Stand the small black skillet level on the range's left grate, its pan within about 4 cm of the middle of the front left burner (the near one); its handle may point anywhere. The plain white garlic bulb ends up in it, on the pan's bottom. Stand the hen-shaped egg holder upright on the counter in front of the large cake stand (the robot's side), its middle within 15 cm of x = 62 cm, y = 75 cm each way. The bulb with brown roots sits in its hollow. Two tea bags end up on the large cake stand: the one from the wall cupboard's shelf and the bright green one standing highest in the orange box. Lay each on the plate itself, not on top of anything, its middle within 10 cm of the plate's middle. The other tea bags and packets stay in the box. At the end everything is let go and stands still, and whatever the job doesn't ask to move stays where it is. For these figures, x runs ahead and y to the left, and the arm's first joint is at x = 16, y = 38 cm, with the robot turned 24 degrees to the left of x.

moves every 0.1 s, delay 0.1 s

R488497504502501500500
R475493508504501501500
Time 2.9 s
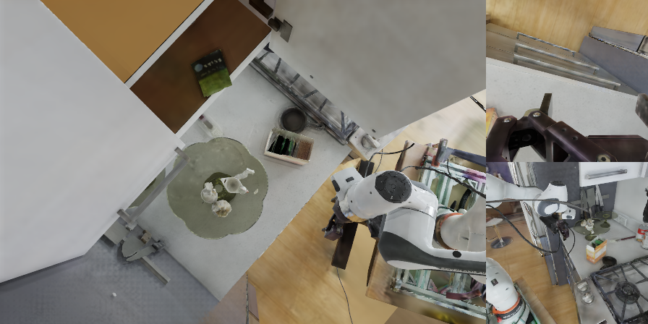C584 R561774240484597480464475410086e684683222

R461490513506502501500
R451489516507503501500
R446489518507503500500
R458493514505503499500
R457494515505503499500
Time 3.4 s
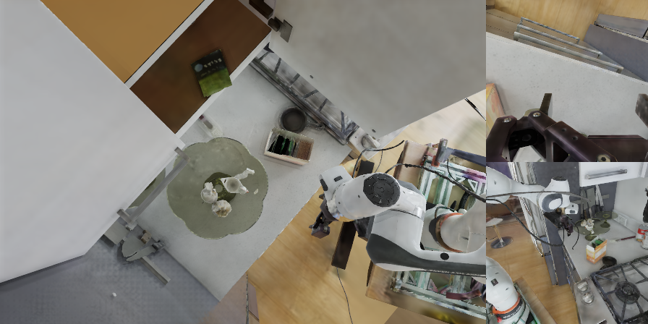C584 R550771243482597485463479409086e676682224

R455493517506503500500
R450491519507504501500
R460492516506503500500
R458493516506503500500
R455493517506504500500
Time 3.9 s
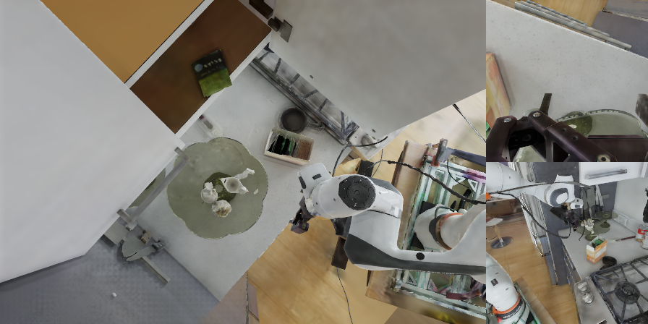C584 R536769247481598492462485409086e664682226

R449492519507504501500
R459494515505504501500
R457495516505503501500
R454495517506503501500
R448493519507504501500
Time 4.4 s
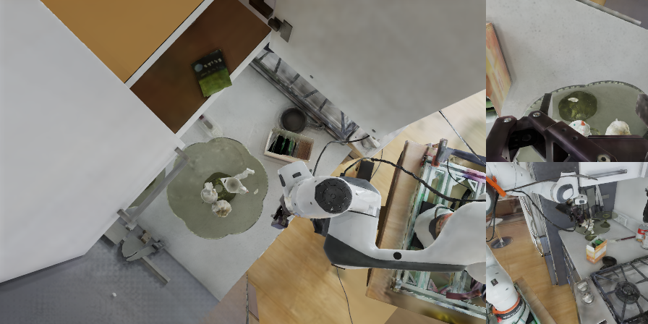C584 R523767252480598498460490409086e653684228

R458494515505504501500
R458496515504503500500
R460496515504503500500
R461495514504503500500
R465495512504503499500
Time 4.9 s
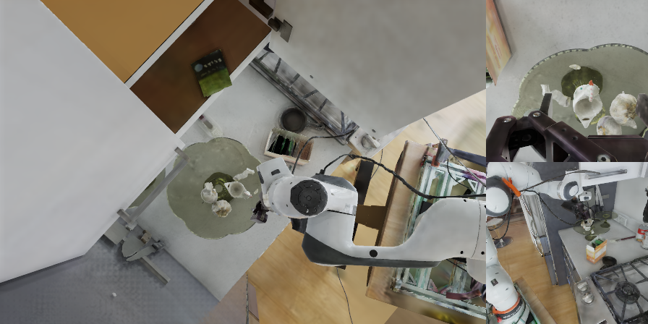C584 R510766257478597504459495409086e642687231

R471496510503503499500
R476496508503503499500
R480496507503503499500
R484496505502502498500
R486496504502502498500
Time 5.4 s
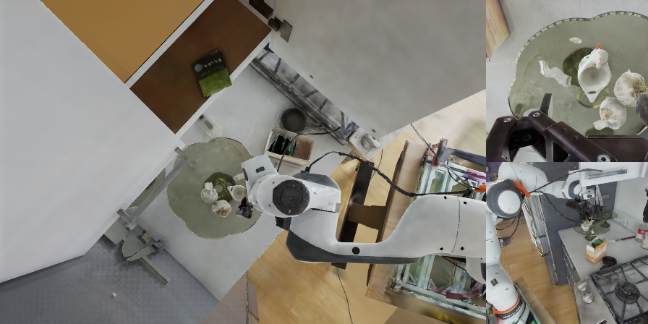C584 R501766260477597508458497409086e634691233

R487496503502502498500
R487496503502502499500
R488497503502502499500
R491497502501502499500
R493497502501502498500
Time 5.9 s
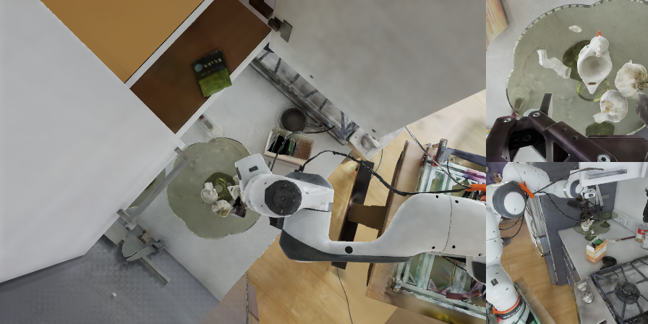C584 R497766261476597509458498409086e631692233

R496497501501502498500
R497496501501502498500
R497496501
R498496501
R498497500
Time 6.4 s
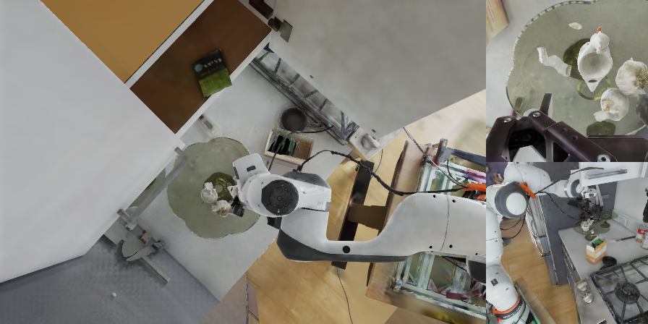C584 R497765261477597510457499410086e630693233

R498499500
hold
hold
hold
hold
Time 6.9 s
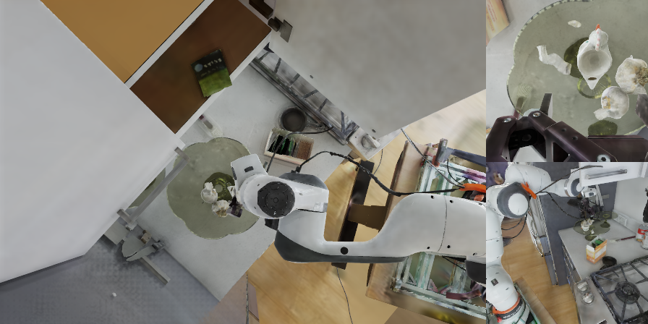C584 R496765261478597511456500410086e629694233

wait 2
R508506491499500498500
R514512482498500496500
R513524481498500496479
R511534482498500497479
R507542490498500498481
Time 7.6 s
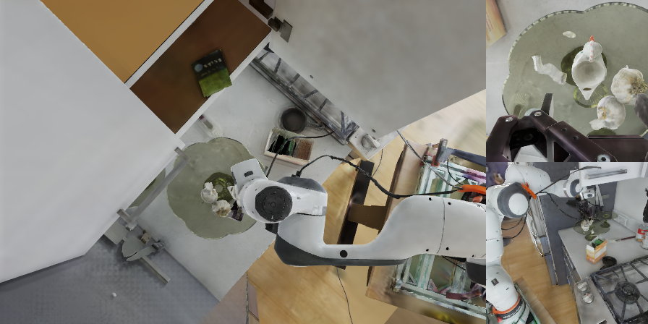C584 R498768258482598509456501410079e628694233

R500546497499500500491
R496544502
R494540503
R496526503
R498514503
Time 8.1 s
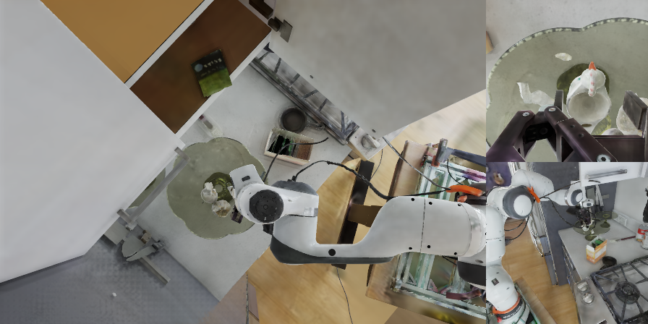C584 R498784256485599508456501410064e625696233

R499504503
R500500503
R500499503
R501500503
R502500503500501502460
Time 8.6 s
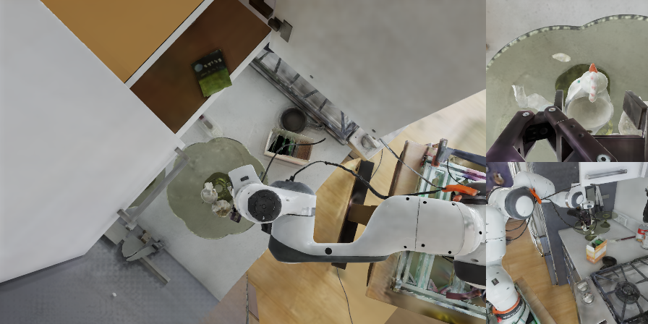C584 R497786256484598508456500410064e624697234

R504500502500500501460
R504499501500500501460
R504498500500500500460
R503498500500500500460
R501498500500500500460
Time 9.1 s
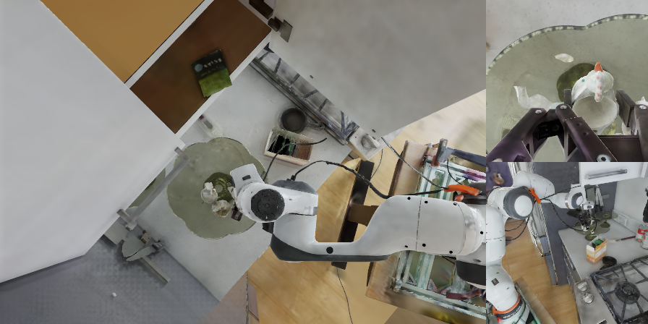C584 R497786257483598509456500410048e625696233

R500499500500500500460
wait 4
R499489500
R499477500
R499468500
R500463500
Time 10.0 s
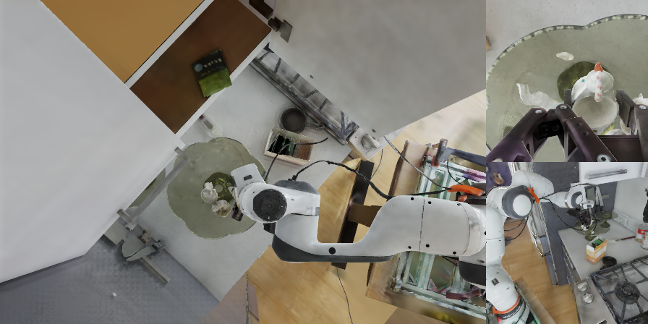C584 R497783257482598509456500410048e626696233

R501472499
R501483499
R501494499
R500499499
hold
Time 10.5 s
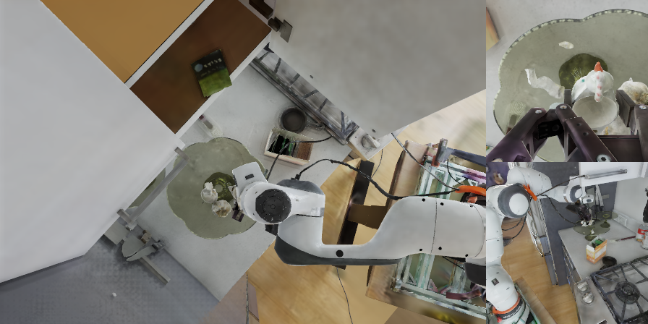C584 R498775257482598509455500411048e628694233

R497500499
R496501499
R496502498
R497502498
R498501498
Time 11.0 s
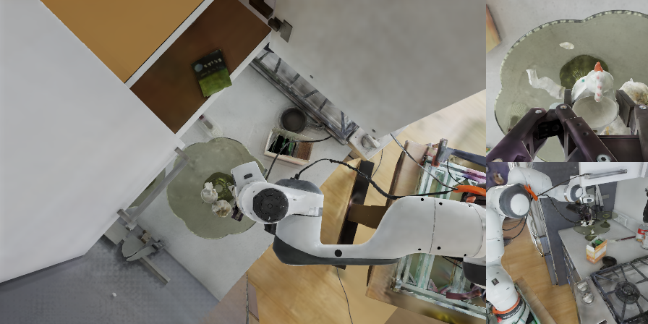C584 R498775257483598509455501411048e627695233

R499500498
R500499498
R501499498
hold
hold
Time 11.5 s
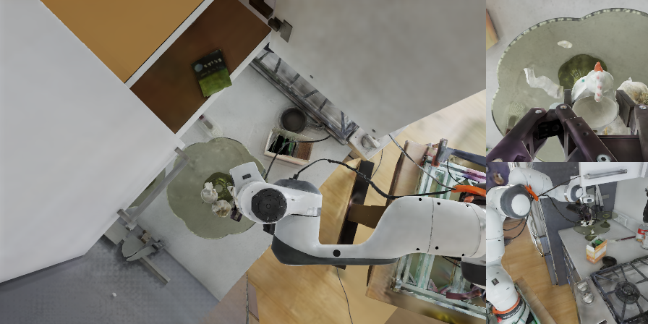C584 R497775257483598509455500410048e627695233

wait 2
R513500496
R524501492500502500490
R538502487
R549501483500504501490
R552500482500505502490
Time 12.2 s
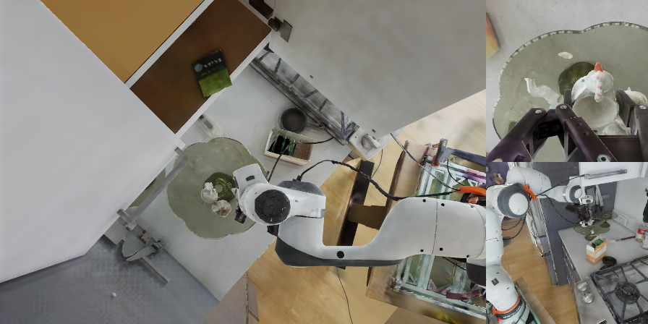C584 R501776255485599508456500410048e630693232

R555502481501506503490
R556504481501507503490
R554506482501507503490
R552513484501507503490
R550520485501506504490
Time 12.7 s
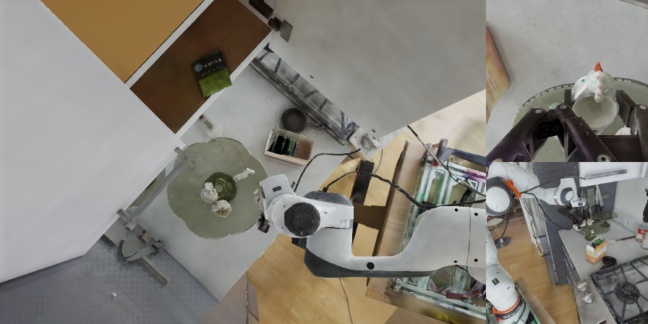C584 R518777248486599508453501412048e643686229

R546523487501506504490
R537533490501505504490
R527540493502505503490
R519541495502504503490
R511545498502504503490
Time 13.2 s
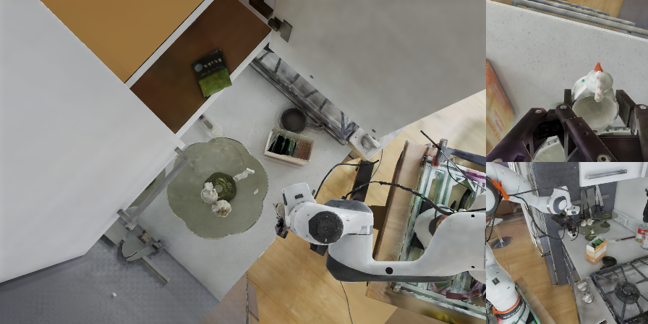C584 R531787244486599508450500414048e652684227

R505546500502503503490
R500545501502503503490
R498535502502502503490
R498530502502502503490
R498525502502502503490
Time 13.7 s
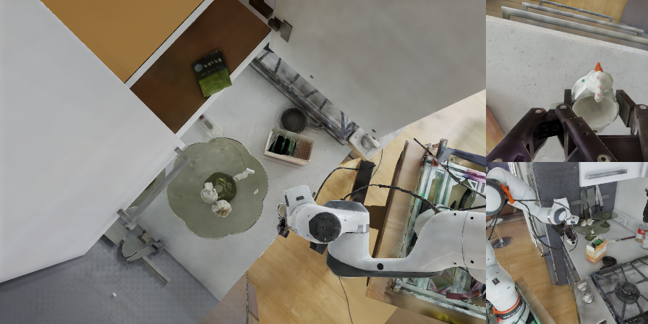C584 R533802243486599508449500414048e648685228

R499523503502503503490
R499521503502503503490
R500516503502502503490
R500514503502502503490
R500512503502502503490
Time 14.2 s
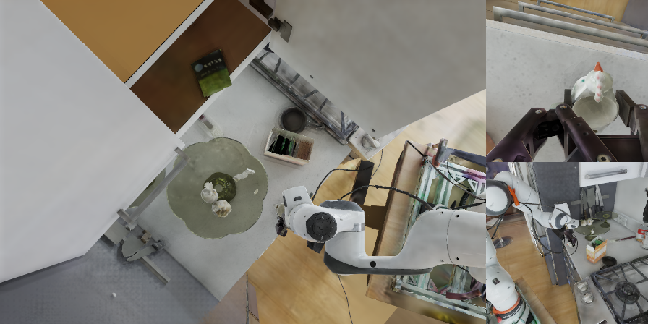C584 R532808243486599508449499414048e644686228

R500512503502502503490
R501513503502502503490
R501514504502503503490
R501511504502503502490
R501508504502502502490
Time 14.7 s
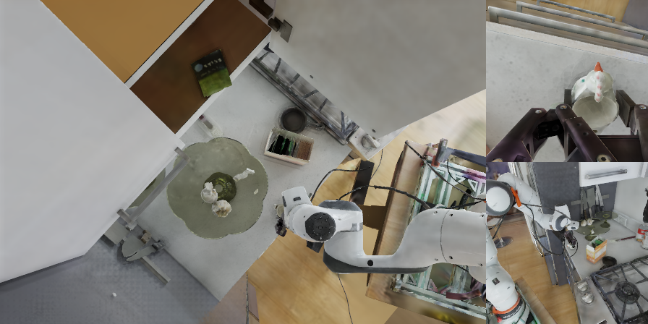C584 R532812243486599508449500414048e642687229

R500505504502502503490
R500503504502502503490
R500503504502502503490
R500503504502502503519
R501503503501502502519
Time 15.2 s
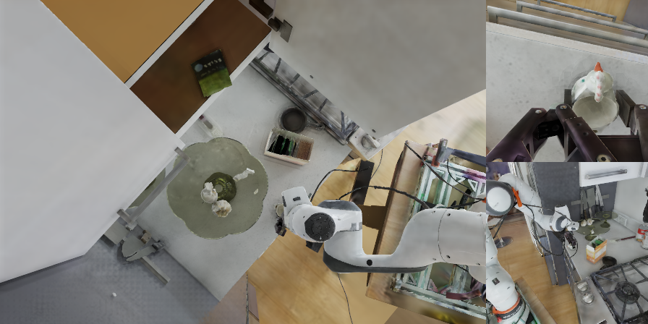C584 R532813243485599509448500414048e642687229

R502503501501501501519
R501502500501501501512
hold
hold
hold
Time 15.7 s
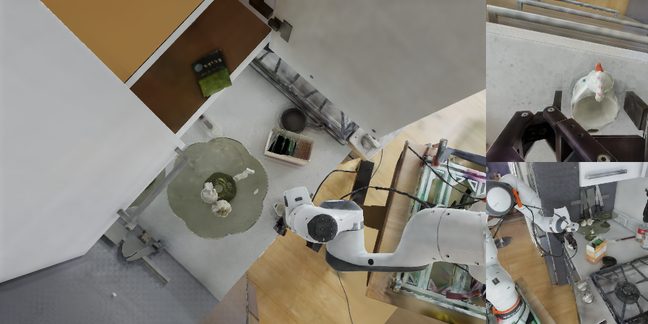C584 R532814244484598510447500415066e642687229

hold
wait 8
R503486499500500500505
R505474498500500500505
R506453496
R509437495
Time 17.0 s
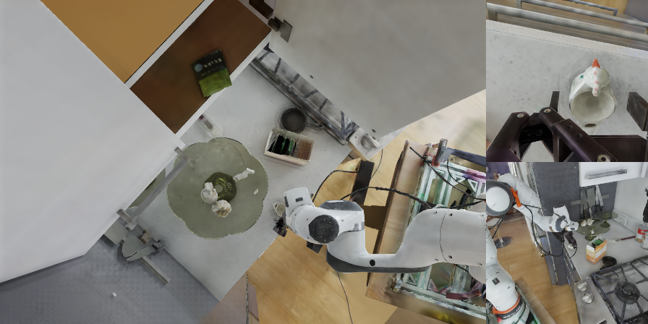C584 R532811244482598511447500415071e644686228

R506427494
R501423494
R485431494497499499500
R469441495497498499500
R458459496496497498507
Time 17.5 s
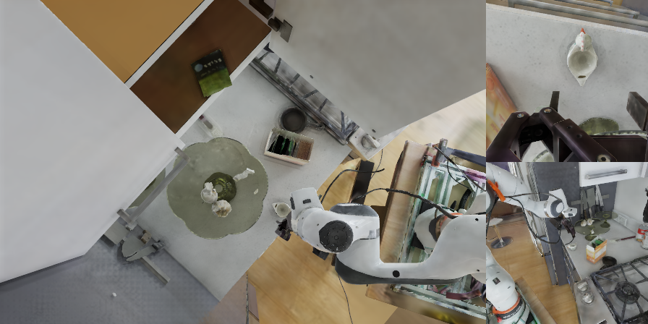C584 R530785244480597513445500417071e655683226

R452474497496496498507
R449486497496496497506
R446493497496496497500
R445494496496496497500
R444493495496496498500
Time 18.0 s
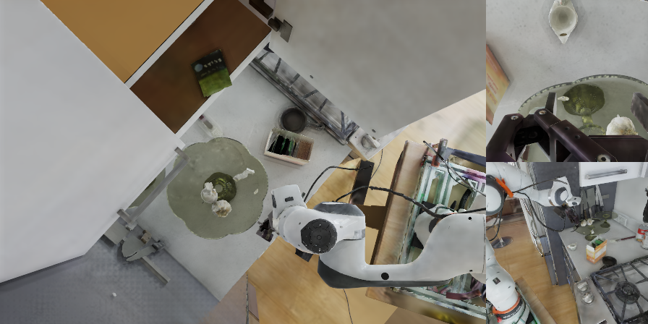C584 R515773245478597512445498417078e647685227

R446494495496496498500
R451495495496496498500
R457496495496496498500
R463497494496496498500
R470498494497496498500
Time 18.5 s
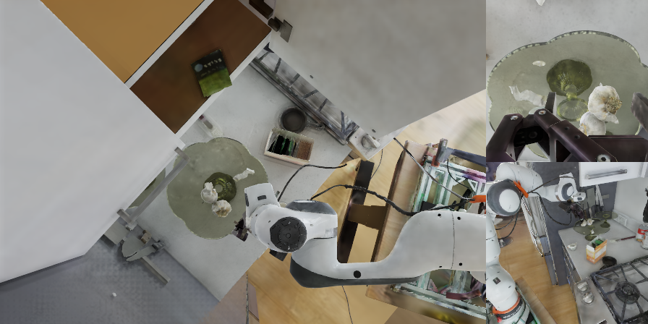C584 R499770245476596512445497416078e634691229

R475499494497496497500
R480500494497496497500
R482500495497496497500
R484500495497496498500
R485501495497496498500
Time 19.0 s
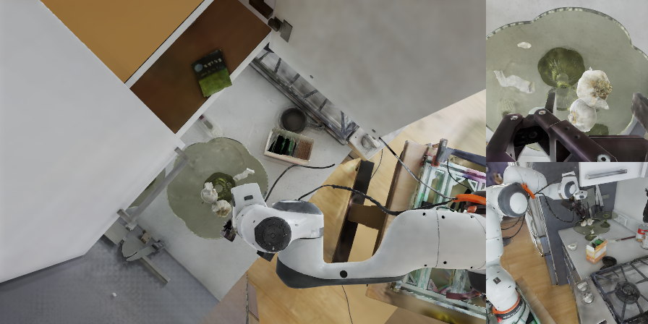C584 R492769245476596511445496416078e628694230

R486501495497496498500
R488501495497496497500
R491501495497496497500
R493502495497496497500
R495502495497496497500
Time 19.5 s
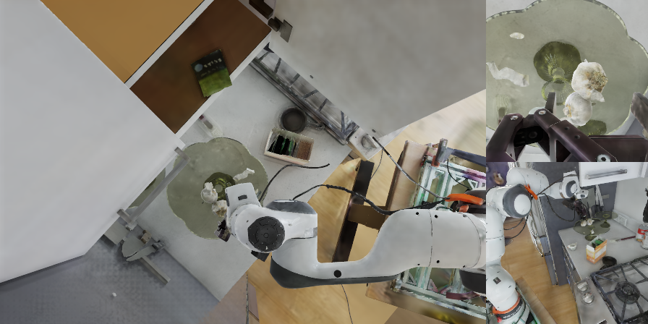C584 R489768245476596511445496416078e625696230

R497502495497496497500
R497502495497496497500
R498502495497496497500
R497502495497497498500
R497502497498498499500
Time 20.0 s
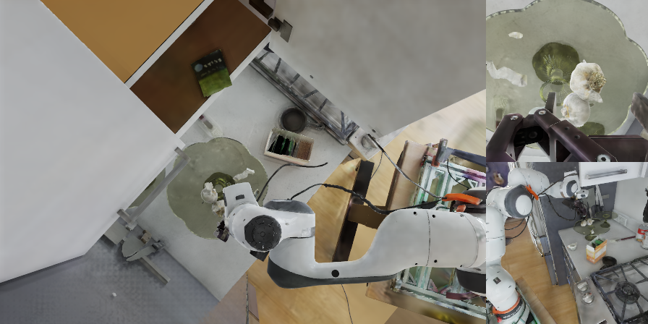C584 R488769245477597510447496415078e623697230

R498501499
hold
hold
R501499501
R502499501
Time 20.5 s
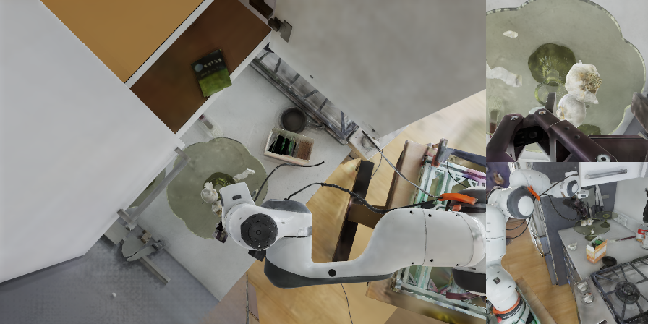C584 R487769244478597508448495415078e622698230

hold
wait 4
R498512503
R494525505
R490538506
R486547507
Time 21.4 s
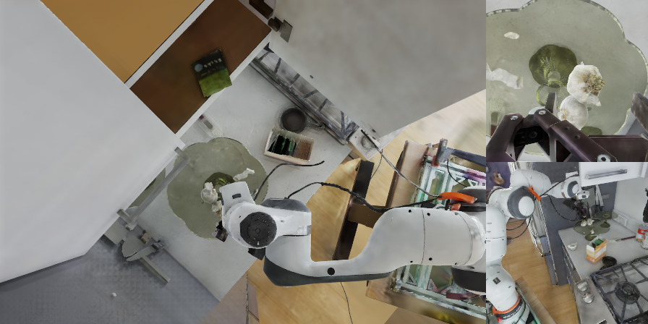C584 R487772244479597508448495415078e621699231

R484547506
R485542506501500503500
R488527505501500503500
R492513504501500503500
R495504503501500503500
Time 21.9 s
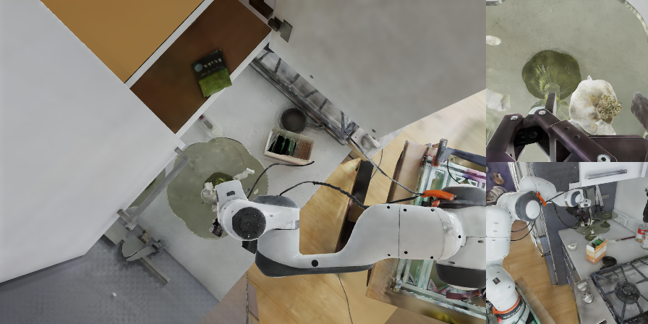C584 R484786246480598507448495415078e616703232

R496500503502500503500
R496499502502500503500
R496500502502500503500
R498501502
R500501502
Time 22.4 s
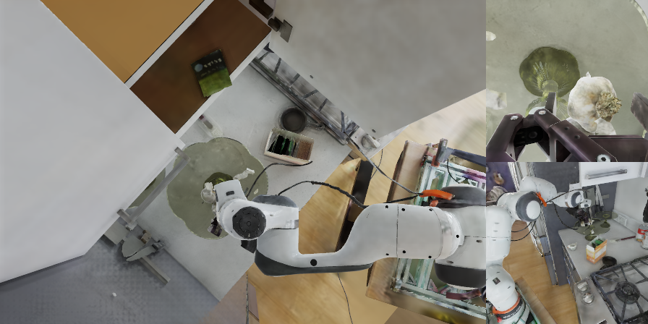C584 R483787246477597507448494415078e616703232

R502501502501500500460
R502500501501500500460
R502499500501500500460
R501498499501500500460
R502498499501500500460
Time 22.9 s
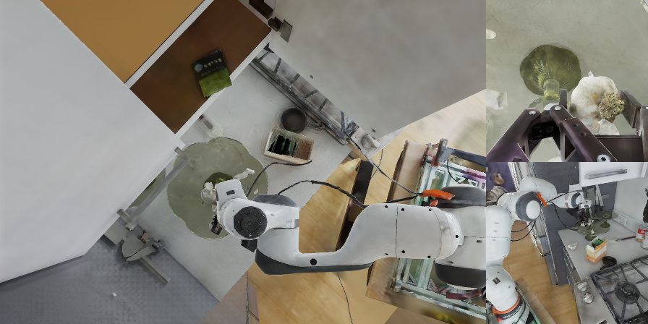C584 R482787247477597508448494415053e616703232

R501499499500500500460
R501500500500500500460
R500500501500501500460
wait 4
R499487500
R499475500
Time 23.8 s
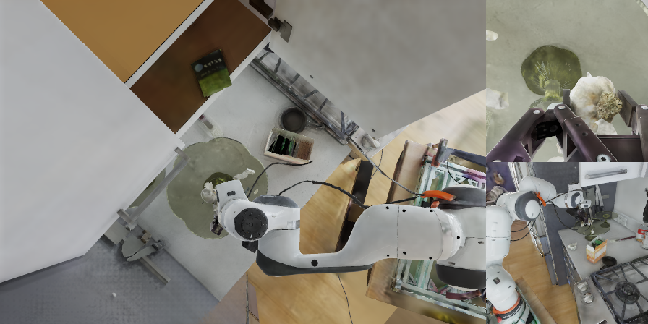C584 R483787247477597508448495415050e617703232

R500467500
R501463499
R501473499
R501485499
R500496499
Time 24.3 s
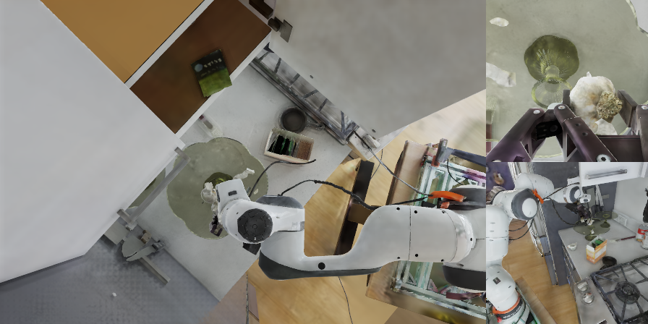C584 R483776247474596509448494415050e619701231

R500501498499500497490
R500502498499500497490
R499502498499500497490
R498501499
R496501499
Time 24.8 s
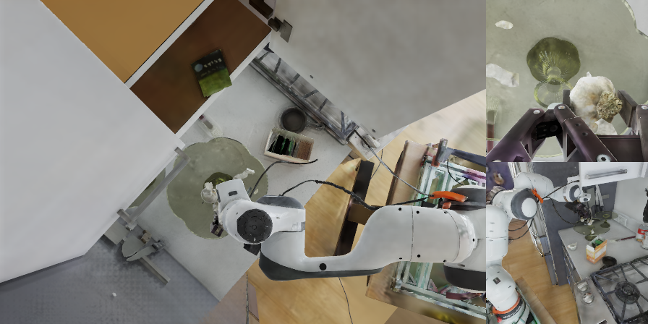C584 R484776247476597509448495415050e619701231

R496501499
R496502499
R498501499
hold
hold
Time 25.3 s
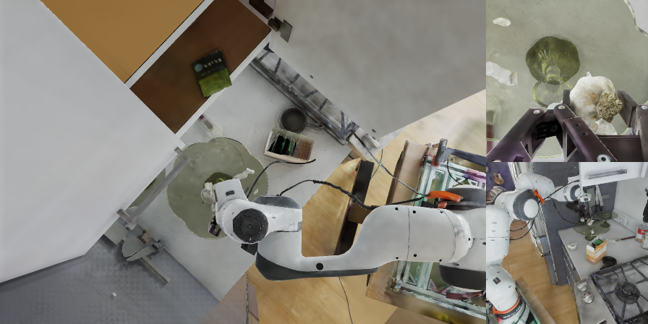C584 R483776247477597509447496415050e617702231

R501499498
hold
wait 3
R514500499
R528500499
R542501498
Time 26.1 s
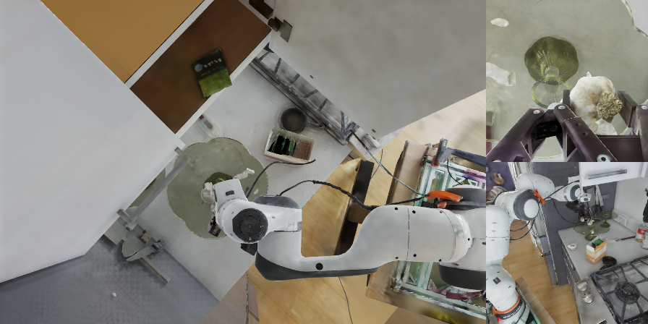C584 R483776246477597508447495415050e618701231

R553500499
R558499499
R562499501
R563501502
R564502502
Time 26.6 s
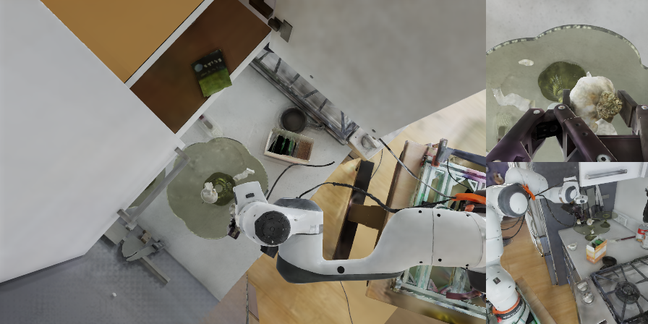C584 R498776245479598508447496415050e629693230

R563506502
R563508502500500503490
R562511502500499503490
R557519502500499503490
R552527502501499503490
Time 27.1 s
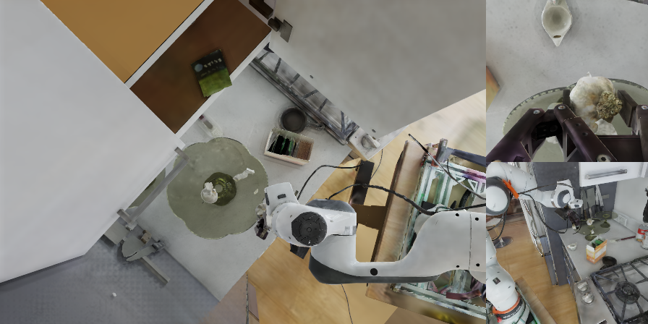C584 R517778244480598508447496416050e645686228

R543529503501499503490
R532537503501499503490
R522540504501499504490
R515541505501499504490
R511532506501499503490
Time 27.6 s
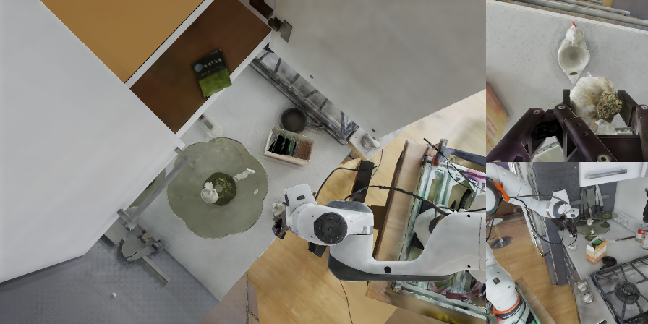C584 R528790243479598507447495415050e652684227

R507528506
R503524506
R502523506502499503490
R501521506502500503490
R502517506
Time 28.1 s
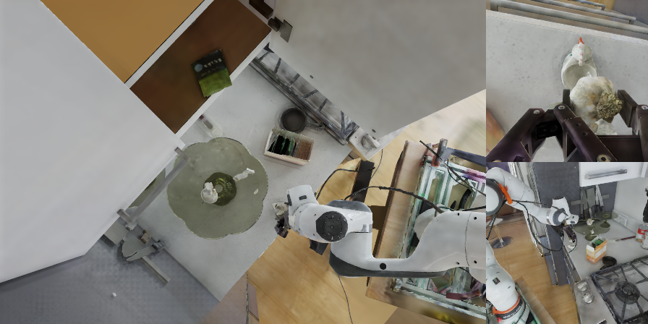C584 R530799243479598507447494415050e650684227

R502514507
R501512507
R501512507
R501513507
R502514506
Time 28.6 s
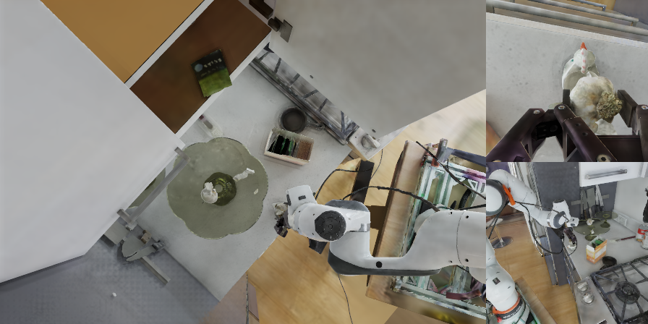C584 R530803243479597507447494415050e648685228

R502511506
R502508506
R501505506
R501503506
R502503505
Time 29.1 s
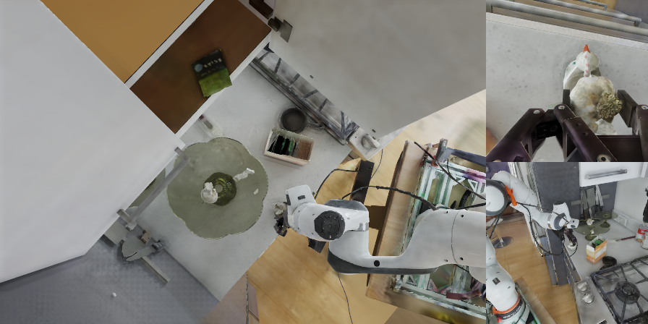C584 R530806244478597507448495415050e646685228

R502502503501500501520
R502501501500500500520
R501499500500500500520
R500499499500500500513
hold
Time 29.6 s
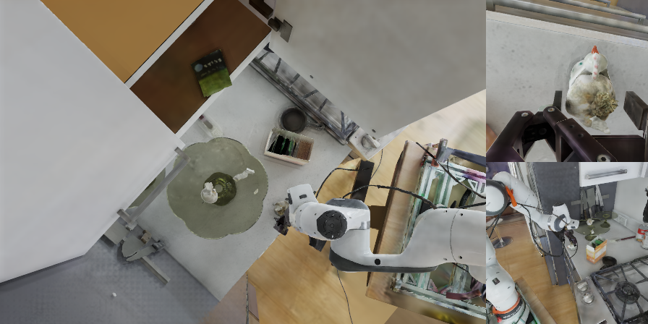C584 R531807245477597509447495415068e647685228

hold
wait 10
R504486499
R507472498
R509451497
R509434495
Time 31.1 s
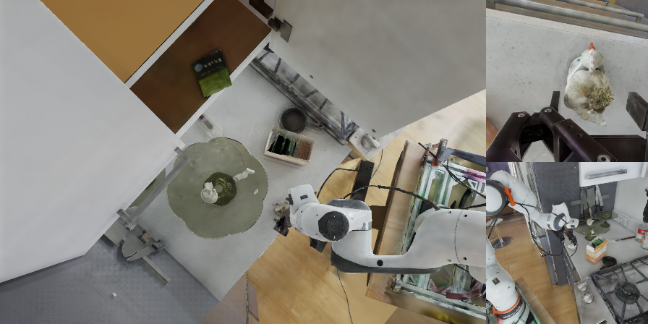C584 R531803244476597509447495415070e649685228

R496428498500494499500
R483430500500489500500
R470447503500482500508
R462465505500479499508
R464482507500480498507
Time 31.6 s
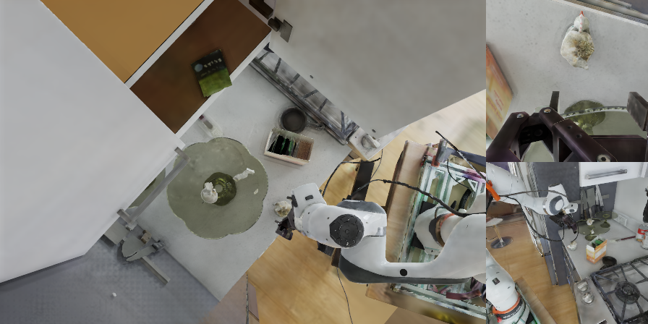C584 R528778245473596510455497411075e659683226

R459490509500479498500
R454492510500478498500
R457494508500480498500
R453494509500480498500
R450494510500478499500
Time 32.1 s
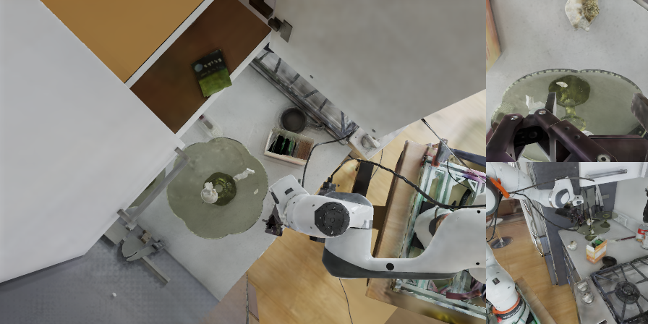C584 R516771249470595507476500403078e651684228

R454496510500480499500
R451497511500479499500
R448499512501478499500
R450500510500479499500
R450502510500480499500
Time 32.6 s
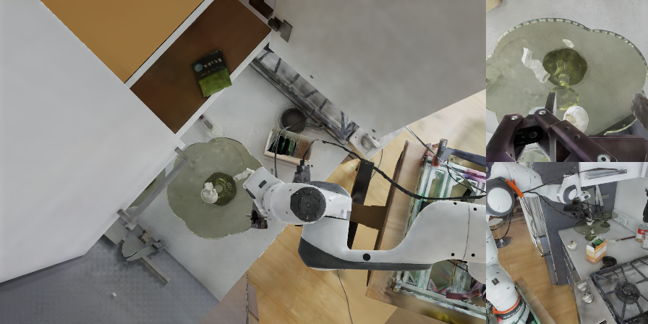C584 R502767253469595503499503400078e640688231

R453503508500482499500
R456503506500483500500
R461503504499485500500
R467504502498487500500
R472504501498488499500
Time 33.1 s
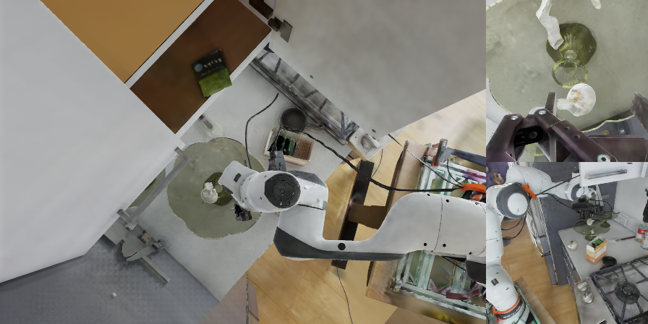C584 R490767257468595501516506401078e628694234

R476504499498490499500
R478503498498491500500
R479503498498491500500
R481504498498491500500
R481504498498491500500
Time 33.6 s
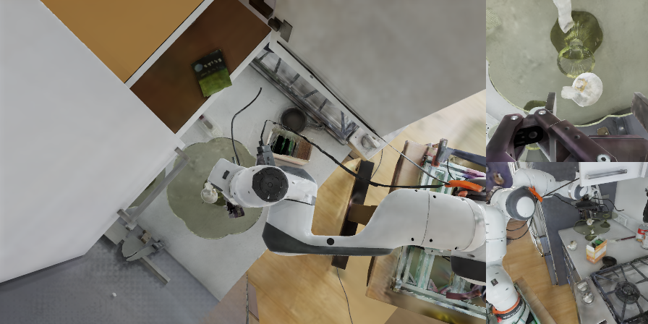C584 R484767259468595500522507403078e623698235

R483505498498492500500
R486505496497493500500
R489505495497494499500
R491504495497495499500
R492504495497495499500
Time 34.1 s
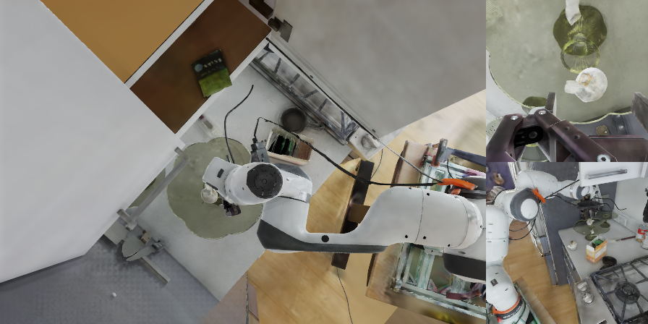C584 R482767259468595499526507404078e620700236

R492504495498495500500
R493504496498496500500
R495504498
R497502499
hold
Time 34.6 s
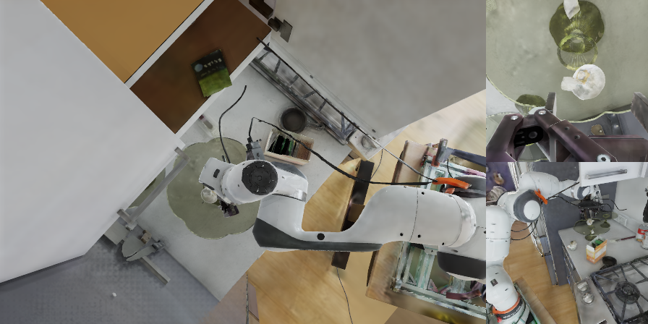C584 R480768258469595495530505405078e618702237

hold
R501498500
R502499499
R502500500
R502500500
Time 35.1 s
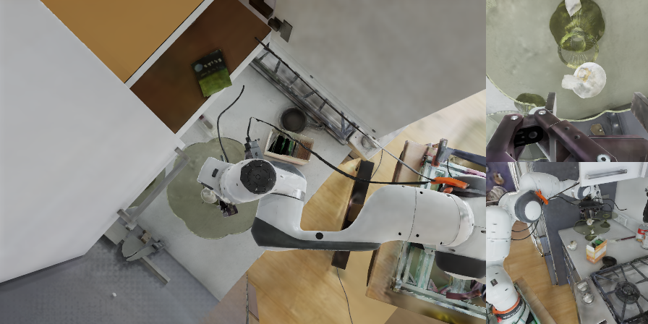C584 R479768258468595495530505405078e618702237

R502500500
R502500500
R502500500
R502500500
R501503499501496500500
R500505499501491500500
R498510498502483500500
R495514498502478501500
R493516498503475501500
R490517499503474501500
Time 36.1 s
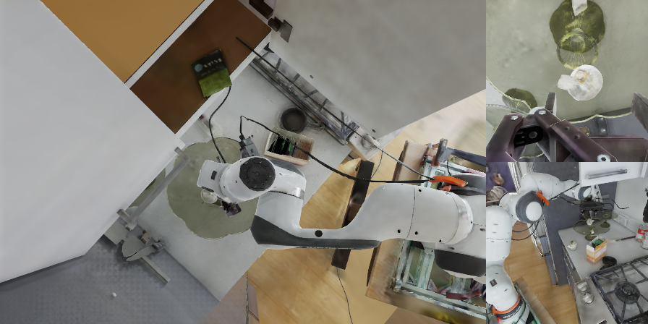C584 R479770257470595492545507411078e617703238

R489515499502476502500
R487513498502478502500
R485520497501484502500
R484527496501489501500
R483532495500494501500
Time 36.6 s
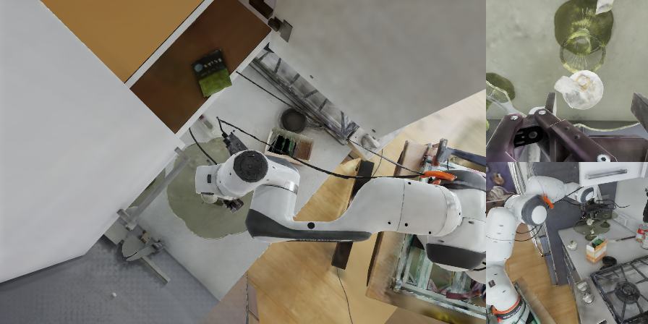C584 R478776257472595486567510427078e614706241

R481534495500497501500
R482524498
R484513499501499503500
R486504500501500503500
R487499500502500504500
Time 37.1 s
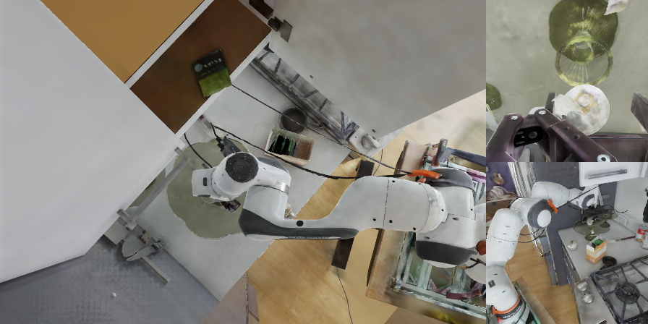C584 R476786255474595484570507429078e611711242

R488498500502500503500
R489499500502500503500
R491501500
R493503501
R496503502
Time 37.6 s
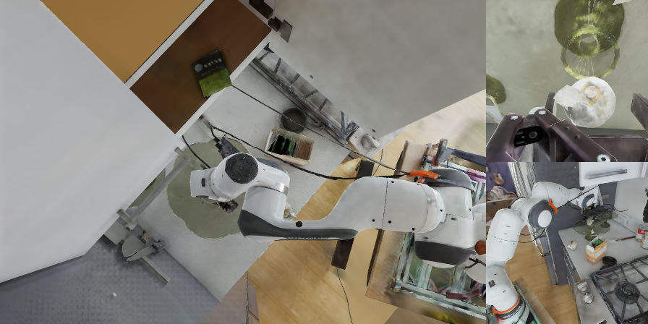C584 R474785255472595485570509429078e610711242

R499502503501500500460
R500500503501500500460
R501499503501500500460
R501499502501500500460
R502500501501500500460
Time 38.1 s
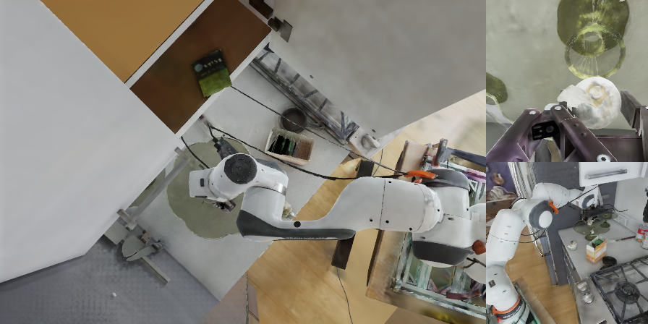C584 R473786255471595485570510429054e609712242

R502500500500500500460
R502500500500500500460
R502500500500500500460
hold
R502500500
R502500500
R502500499
R502489499
R502478499
R502470499
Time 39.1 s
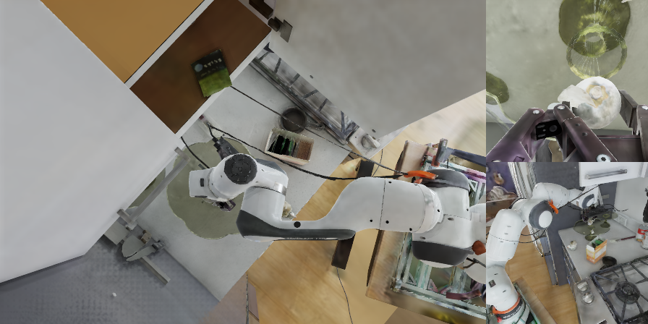C584 R472785255471595486570511429051e609712242

R503464499
R504472499
R505482499
R504492499499500497490
R504497499499501497490
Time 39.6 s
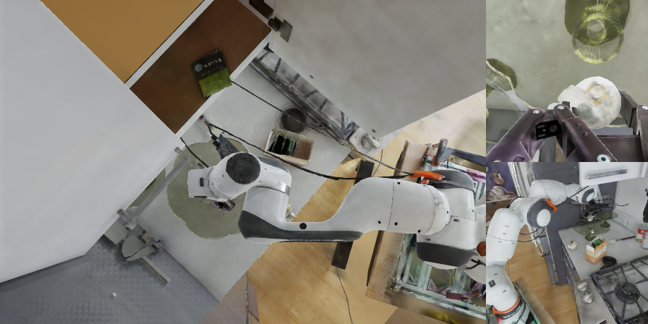C584 R472776255469594486570513430051e611710241

R504498499499501497490
R503498499499501497490
R502498499
R500498500
hold
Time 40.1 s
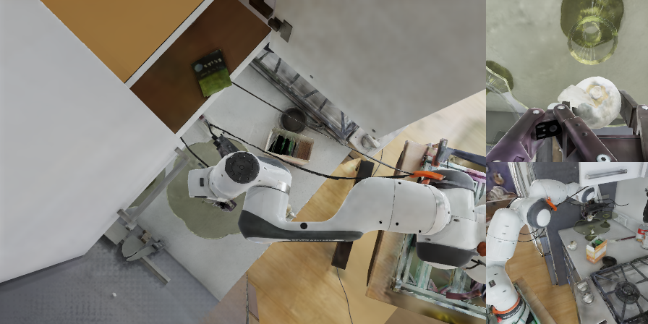C584 R474776255471595485571511430051e611710241

R498501500
R498502500
R498502500
R499501500
R499500499
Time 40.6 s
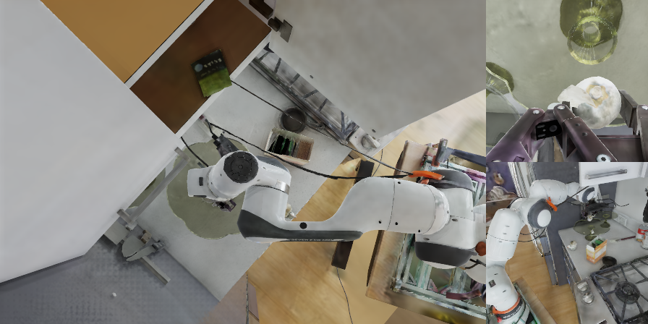C584 R473776255472595485570510429051e610711241

hold
hold
hold
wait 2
R508499513502499498490
R515498525505499497490
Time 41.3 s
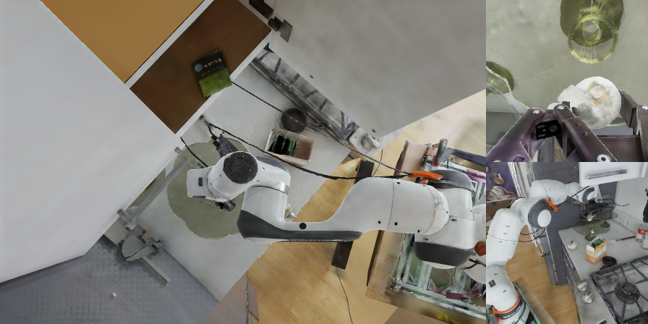C584 R473776255472595486570510429051e610711241

R522496536507498495490
R527494541508497495490
R530492543508496494490
R525492531505496496490
R526492530505495496490
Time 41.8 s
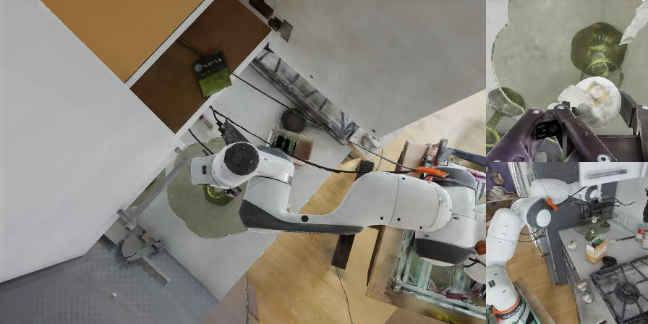C584 R479775268478597495570512430051e611710243

R527493532506495495490
R531494537507495494490
R526495529505495496490
R527497530505495496490
R529498532506494496490
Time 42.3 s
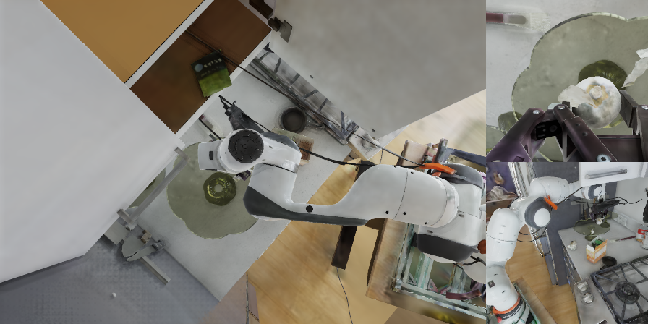C584 R486774281483599503572514432051e613709244

R534500536507494496490
R530500527505495497490
R531503527505495497490
R532505529506494498490
R534507533507494499490
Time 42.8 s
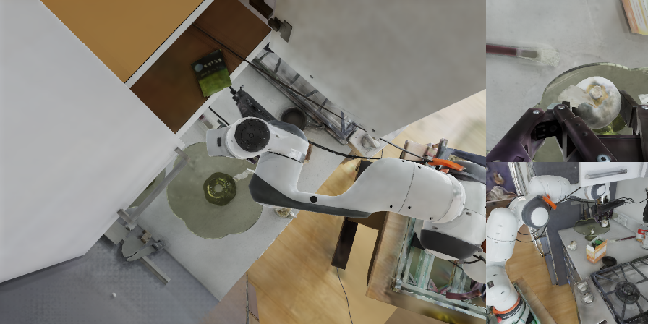C584 R494774294488599511574516434051e616707246

R528506526505494500490
R530509526505494501490
R531511527506494501490
R534514531507494502490
R529512522505494502490
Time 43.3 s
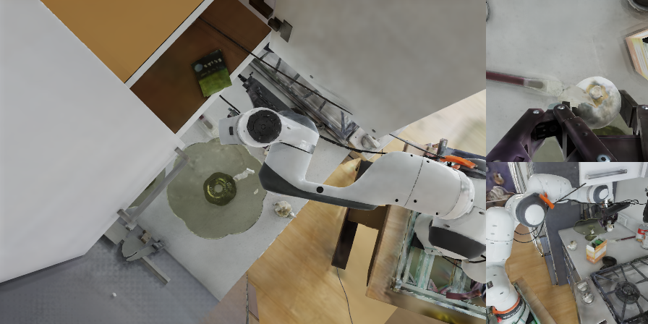C584 R502777306489598519576520438051e620703246

R531514522505494503490
R532516523506494503490
R535519527507494503490
R530515519505494503490
R534517516502494503490
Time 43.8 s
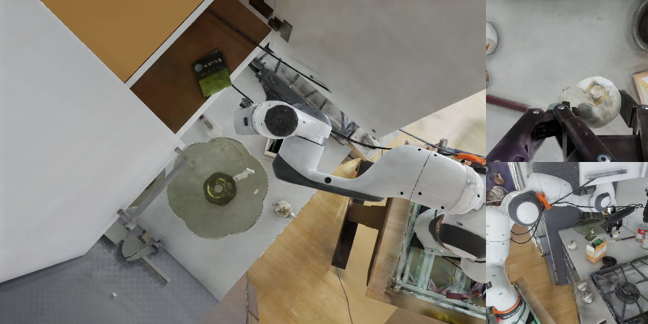C584 R510783318487595527577527441051e624700247

R537519514500494503490
R541522516499494503490
R534517510499495503490
R537519501493495502490
R539521491487495502490
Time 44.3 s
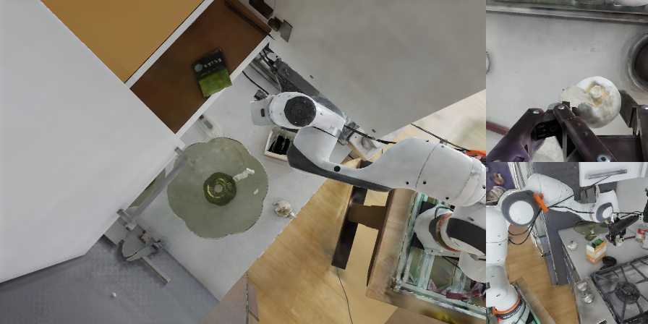C584 R520791326486595528578528444051e628698249

R538521488485495502490
R542523485483496502490
R542523483481496501490
R540521480482497500490
R533519481485497500490
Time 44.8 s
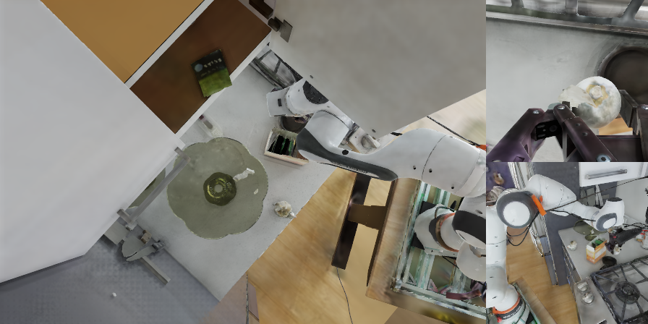C584 R532800325486599510579517441051e632696251

R526516482488497501490
R521515483490497502490
R518513484491497502490
R514509487493497502490
R511508489495497502490
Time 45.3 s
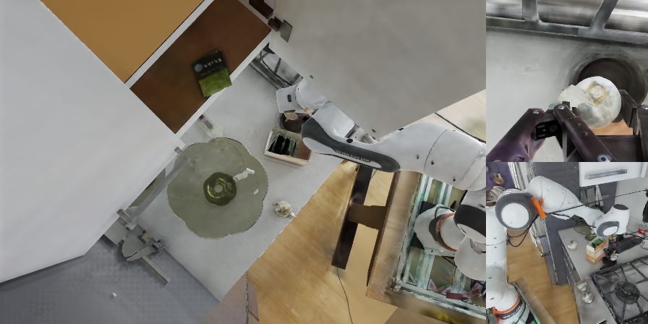C584 R539806323487599498579509439051e633696253

R507508490496497502490
R506510491497497502490
R505512492497497502490
R505513493497498503490
R504511494497498503490
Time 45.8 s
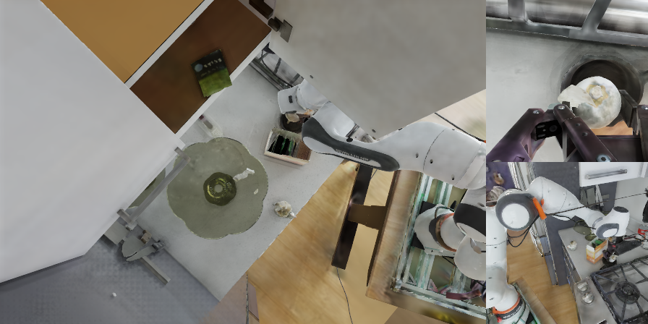C584 R541809321488599496579507440051e633697254

R504508495498498503490
R503505496498498504490
R502504496499498504490
R502503496499498504490
R502503496499498504514
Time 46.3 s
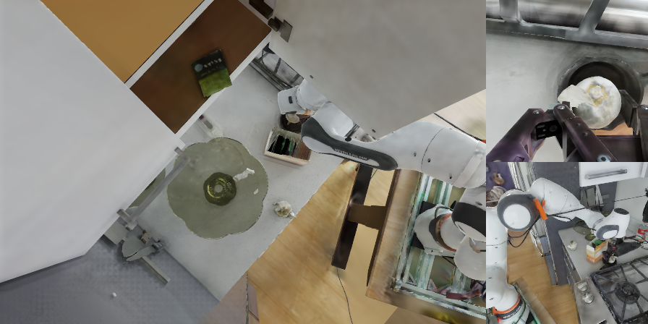C584 R541810321489599495580506440051e633697254

R503503497499498503511
R504501497499499502511
R503498498500500501505
R502497497
R501497497
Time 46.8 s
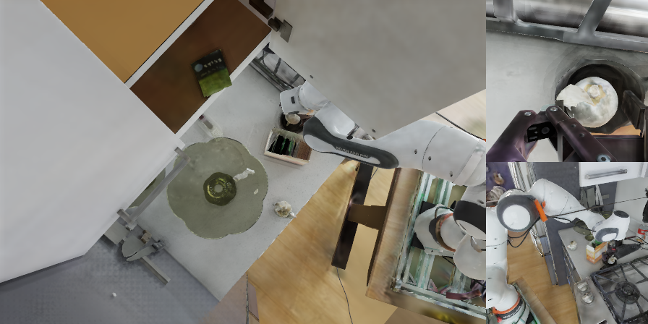C584 R541812321486599494580508441062e634697255

R501498498
hold
hold
hold
hold
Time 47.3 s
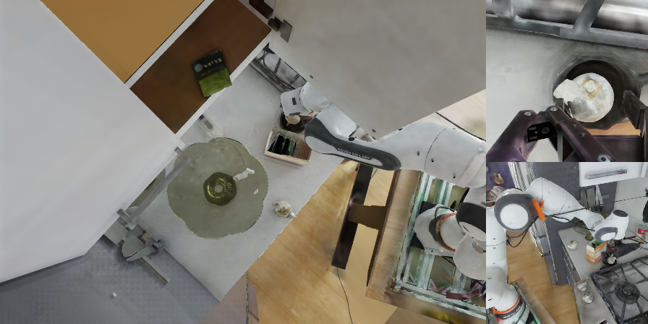C584 R542811320485599494580508441062e635696254

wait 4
R501488502500500500495
R503476502500500500495
R506470499499501502500
R510468495498502504500
R516476484496505509490
R522486476495507513490
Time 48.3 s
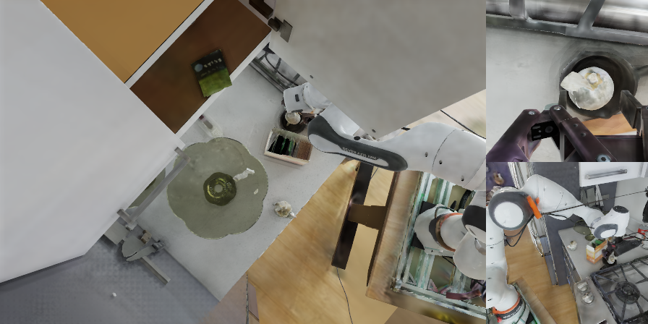C584 R542804320481598495578512439056e638694252

R525494471495508516481
R526497469497508516489
R523498473498506513491
R520499476499505512488
R516499479499504511488
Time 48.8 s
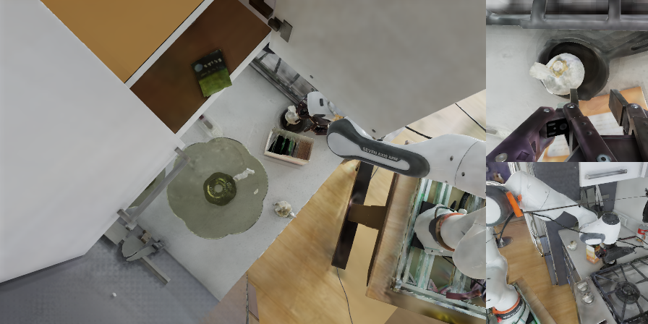C584 R547803313462592492567521429035e646688245

R512499484500502508490
R508502490500500505500
R504503495501499503500
R500505498
R498507499
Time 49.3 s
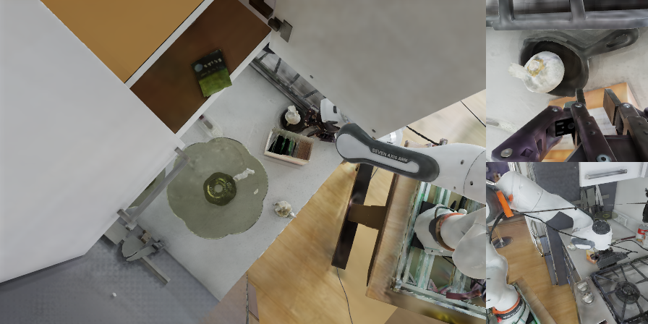C584 R551804309455589493562526426024e650686241

R497508500500499502500
R496508501
R496507501
R496505502
R496503501
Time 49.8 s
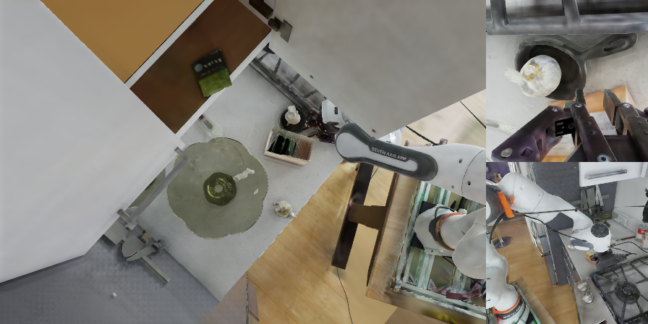C584 R551806308453588493561526425024e650686241

R496502501
R495502501
R496502501
R496502502
R497501502
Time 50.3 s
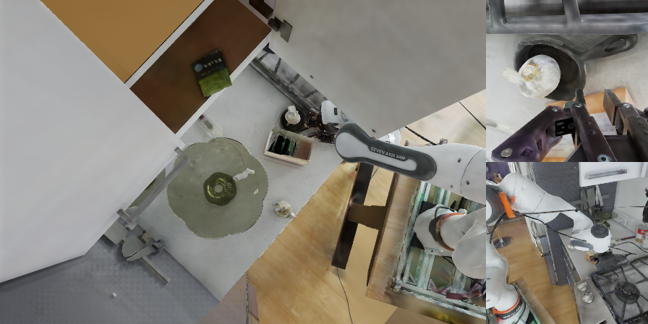C584 R551806308453588493562527426024e649686242

R497499502
R497499502
R498499501
hold
hold
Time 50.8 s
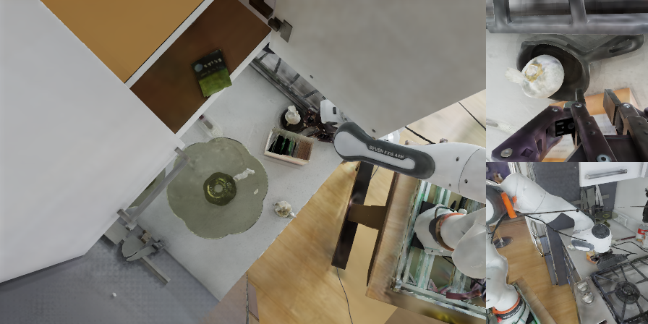C584 R550806309453588493562527426024e649687243

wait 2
R500503501
R499507502
R498511504
R497513505
R496514506
R495515507
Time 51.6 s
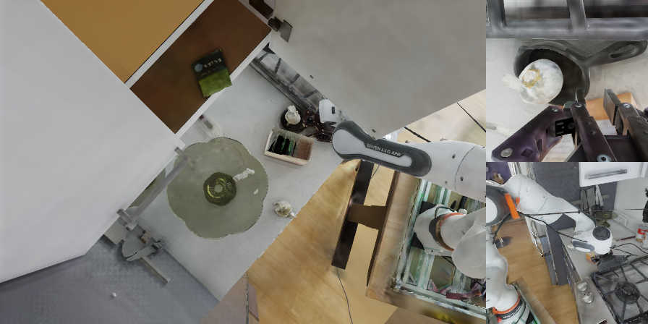C584 R550809309453588492562527426024e647687244

R495514506
R495514506
R496509505
R498505504
R498502503
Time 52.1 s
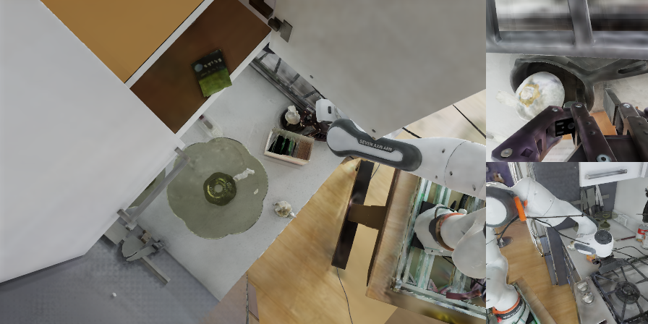C584 R549814311453588492562526426024e644689247

R499500502
R499499502
hold
R500500501501500500476
R500500500501500500476
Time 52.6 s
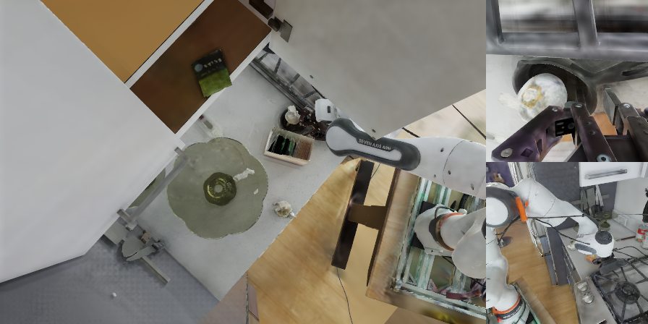C584 R548814311453588492562527426023e644690247

R501500500501500500479
R501500500500500500489
R501501499500500500491
R501501499500500500491
R501501499500500500491
R502501499
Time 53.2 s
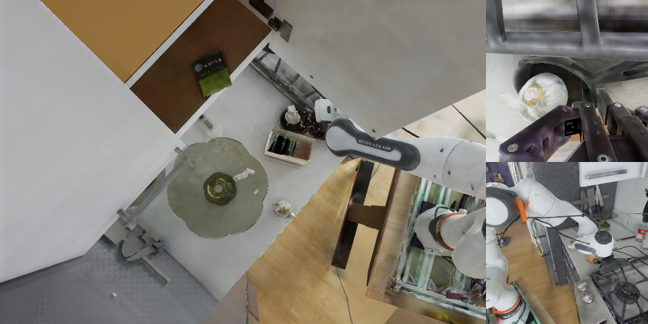C584 R548814311453588493562528427010e644690247

R502501499
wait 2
R501493499502500501491
R501485499504500503491
R501473499507500505491
R501463498509500507491
R502459497509499508491
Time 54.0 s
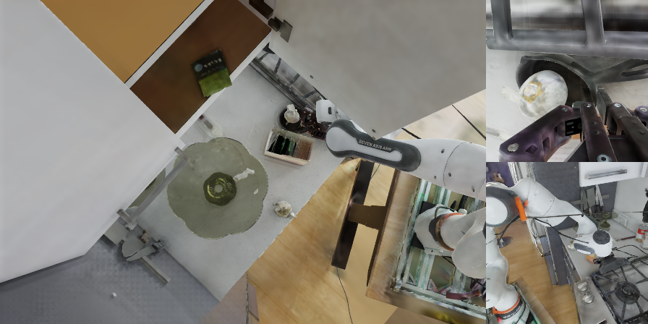C584 R548812312450587497561532428009e644689246

R503459496508499507492
R503467496505499505492
R502476497503500504492
R501482497502500503492
R501487497
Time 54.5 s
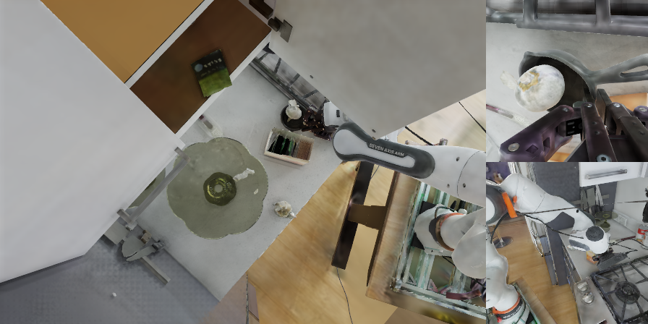C584 R548805312445584502559540430008e649686242

R500488498
R499487498
R499487498
R499490498
R500494498
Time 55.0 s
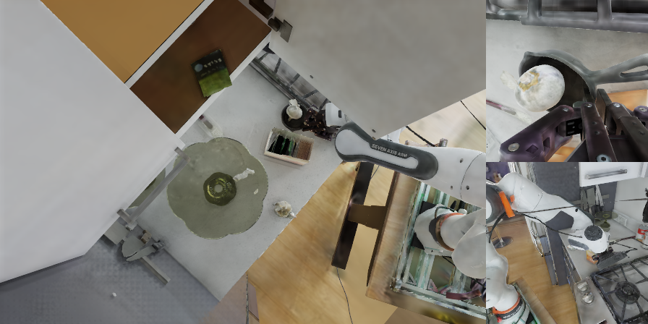C584 R548802312444583503559542431008e650686240

R500499498
R500502499
R499503499
R498502500
R498501500
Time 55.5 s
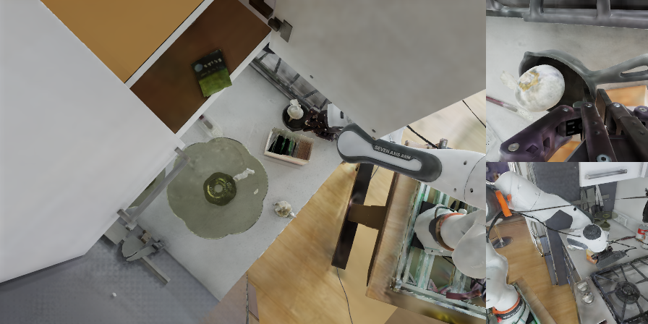C584 R549801311444583503558542431008e651685239

R498501501
R498501501
R499501502
R499501502
R499501502
R504492506500501500492
R510482510500503500492
R520480519500506499492
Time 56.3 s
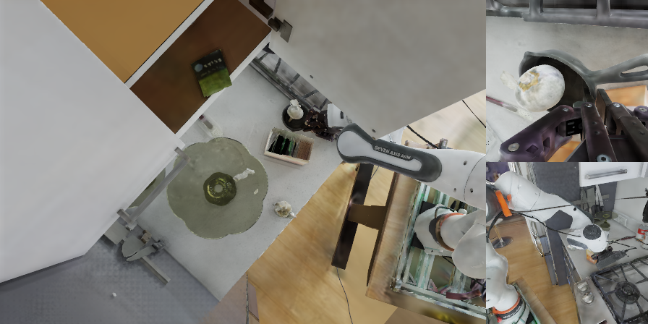C584 R549801312444583504558542431008e651685239

R529479525499509499492
R529483522499509499492
R535490522498510499492
R538496522498511499492
R540499523498512499492
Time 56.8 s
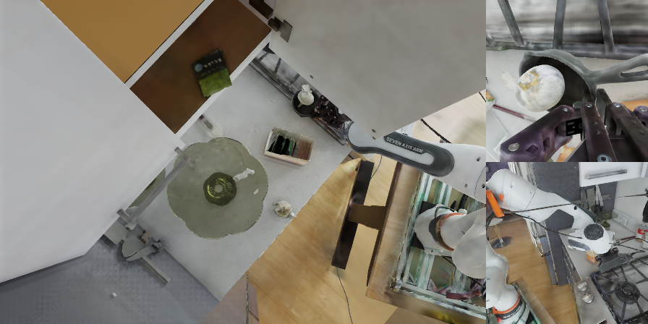C584 R557796322444582510550544425008e655684238

R541500525499513499492
R542499527499513499492
R540498527500513499492
R540498528500514500492
R538499527500513500492
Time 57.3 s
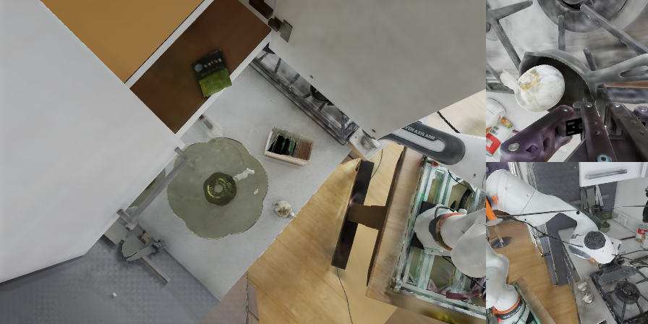C584 R570797333447583517540542418008e657684239

R534499523500512500492
R526499517500510500492
R520502512500507500492
R517505509500505500492
R515508508500504500492
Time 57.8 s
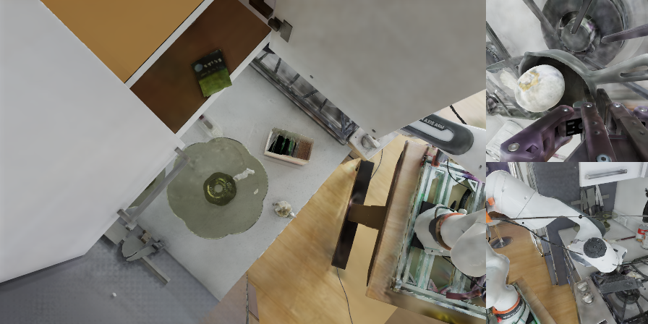C584 R580798341449583522530542414008e658684240

R515509508500503499492
R513509508
R510510507
R508510505
R506511505
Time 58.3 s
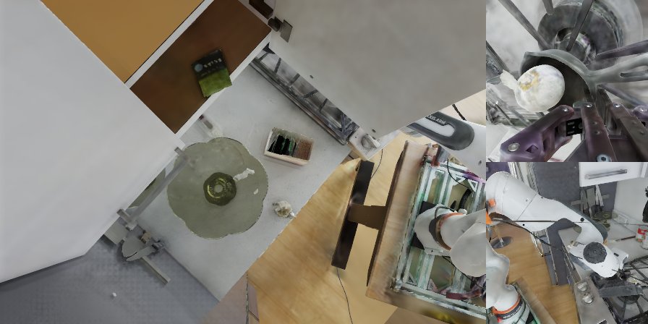C584 R583800342449583523527541413008e658684241

R505511505
R505508505
R504505505
R504504504
R504504504
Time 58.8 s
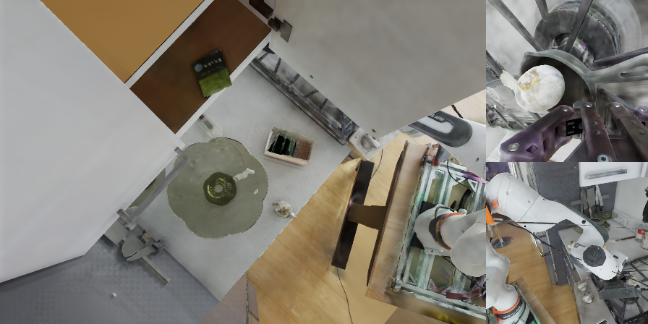C584 R584802342449583523527541413008e657685242

R504504504502500499515
R503504503501500499515
R502503502501500499515
R501503501500500499506
R499502500
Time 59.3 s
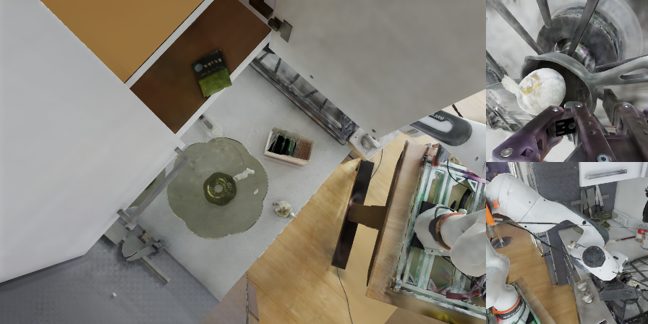C584 R585803343450583524528542414023e656685243

R499502499
hold
hold
hold
hold
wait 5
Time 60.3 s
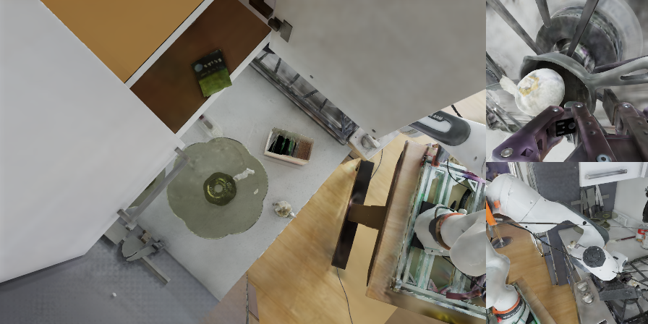C584 R585803343450583524528542414023e656685243

R505488498
R509476495
R508471492501499498500
R506468487501497496500
R501475481502494491493
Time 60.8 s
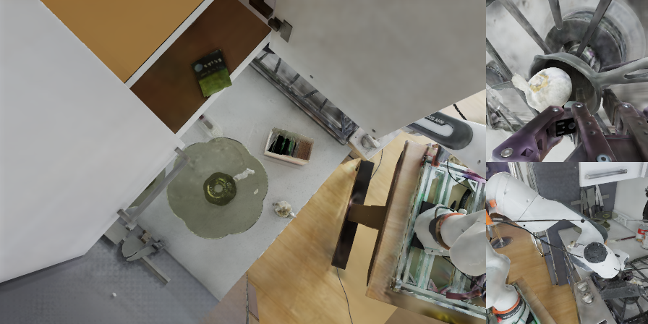C584 R586799345453584526531543415023e658684241

R497481477503491486493
R494487474504489483495
R492491473504489481500
R491491472505489481500
R491490473506490480500
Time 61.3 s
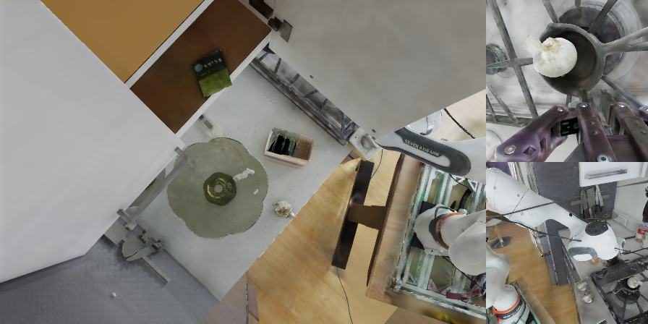C584 R582793341467590528551542425016e660683237

R487487473507491480500
R485485473509491480500
R481483472510491481500
R479483470512492481500
R477482469513493481500
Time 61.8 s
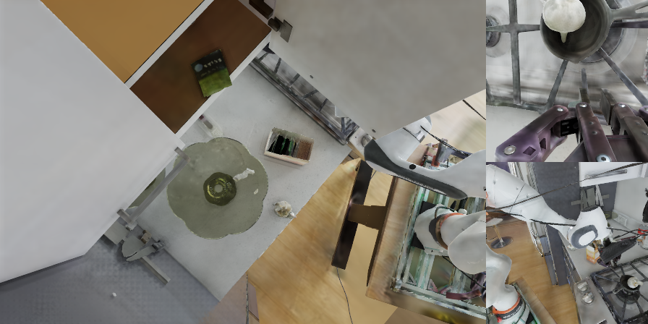C584 R573790331486592536572535440016e659683233

R476481469513493482500
R484484478510496487500
R483485478508496488500
R481486477507496488500
R476486474507496487500
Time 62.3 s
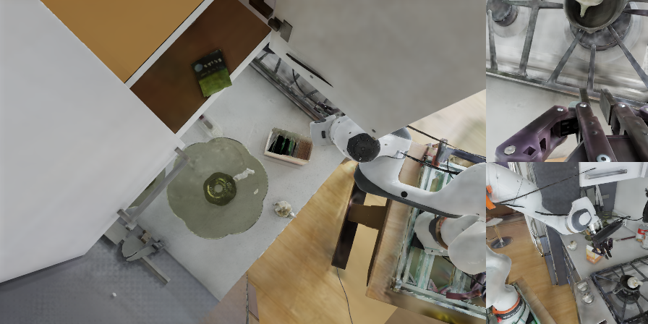C584 R564785321498587549584528453016e657683231

R470487470504496488500
R467489469501497489500
R465490470499497490500
R475494479498499493500
R474495479495499493500
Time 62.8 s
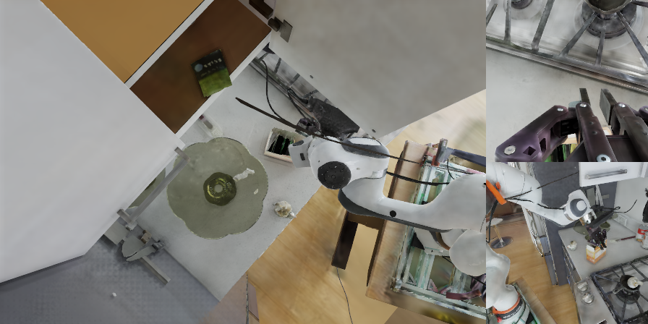C584 R552780310505585553590519461016e653684232

R473495477492499493500
R467494471489499493500
R473495474490498494500
R472496472488498494500
R473496471487498494500
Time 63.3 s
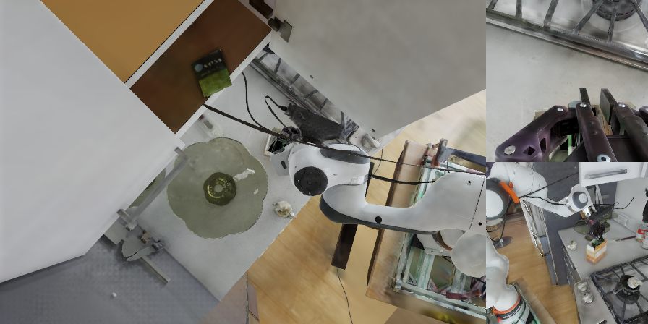C584 R542777303508587548592512462016e646686236

R472496470486498494500
R477497474488498495500
R480504479489498495500
R485510482490498495500
R488513484491498496500
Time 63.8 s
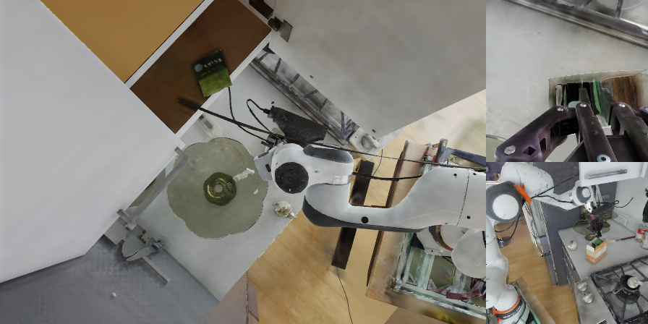C584 R533776297510592538592506462016e640689241

R493513487493499496500
R497511489494499496500
R500509491495499497500
R502508491496499497500
R503507492496499497500
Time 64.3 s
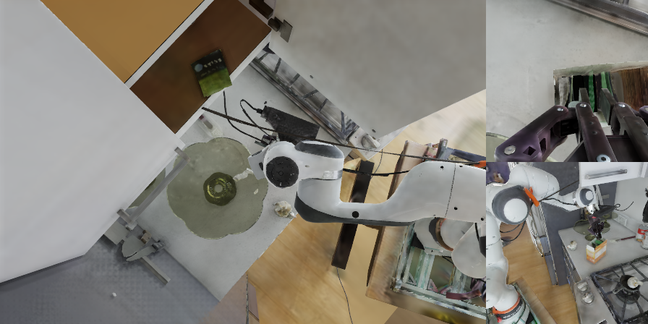C584 R530781296512593534592503462016e636692244

R503507493497499498500
R503505493497499498500
R502503493497499498500
R502502493498499498500
R502501493
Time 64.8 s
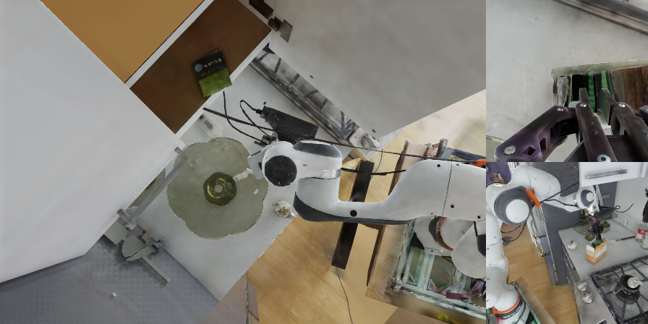C584 R530783296512593533592501462016e636692245

R502500493
R502500493
R502500494
R502500495
R503499497
R502498498
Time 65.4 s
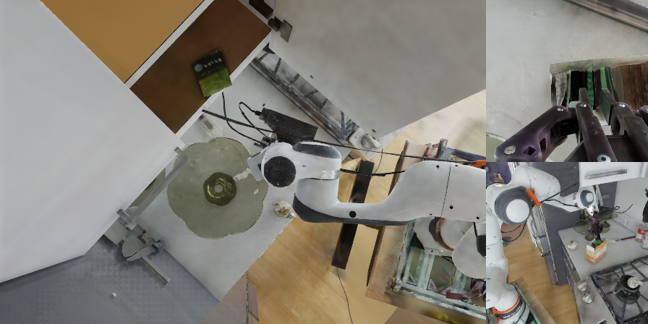C584 R530784295513594532593500463016e635692245

R502498500
R501498500
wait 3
R501502501500499501500
R501505502
R501508503
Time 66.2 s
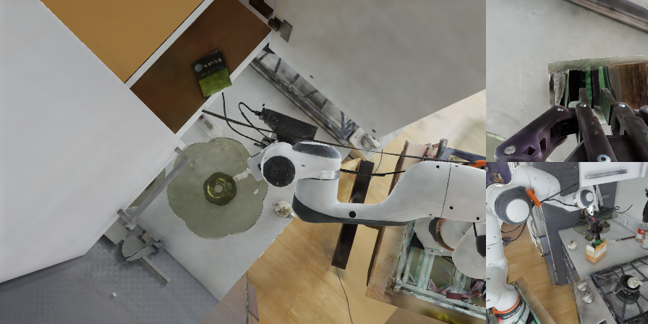C584 R531783295514594532593499463016e635692244

R501511504
R500512503
R500513503
R498515503
R497514503
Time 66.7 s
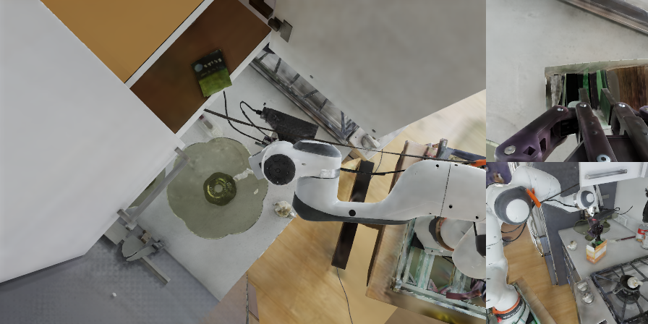C584 R532785296515594532593498463016e635692245

R497512503
R496510503
R496508502
R496507502
R496507502
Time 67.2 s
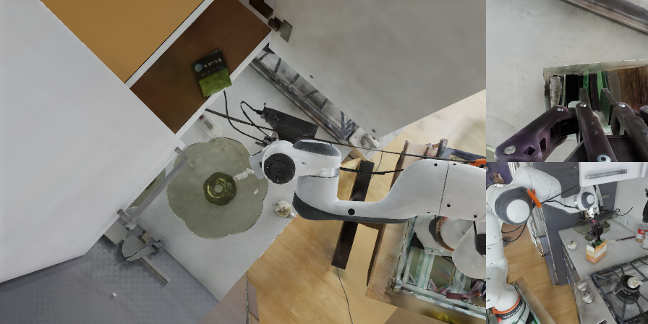C584 R532786296515594531593498463016e635693245

R497506502
R499504502
R500502503
R500500503
R500499503
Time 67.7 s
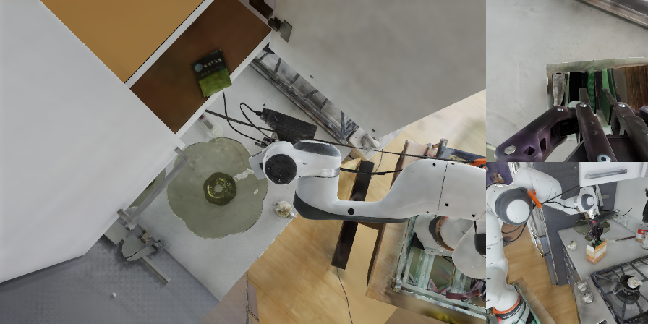C584 R531788296513594531593500464016e635693245

hold
hold
hold
hold
hold
R500500499500500500484
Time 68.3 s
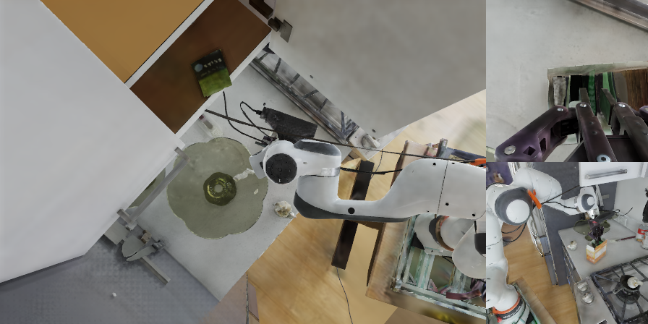C584 R531788297513594532593500464016e635693245

R500500499500500500484
R500500499500500500486
hold
hold
hold
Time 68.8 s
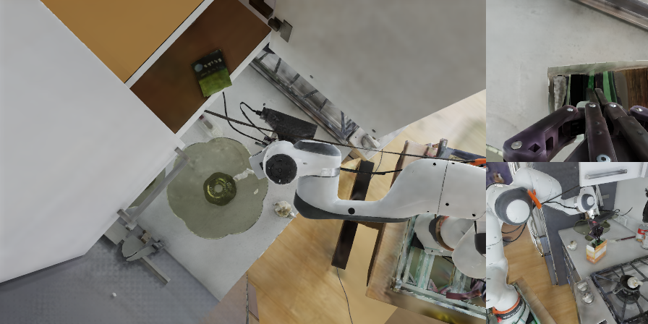C584 R531788296512594532593500464002e635693245

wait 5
R500491500
R500482500
R500468500
R501455500
R502444499
R503439497
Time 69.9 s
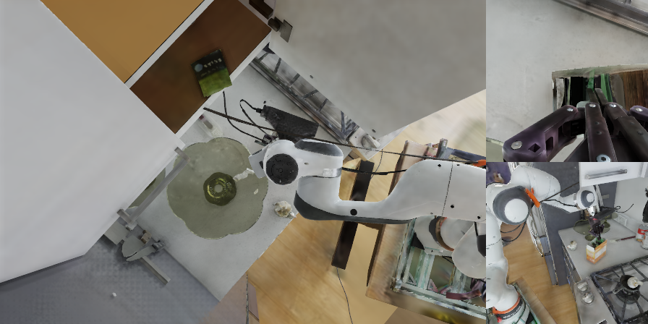C584 R531781297512593534593502463002e636692244

R503447495497498498499
R503456494496498498499
R503473494496498498499
R502486494496498498499
R502494493496498497499
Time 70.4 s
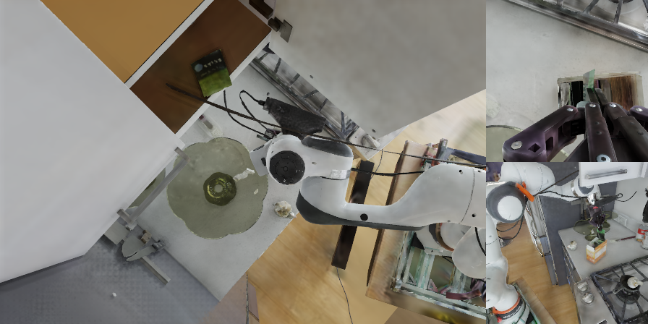C584 R531765298511593535593503462002e638690242

R502497493495498497499
R502497493495497497499
R501496493496497498499
R500496495497498499499
R499497497
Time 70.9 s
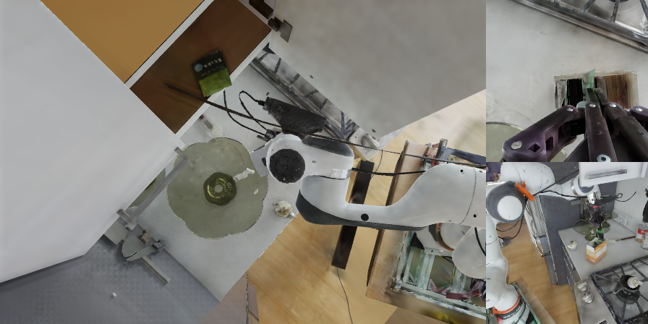C584 R531764297512594533593501464002e638690242

R499499498
hold
hold
R500501501
hold
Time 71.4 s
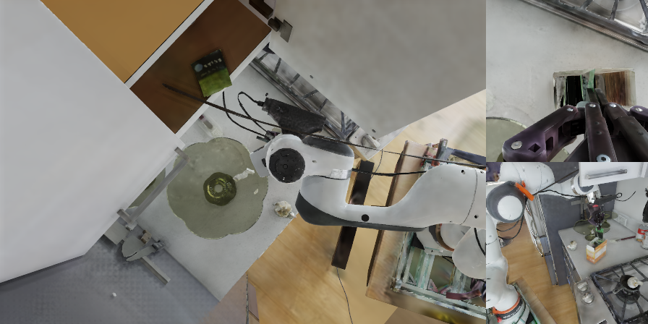C584 R531764296512594532593500464002e638690241

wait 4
R491499497502501504499
R484498493504501508499
R471496487507503515499
R464495483510505520499
R462496481512506522499
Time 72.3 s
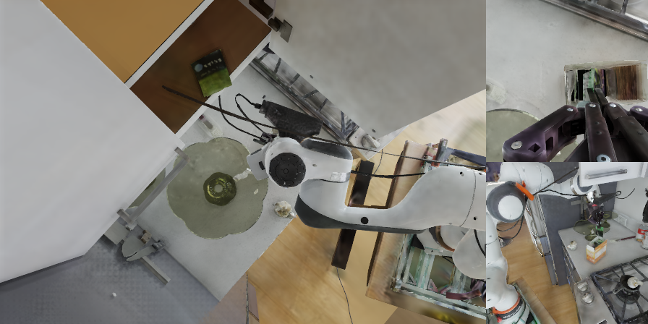C584 R525763294505594534593508464002e638690241

R464496481514506523499
R465498480515506524499
R466499480515506524499
R467503479514506524499
R467506479513505525499
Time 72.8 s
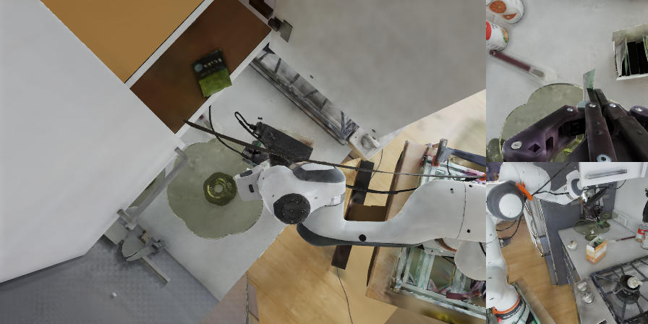C584 R508762287482586548584538462002e637690238

R466510479512505525499
R464515479512504525499
R475514484508503518499
R473518483507502518499
R470518483507502520499
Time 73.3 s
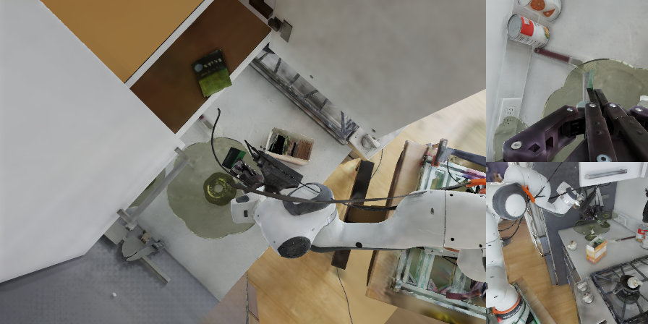C584 R495765280465570562569564466002e634691237

R475514485506501517499
R474518483505501517499
R474516483505501516499
R475513485504500515499
R480515488503500511499
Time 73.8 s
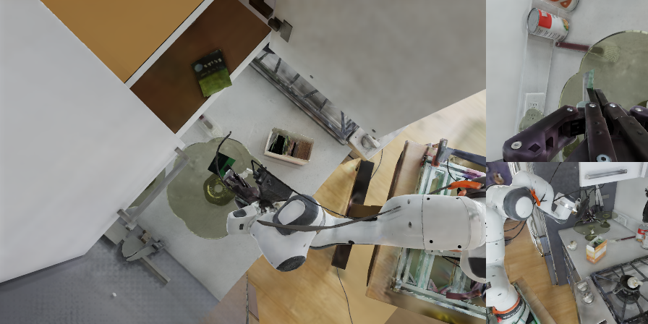C584 R487771275455557569554579470002e628695237

R485516492502500508499
R490515495501500507499
R492513496501500506499
R494509496501500505499
R496508496501500504499
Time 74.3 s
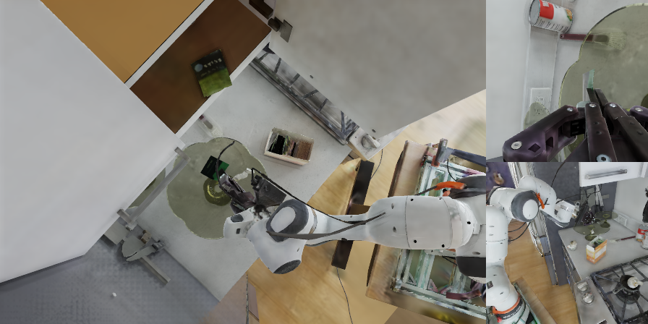C584 R483776274451552570548583472002e623698237

R497508496501500503499
R498509496
R498510496
R498507496
R498504496
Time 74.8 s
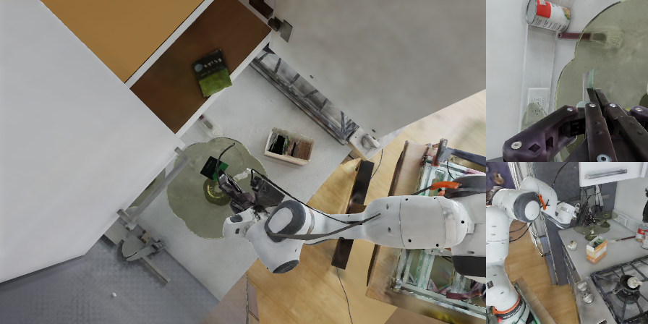C584 R482779274451552571547583472002e622699237

R499502496500499503521
R499500496501499503521
R499500496501499503520
R500502496500499502510
R501503497
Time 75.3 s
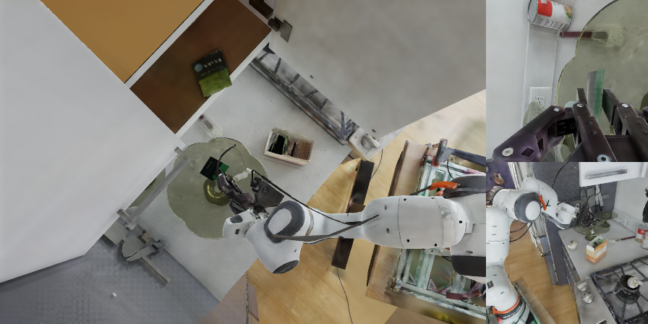C584 R481780273450550571546584473022e621699237

R502502498
R503501499
R502501499
R502500499
R502500499
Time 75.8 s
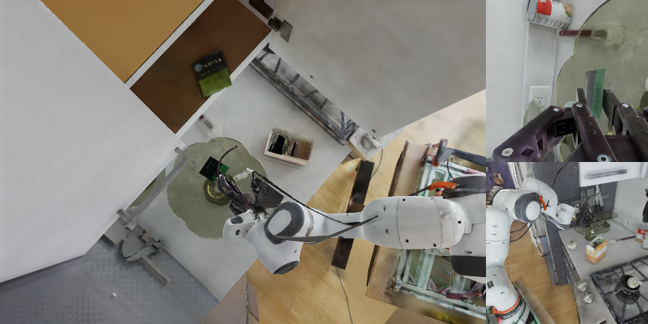C584 R481780273450550571545585473022e621700237

R501499499
R501498499
R501498499
R501498499
R501498500
R502499500
hold
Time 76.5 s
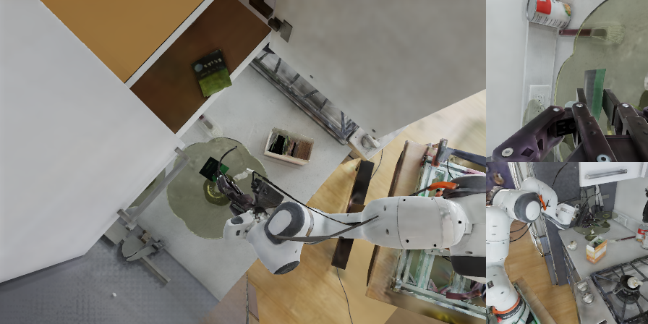C584 R481780272449550570546585473022e621699237

hold
hold
hold
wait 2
R509497496
R518494489
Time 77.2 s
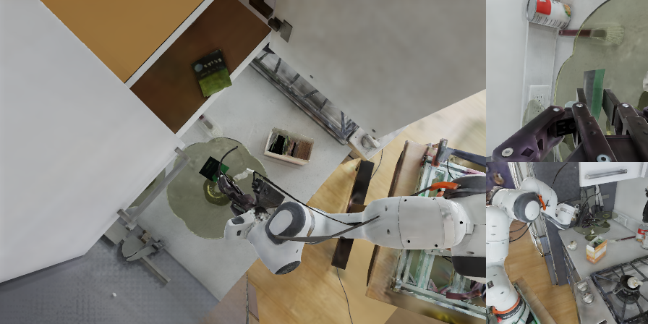C584 R482780272449550570546585473022e622699237

R525484487501501501500
R528475487502501502500
R525456493504502505500
R522441499505503507500
R519430505506503508510
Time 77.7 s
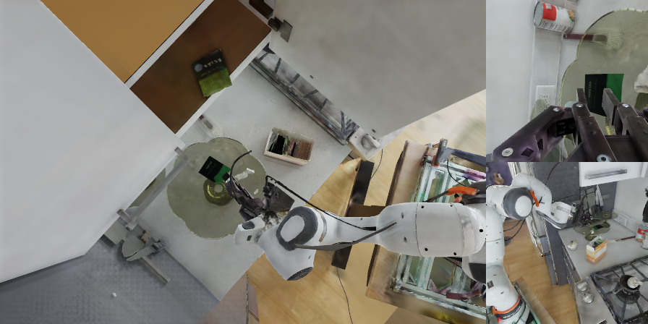C584 R488772270448547571543587474022e629694234

R519425509507504509510
R519424513508505509508
R518425514508505509500
R516426516508505509500
R515426517508505509500
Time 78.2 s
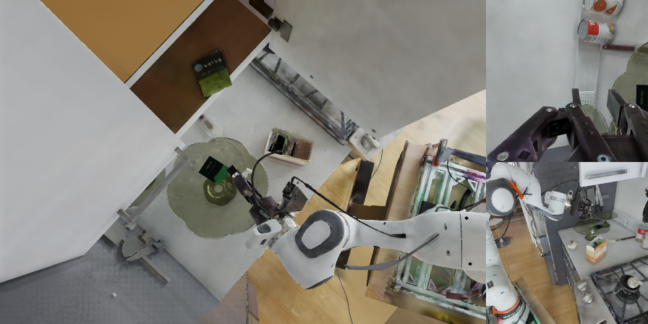C584 R493744273444534575530593480032e642687229

R512427520508505509500
R510426522509504509500
R506425524509504509500
R503425525508504509500
R500425526508504509500
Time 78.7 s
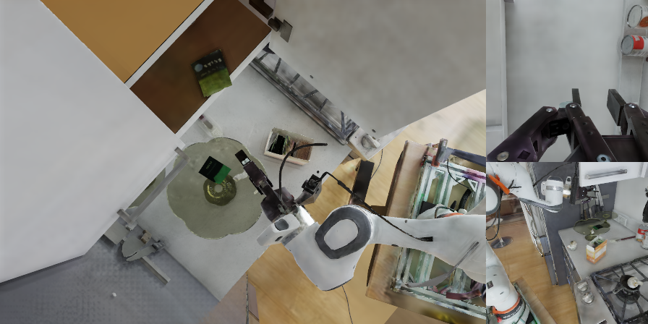C584 R498716280443520580517598487032e651684226

R497425527508504508500
R495426529508503508500
R494428530508503507500
R492439526507503505500
R491450522506502504500
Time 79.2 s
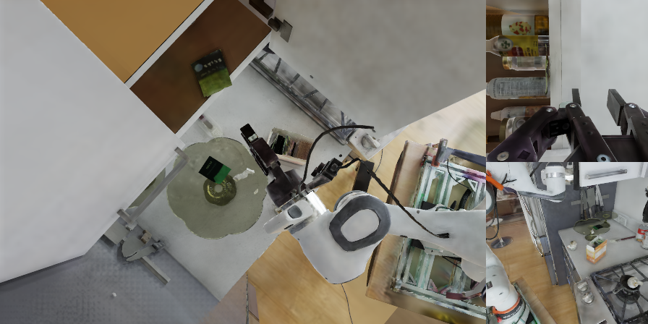C584 R500689290445505584503600495032e654683227

R488469513504501501500
R487484508
R485494505
R486498504502499498500
R486499504502499497500
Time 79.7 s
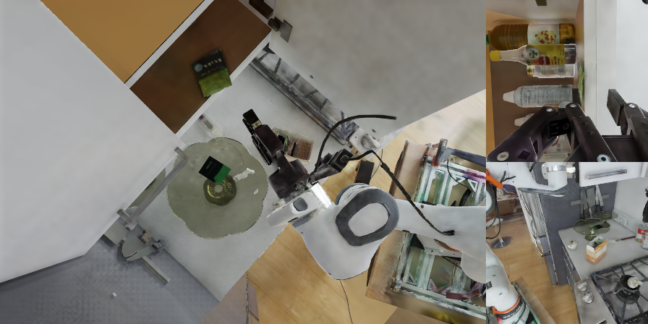C584 R501679293446500584498600498032e653684227

R487498504
R489498504
R492498503
R495498501
R498498500
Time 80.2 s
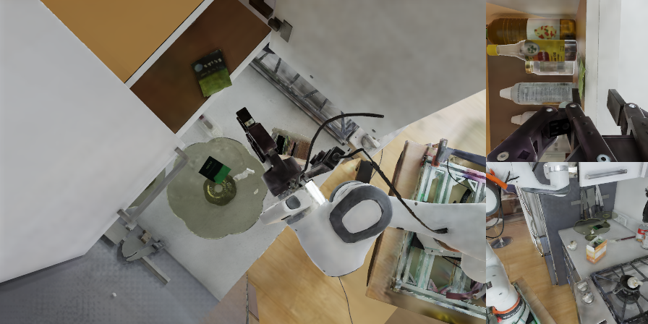C584 R498679294446500584501600500032e650684228

hold
R502500498
R502501498
R502501499
R502501499
R502501499
R502501499
R502501499
R502501499
R499501508
R496501518
R493501526499499501500
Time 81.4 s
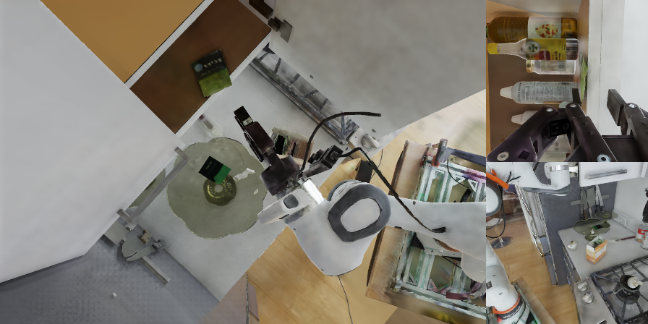C584 R497678295446500584501600500032e649685229

R490501530
R488500528
R488499519
R487498515
R487497512
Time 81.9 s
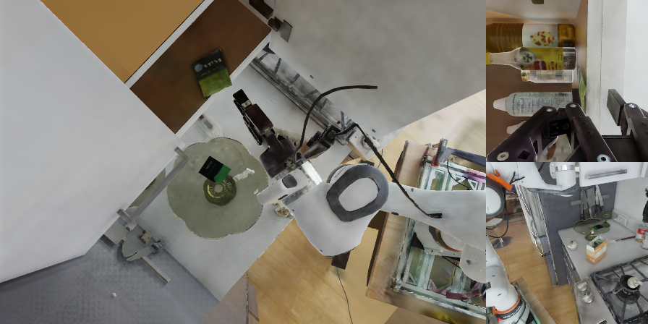C584 R496679303445501584501600499032e648685231

R488497512
R489497512
R489497512
R489497512
R489497513
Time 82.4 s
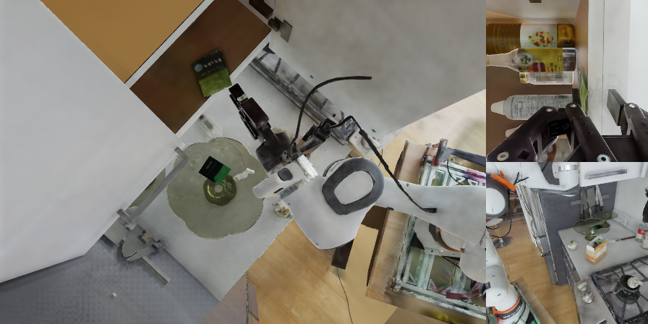C584 R495679306445502584500600498032e645686233

R490497511
R491497508
R492497506
R493497504
R494497504
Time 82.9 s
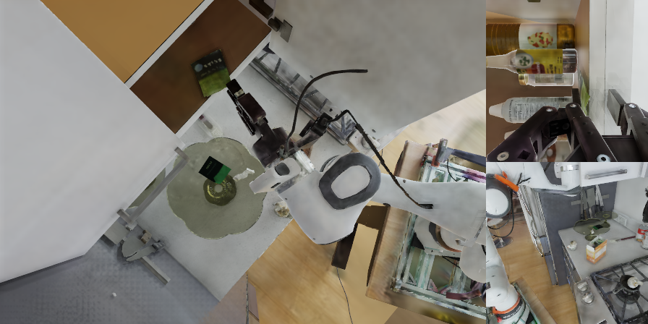C584 R493679308445502584500600498032e644687234

R494497504
R495498504
R496499503
R497499501
hold
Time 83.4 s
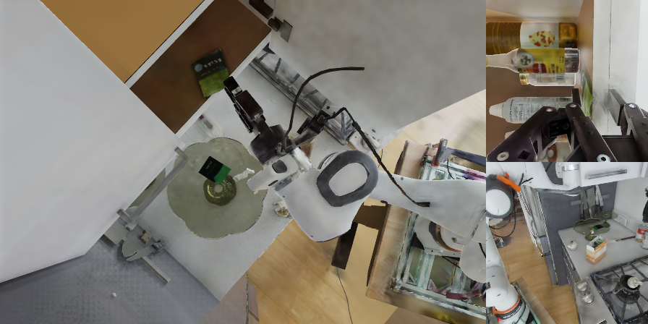C584 R492679309445501584500600499032e642687235

hold
hold
R501500498
R501501498
R501501498
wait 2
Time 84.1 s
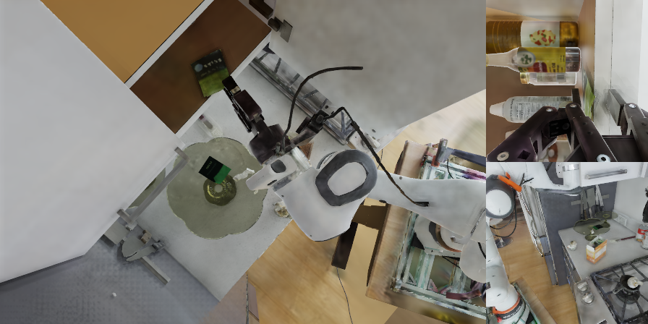C584 R491678309445500583500600499032e642688235

hold
R502501500
R502501501
R502501501500500500468
R502501500500500500468
R502501500500500500471
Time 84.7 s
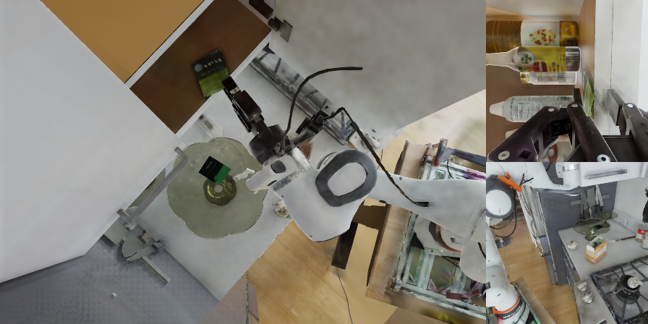C584 R491678309445500583500600499025e642688235

R501501499500500500480
R501501499500500500490
hold
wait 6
R506496495
R511492490
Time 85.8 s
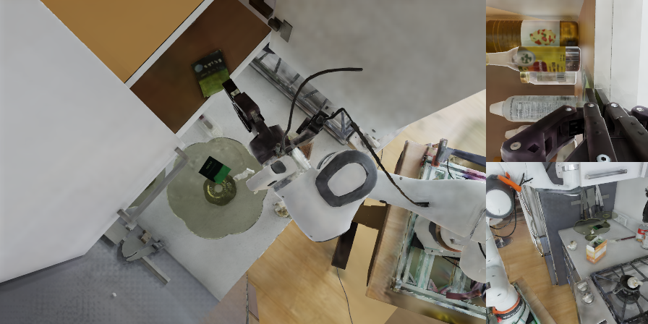C584 R492679309445500583500600500004e643687235

R519492479
R524493473
R523496476
R524498478
R522500482498502501497
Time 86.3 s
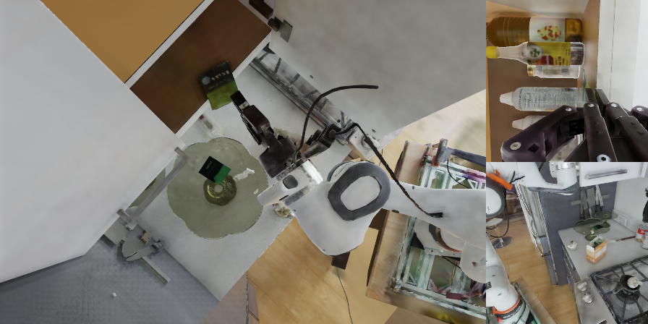C584 R496676301443499582501600501004e648685231

R520501484498503501497
R518501485498503501497
R515501488497503501497
R512501489497502501497
R510501491498502501497
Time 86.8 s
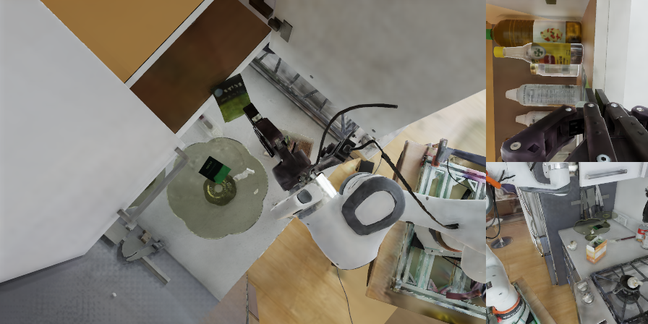C584 R502676296443499582501600502004e655683228

R509500492498502501497
R509500491498502501497
R509499491498502502497
R507499492498503502497
R505499495498503502497
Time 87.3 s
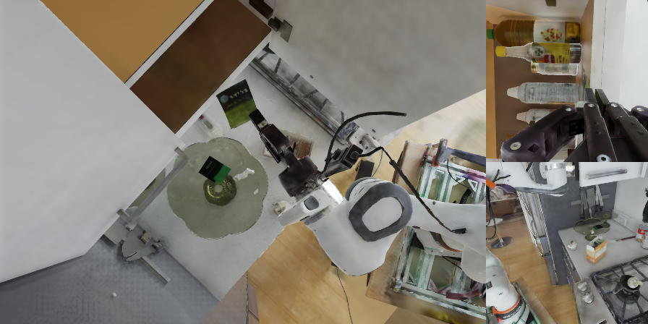C584 R505676293443500582502600502004e658683226

R503500497498503502497
R502500498498502501497
R501499499498502501497
R501499499498502502497
R501498499
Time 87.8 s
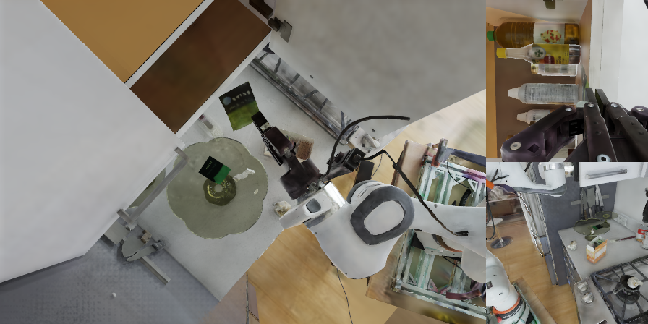C584 R506676292444500583501600501004e659683225

hold
hold
R499498502
R499499502
R499499502
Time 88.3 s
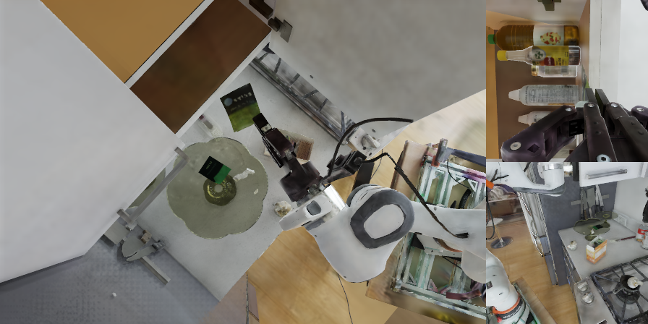C584 R506676291445500583500600500004e659683225

R498499501
R498499501
R498499500
R498499500
R498499500
R498500500
R498500500
R498501500
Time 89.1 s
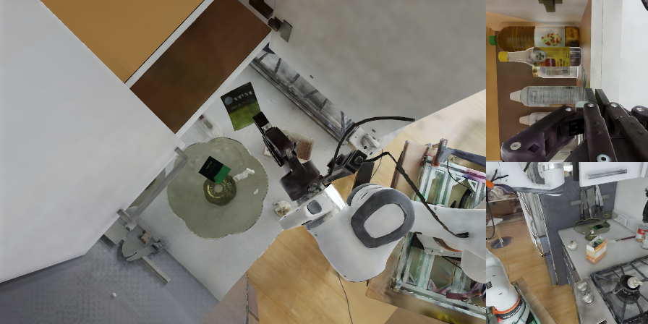C584 R506676292445500584499600500004e658683225

R498501500
R495514493498498498497
R492527487496496496497
R490539480494494495497
R490546477494493494497
R491548475493493494497
R495538480495494495497
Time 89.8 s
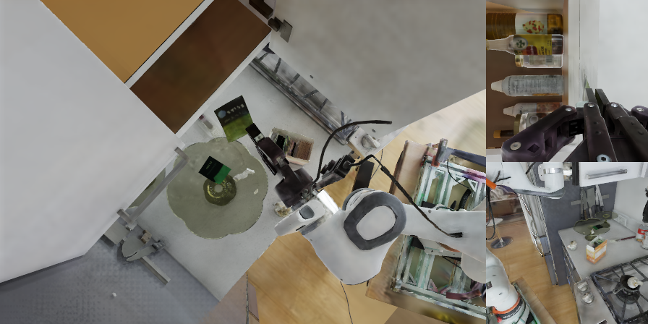C584 R502685287441506581504600495004e657683225

R496538479494494496497
R495539478494494496497
R494544475493493495497
R495538478495494496497
R495539478494494496497
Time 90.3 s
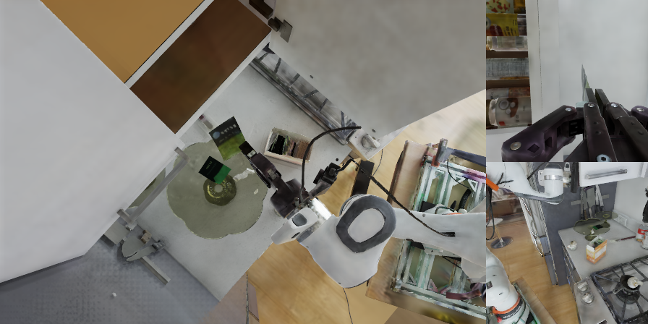C584 R499699280436515576510599489004e656683225

R494541478494494495497
R493545477494494495497
R494538480495495496497
R493539480494495496497
R492541479494494496497
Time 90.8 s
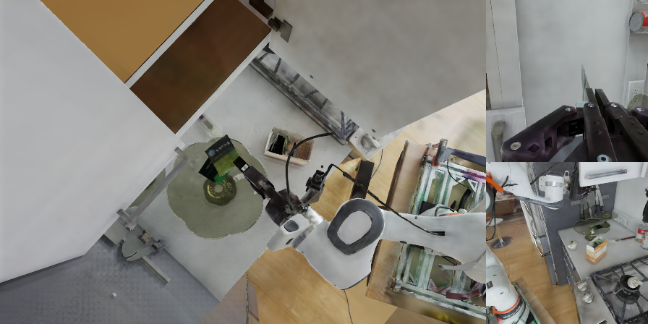C584 R495713274433523571516597483004e654683226

R491545477494493495497
R493538480495495496497
R493539480495495496497
R491540480494494496497
R490544478494494495497
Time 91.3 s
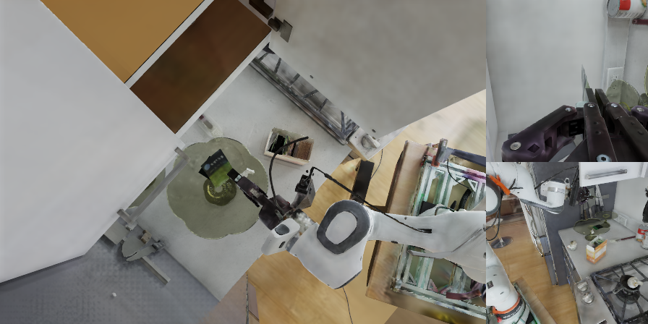C584 R491726268430531565522595479004e650684227

R492537482495495496497
R491539481495495496497
R490540480495494496497
R487544479494494495497
R489536482496494496497
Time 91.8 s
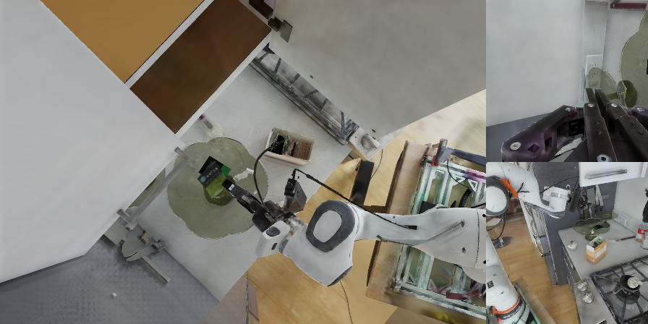C584 R487741263429539559529592474004e645686229

R487537482496494496497
R485537481495494497497
R482540480495494497497
R484533482496494497497
R483535482497494497497
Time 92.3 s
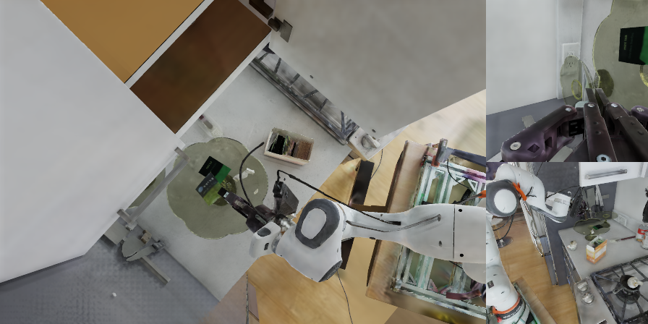C584 R484755258428547552535588470004e638689231

R483535482497494497497
R483536481497493497497
R484531483497494498497
R487528486498495499497
R489523488499496500497
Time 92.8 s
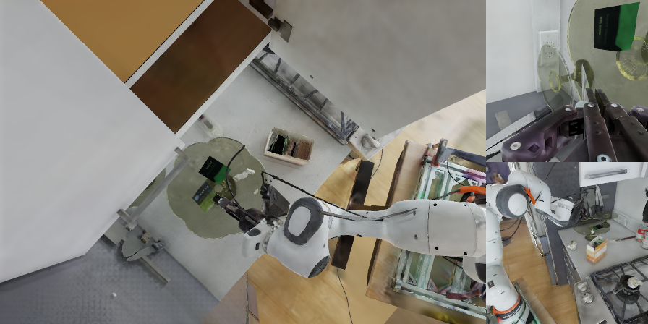C584 R479769254428553546541585467004e631693234

R492519489500496500497
R493516490500496500497
R495512491500497500497
R496510492501497501497
R497509493501497501497
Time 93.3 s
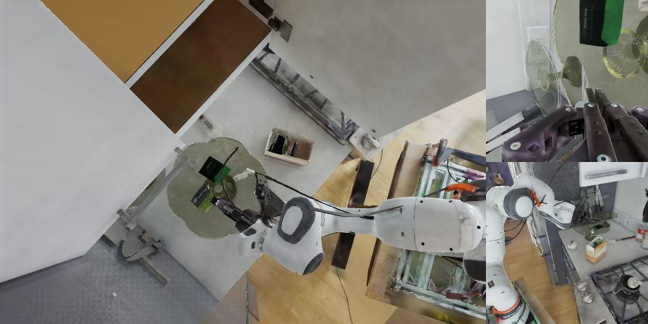C584 R477776253428554544543584466004e627695235

R497509493501497501497
R498510493
R498508493
R498505493
R498502494
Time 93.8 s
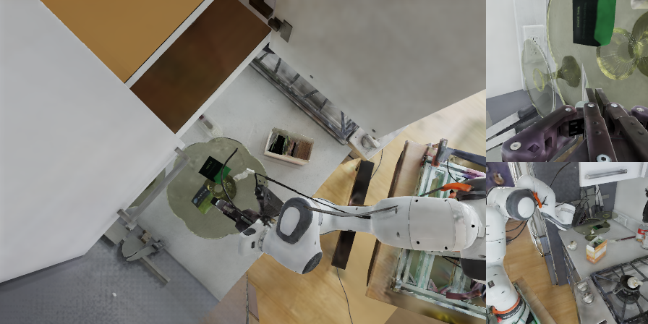C584 R477779252428554544543584466004e626696236

R498500494501498501519
R498500494501498501519
R498501494501498501517
R499501495501498500508
R499501497
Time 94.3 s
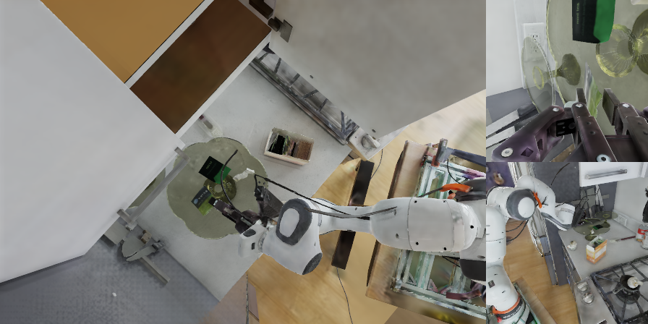C584 R477779251427554543542584467023e625696235

hold
hold
hold
hold
hold
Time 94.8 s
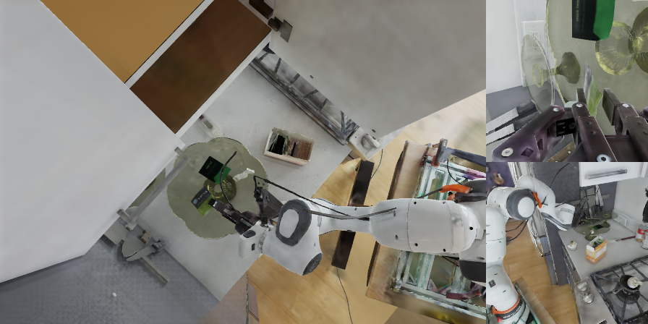C584 R476779251427553543543584467022e625696235

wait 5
R508498495
R515495489
R524490484
R533484480
R539468479500501500507
R542456480500502500507
R544448482500502500540
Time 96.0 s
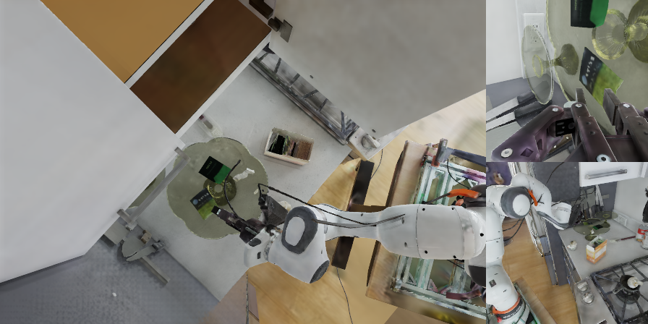C584 R480775244426553541543584468026e630693232

R545446484501502499534
R542455488502502498540
R538466491502502497540
R531483496502502497536
R524496501502503497526
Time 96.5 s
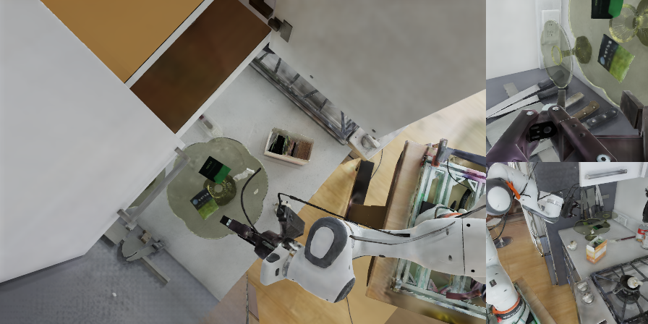C584 R488756238424552540541585467064e643686227

R519504503502503497517
R516507504501503496508
R514506504501503497500
R514504504502503497500
R512502503502502498500
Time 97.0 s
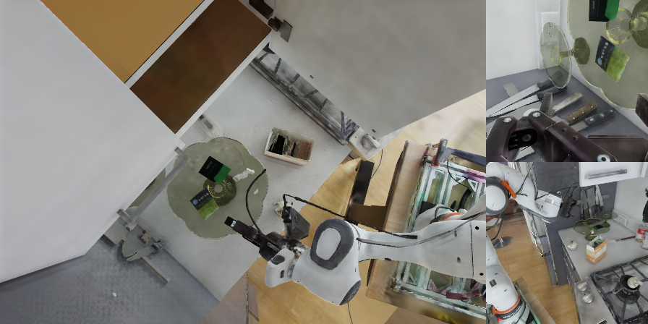C584 R491756237425553541542585467086e646685226

R509500502
R506498501
R503499502
hold
hold
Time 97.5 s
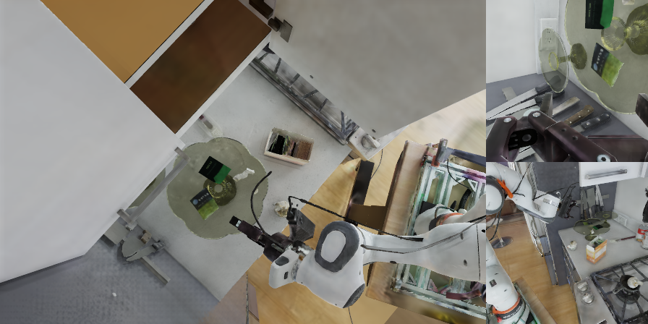C584 R494755238427553543543585468086e649685226

R498501501
R497501500
R497500499
R497500499
R497500499
R497500499
R497500499
R497500499
R497500500
R497500500
R497500500
R497500499
R498500499
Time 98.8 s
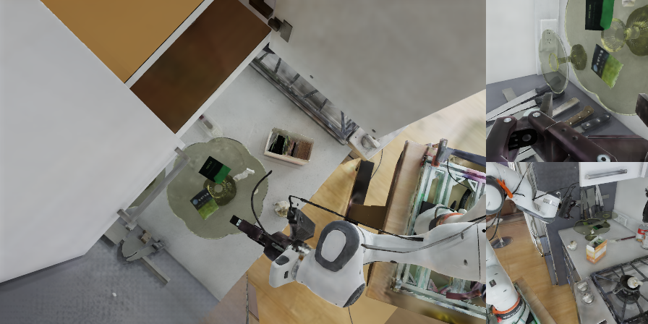C584 R494756238427553543543585468086e649685226

hold
hold
hold
hold
hold
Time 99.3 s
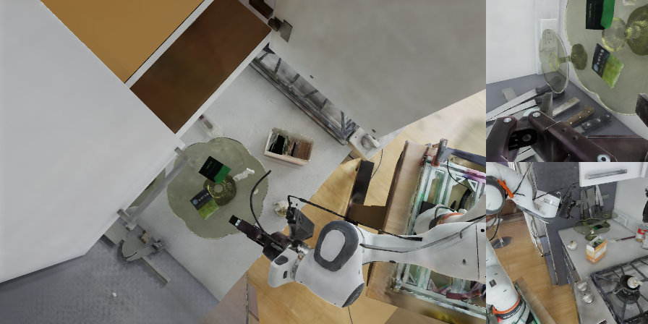C584 R494756238427553543543585468086e648685226

done
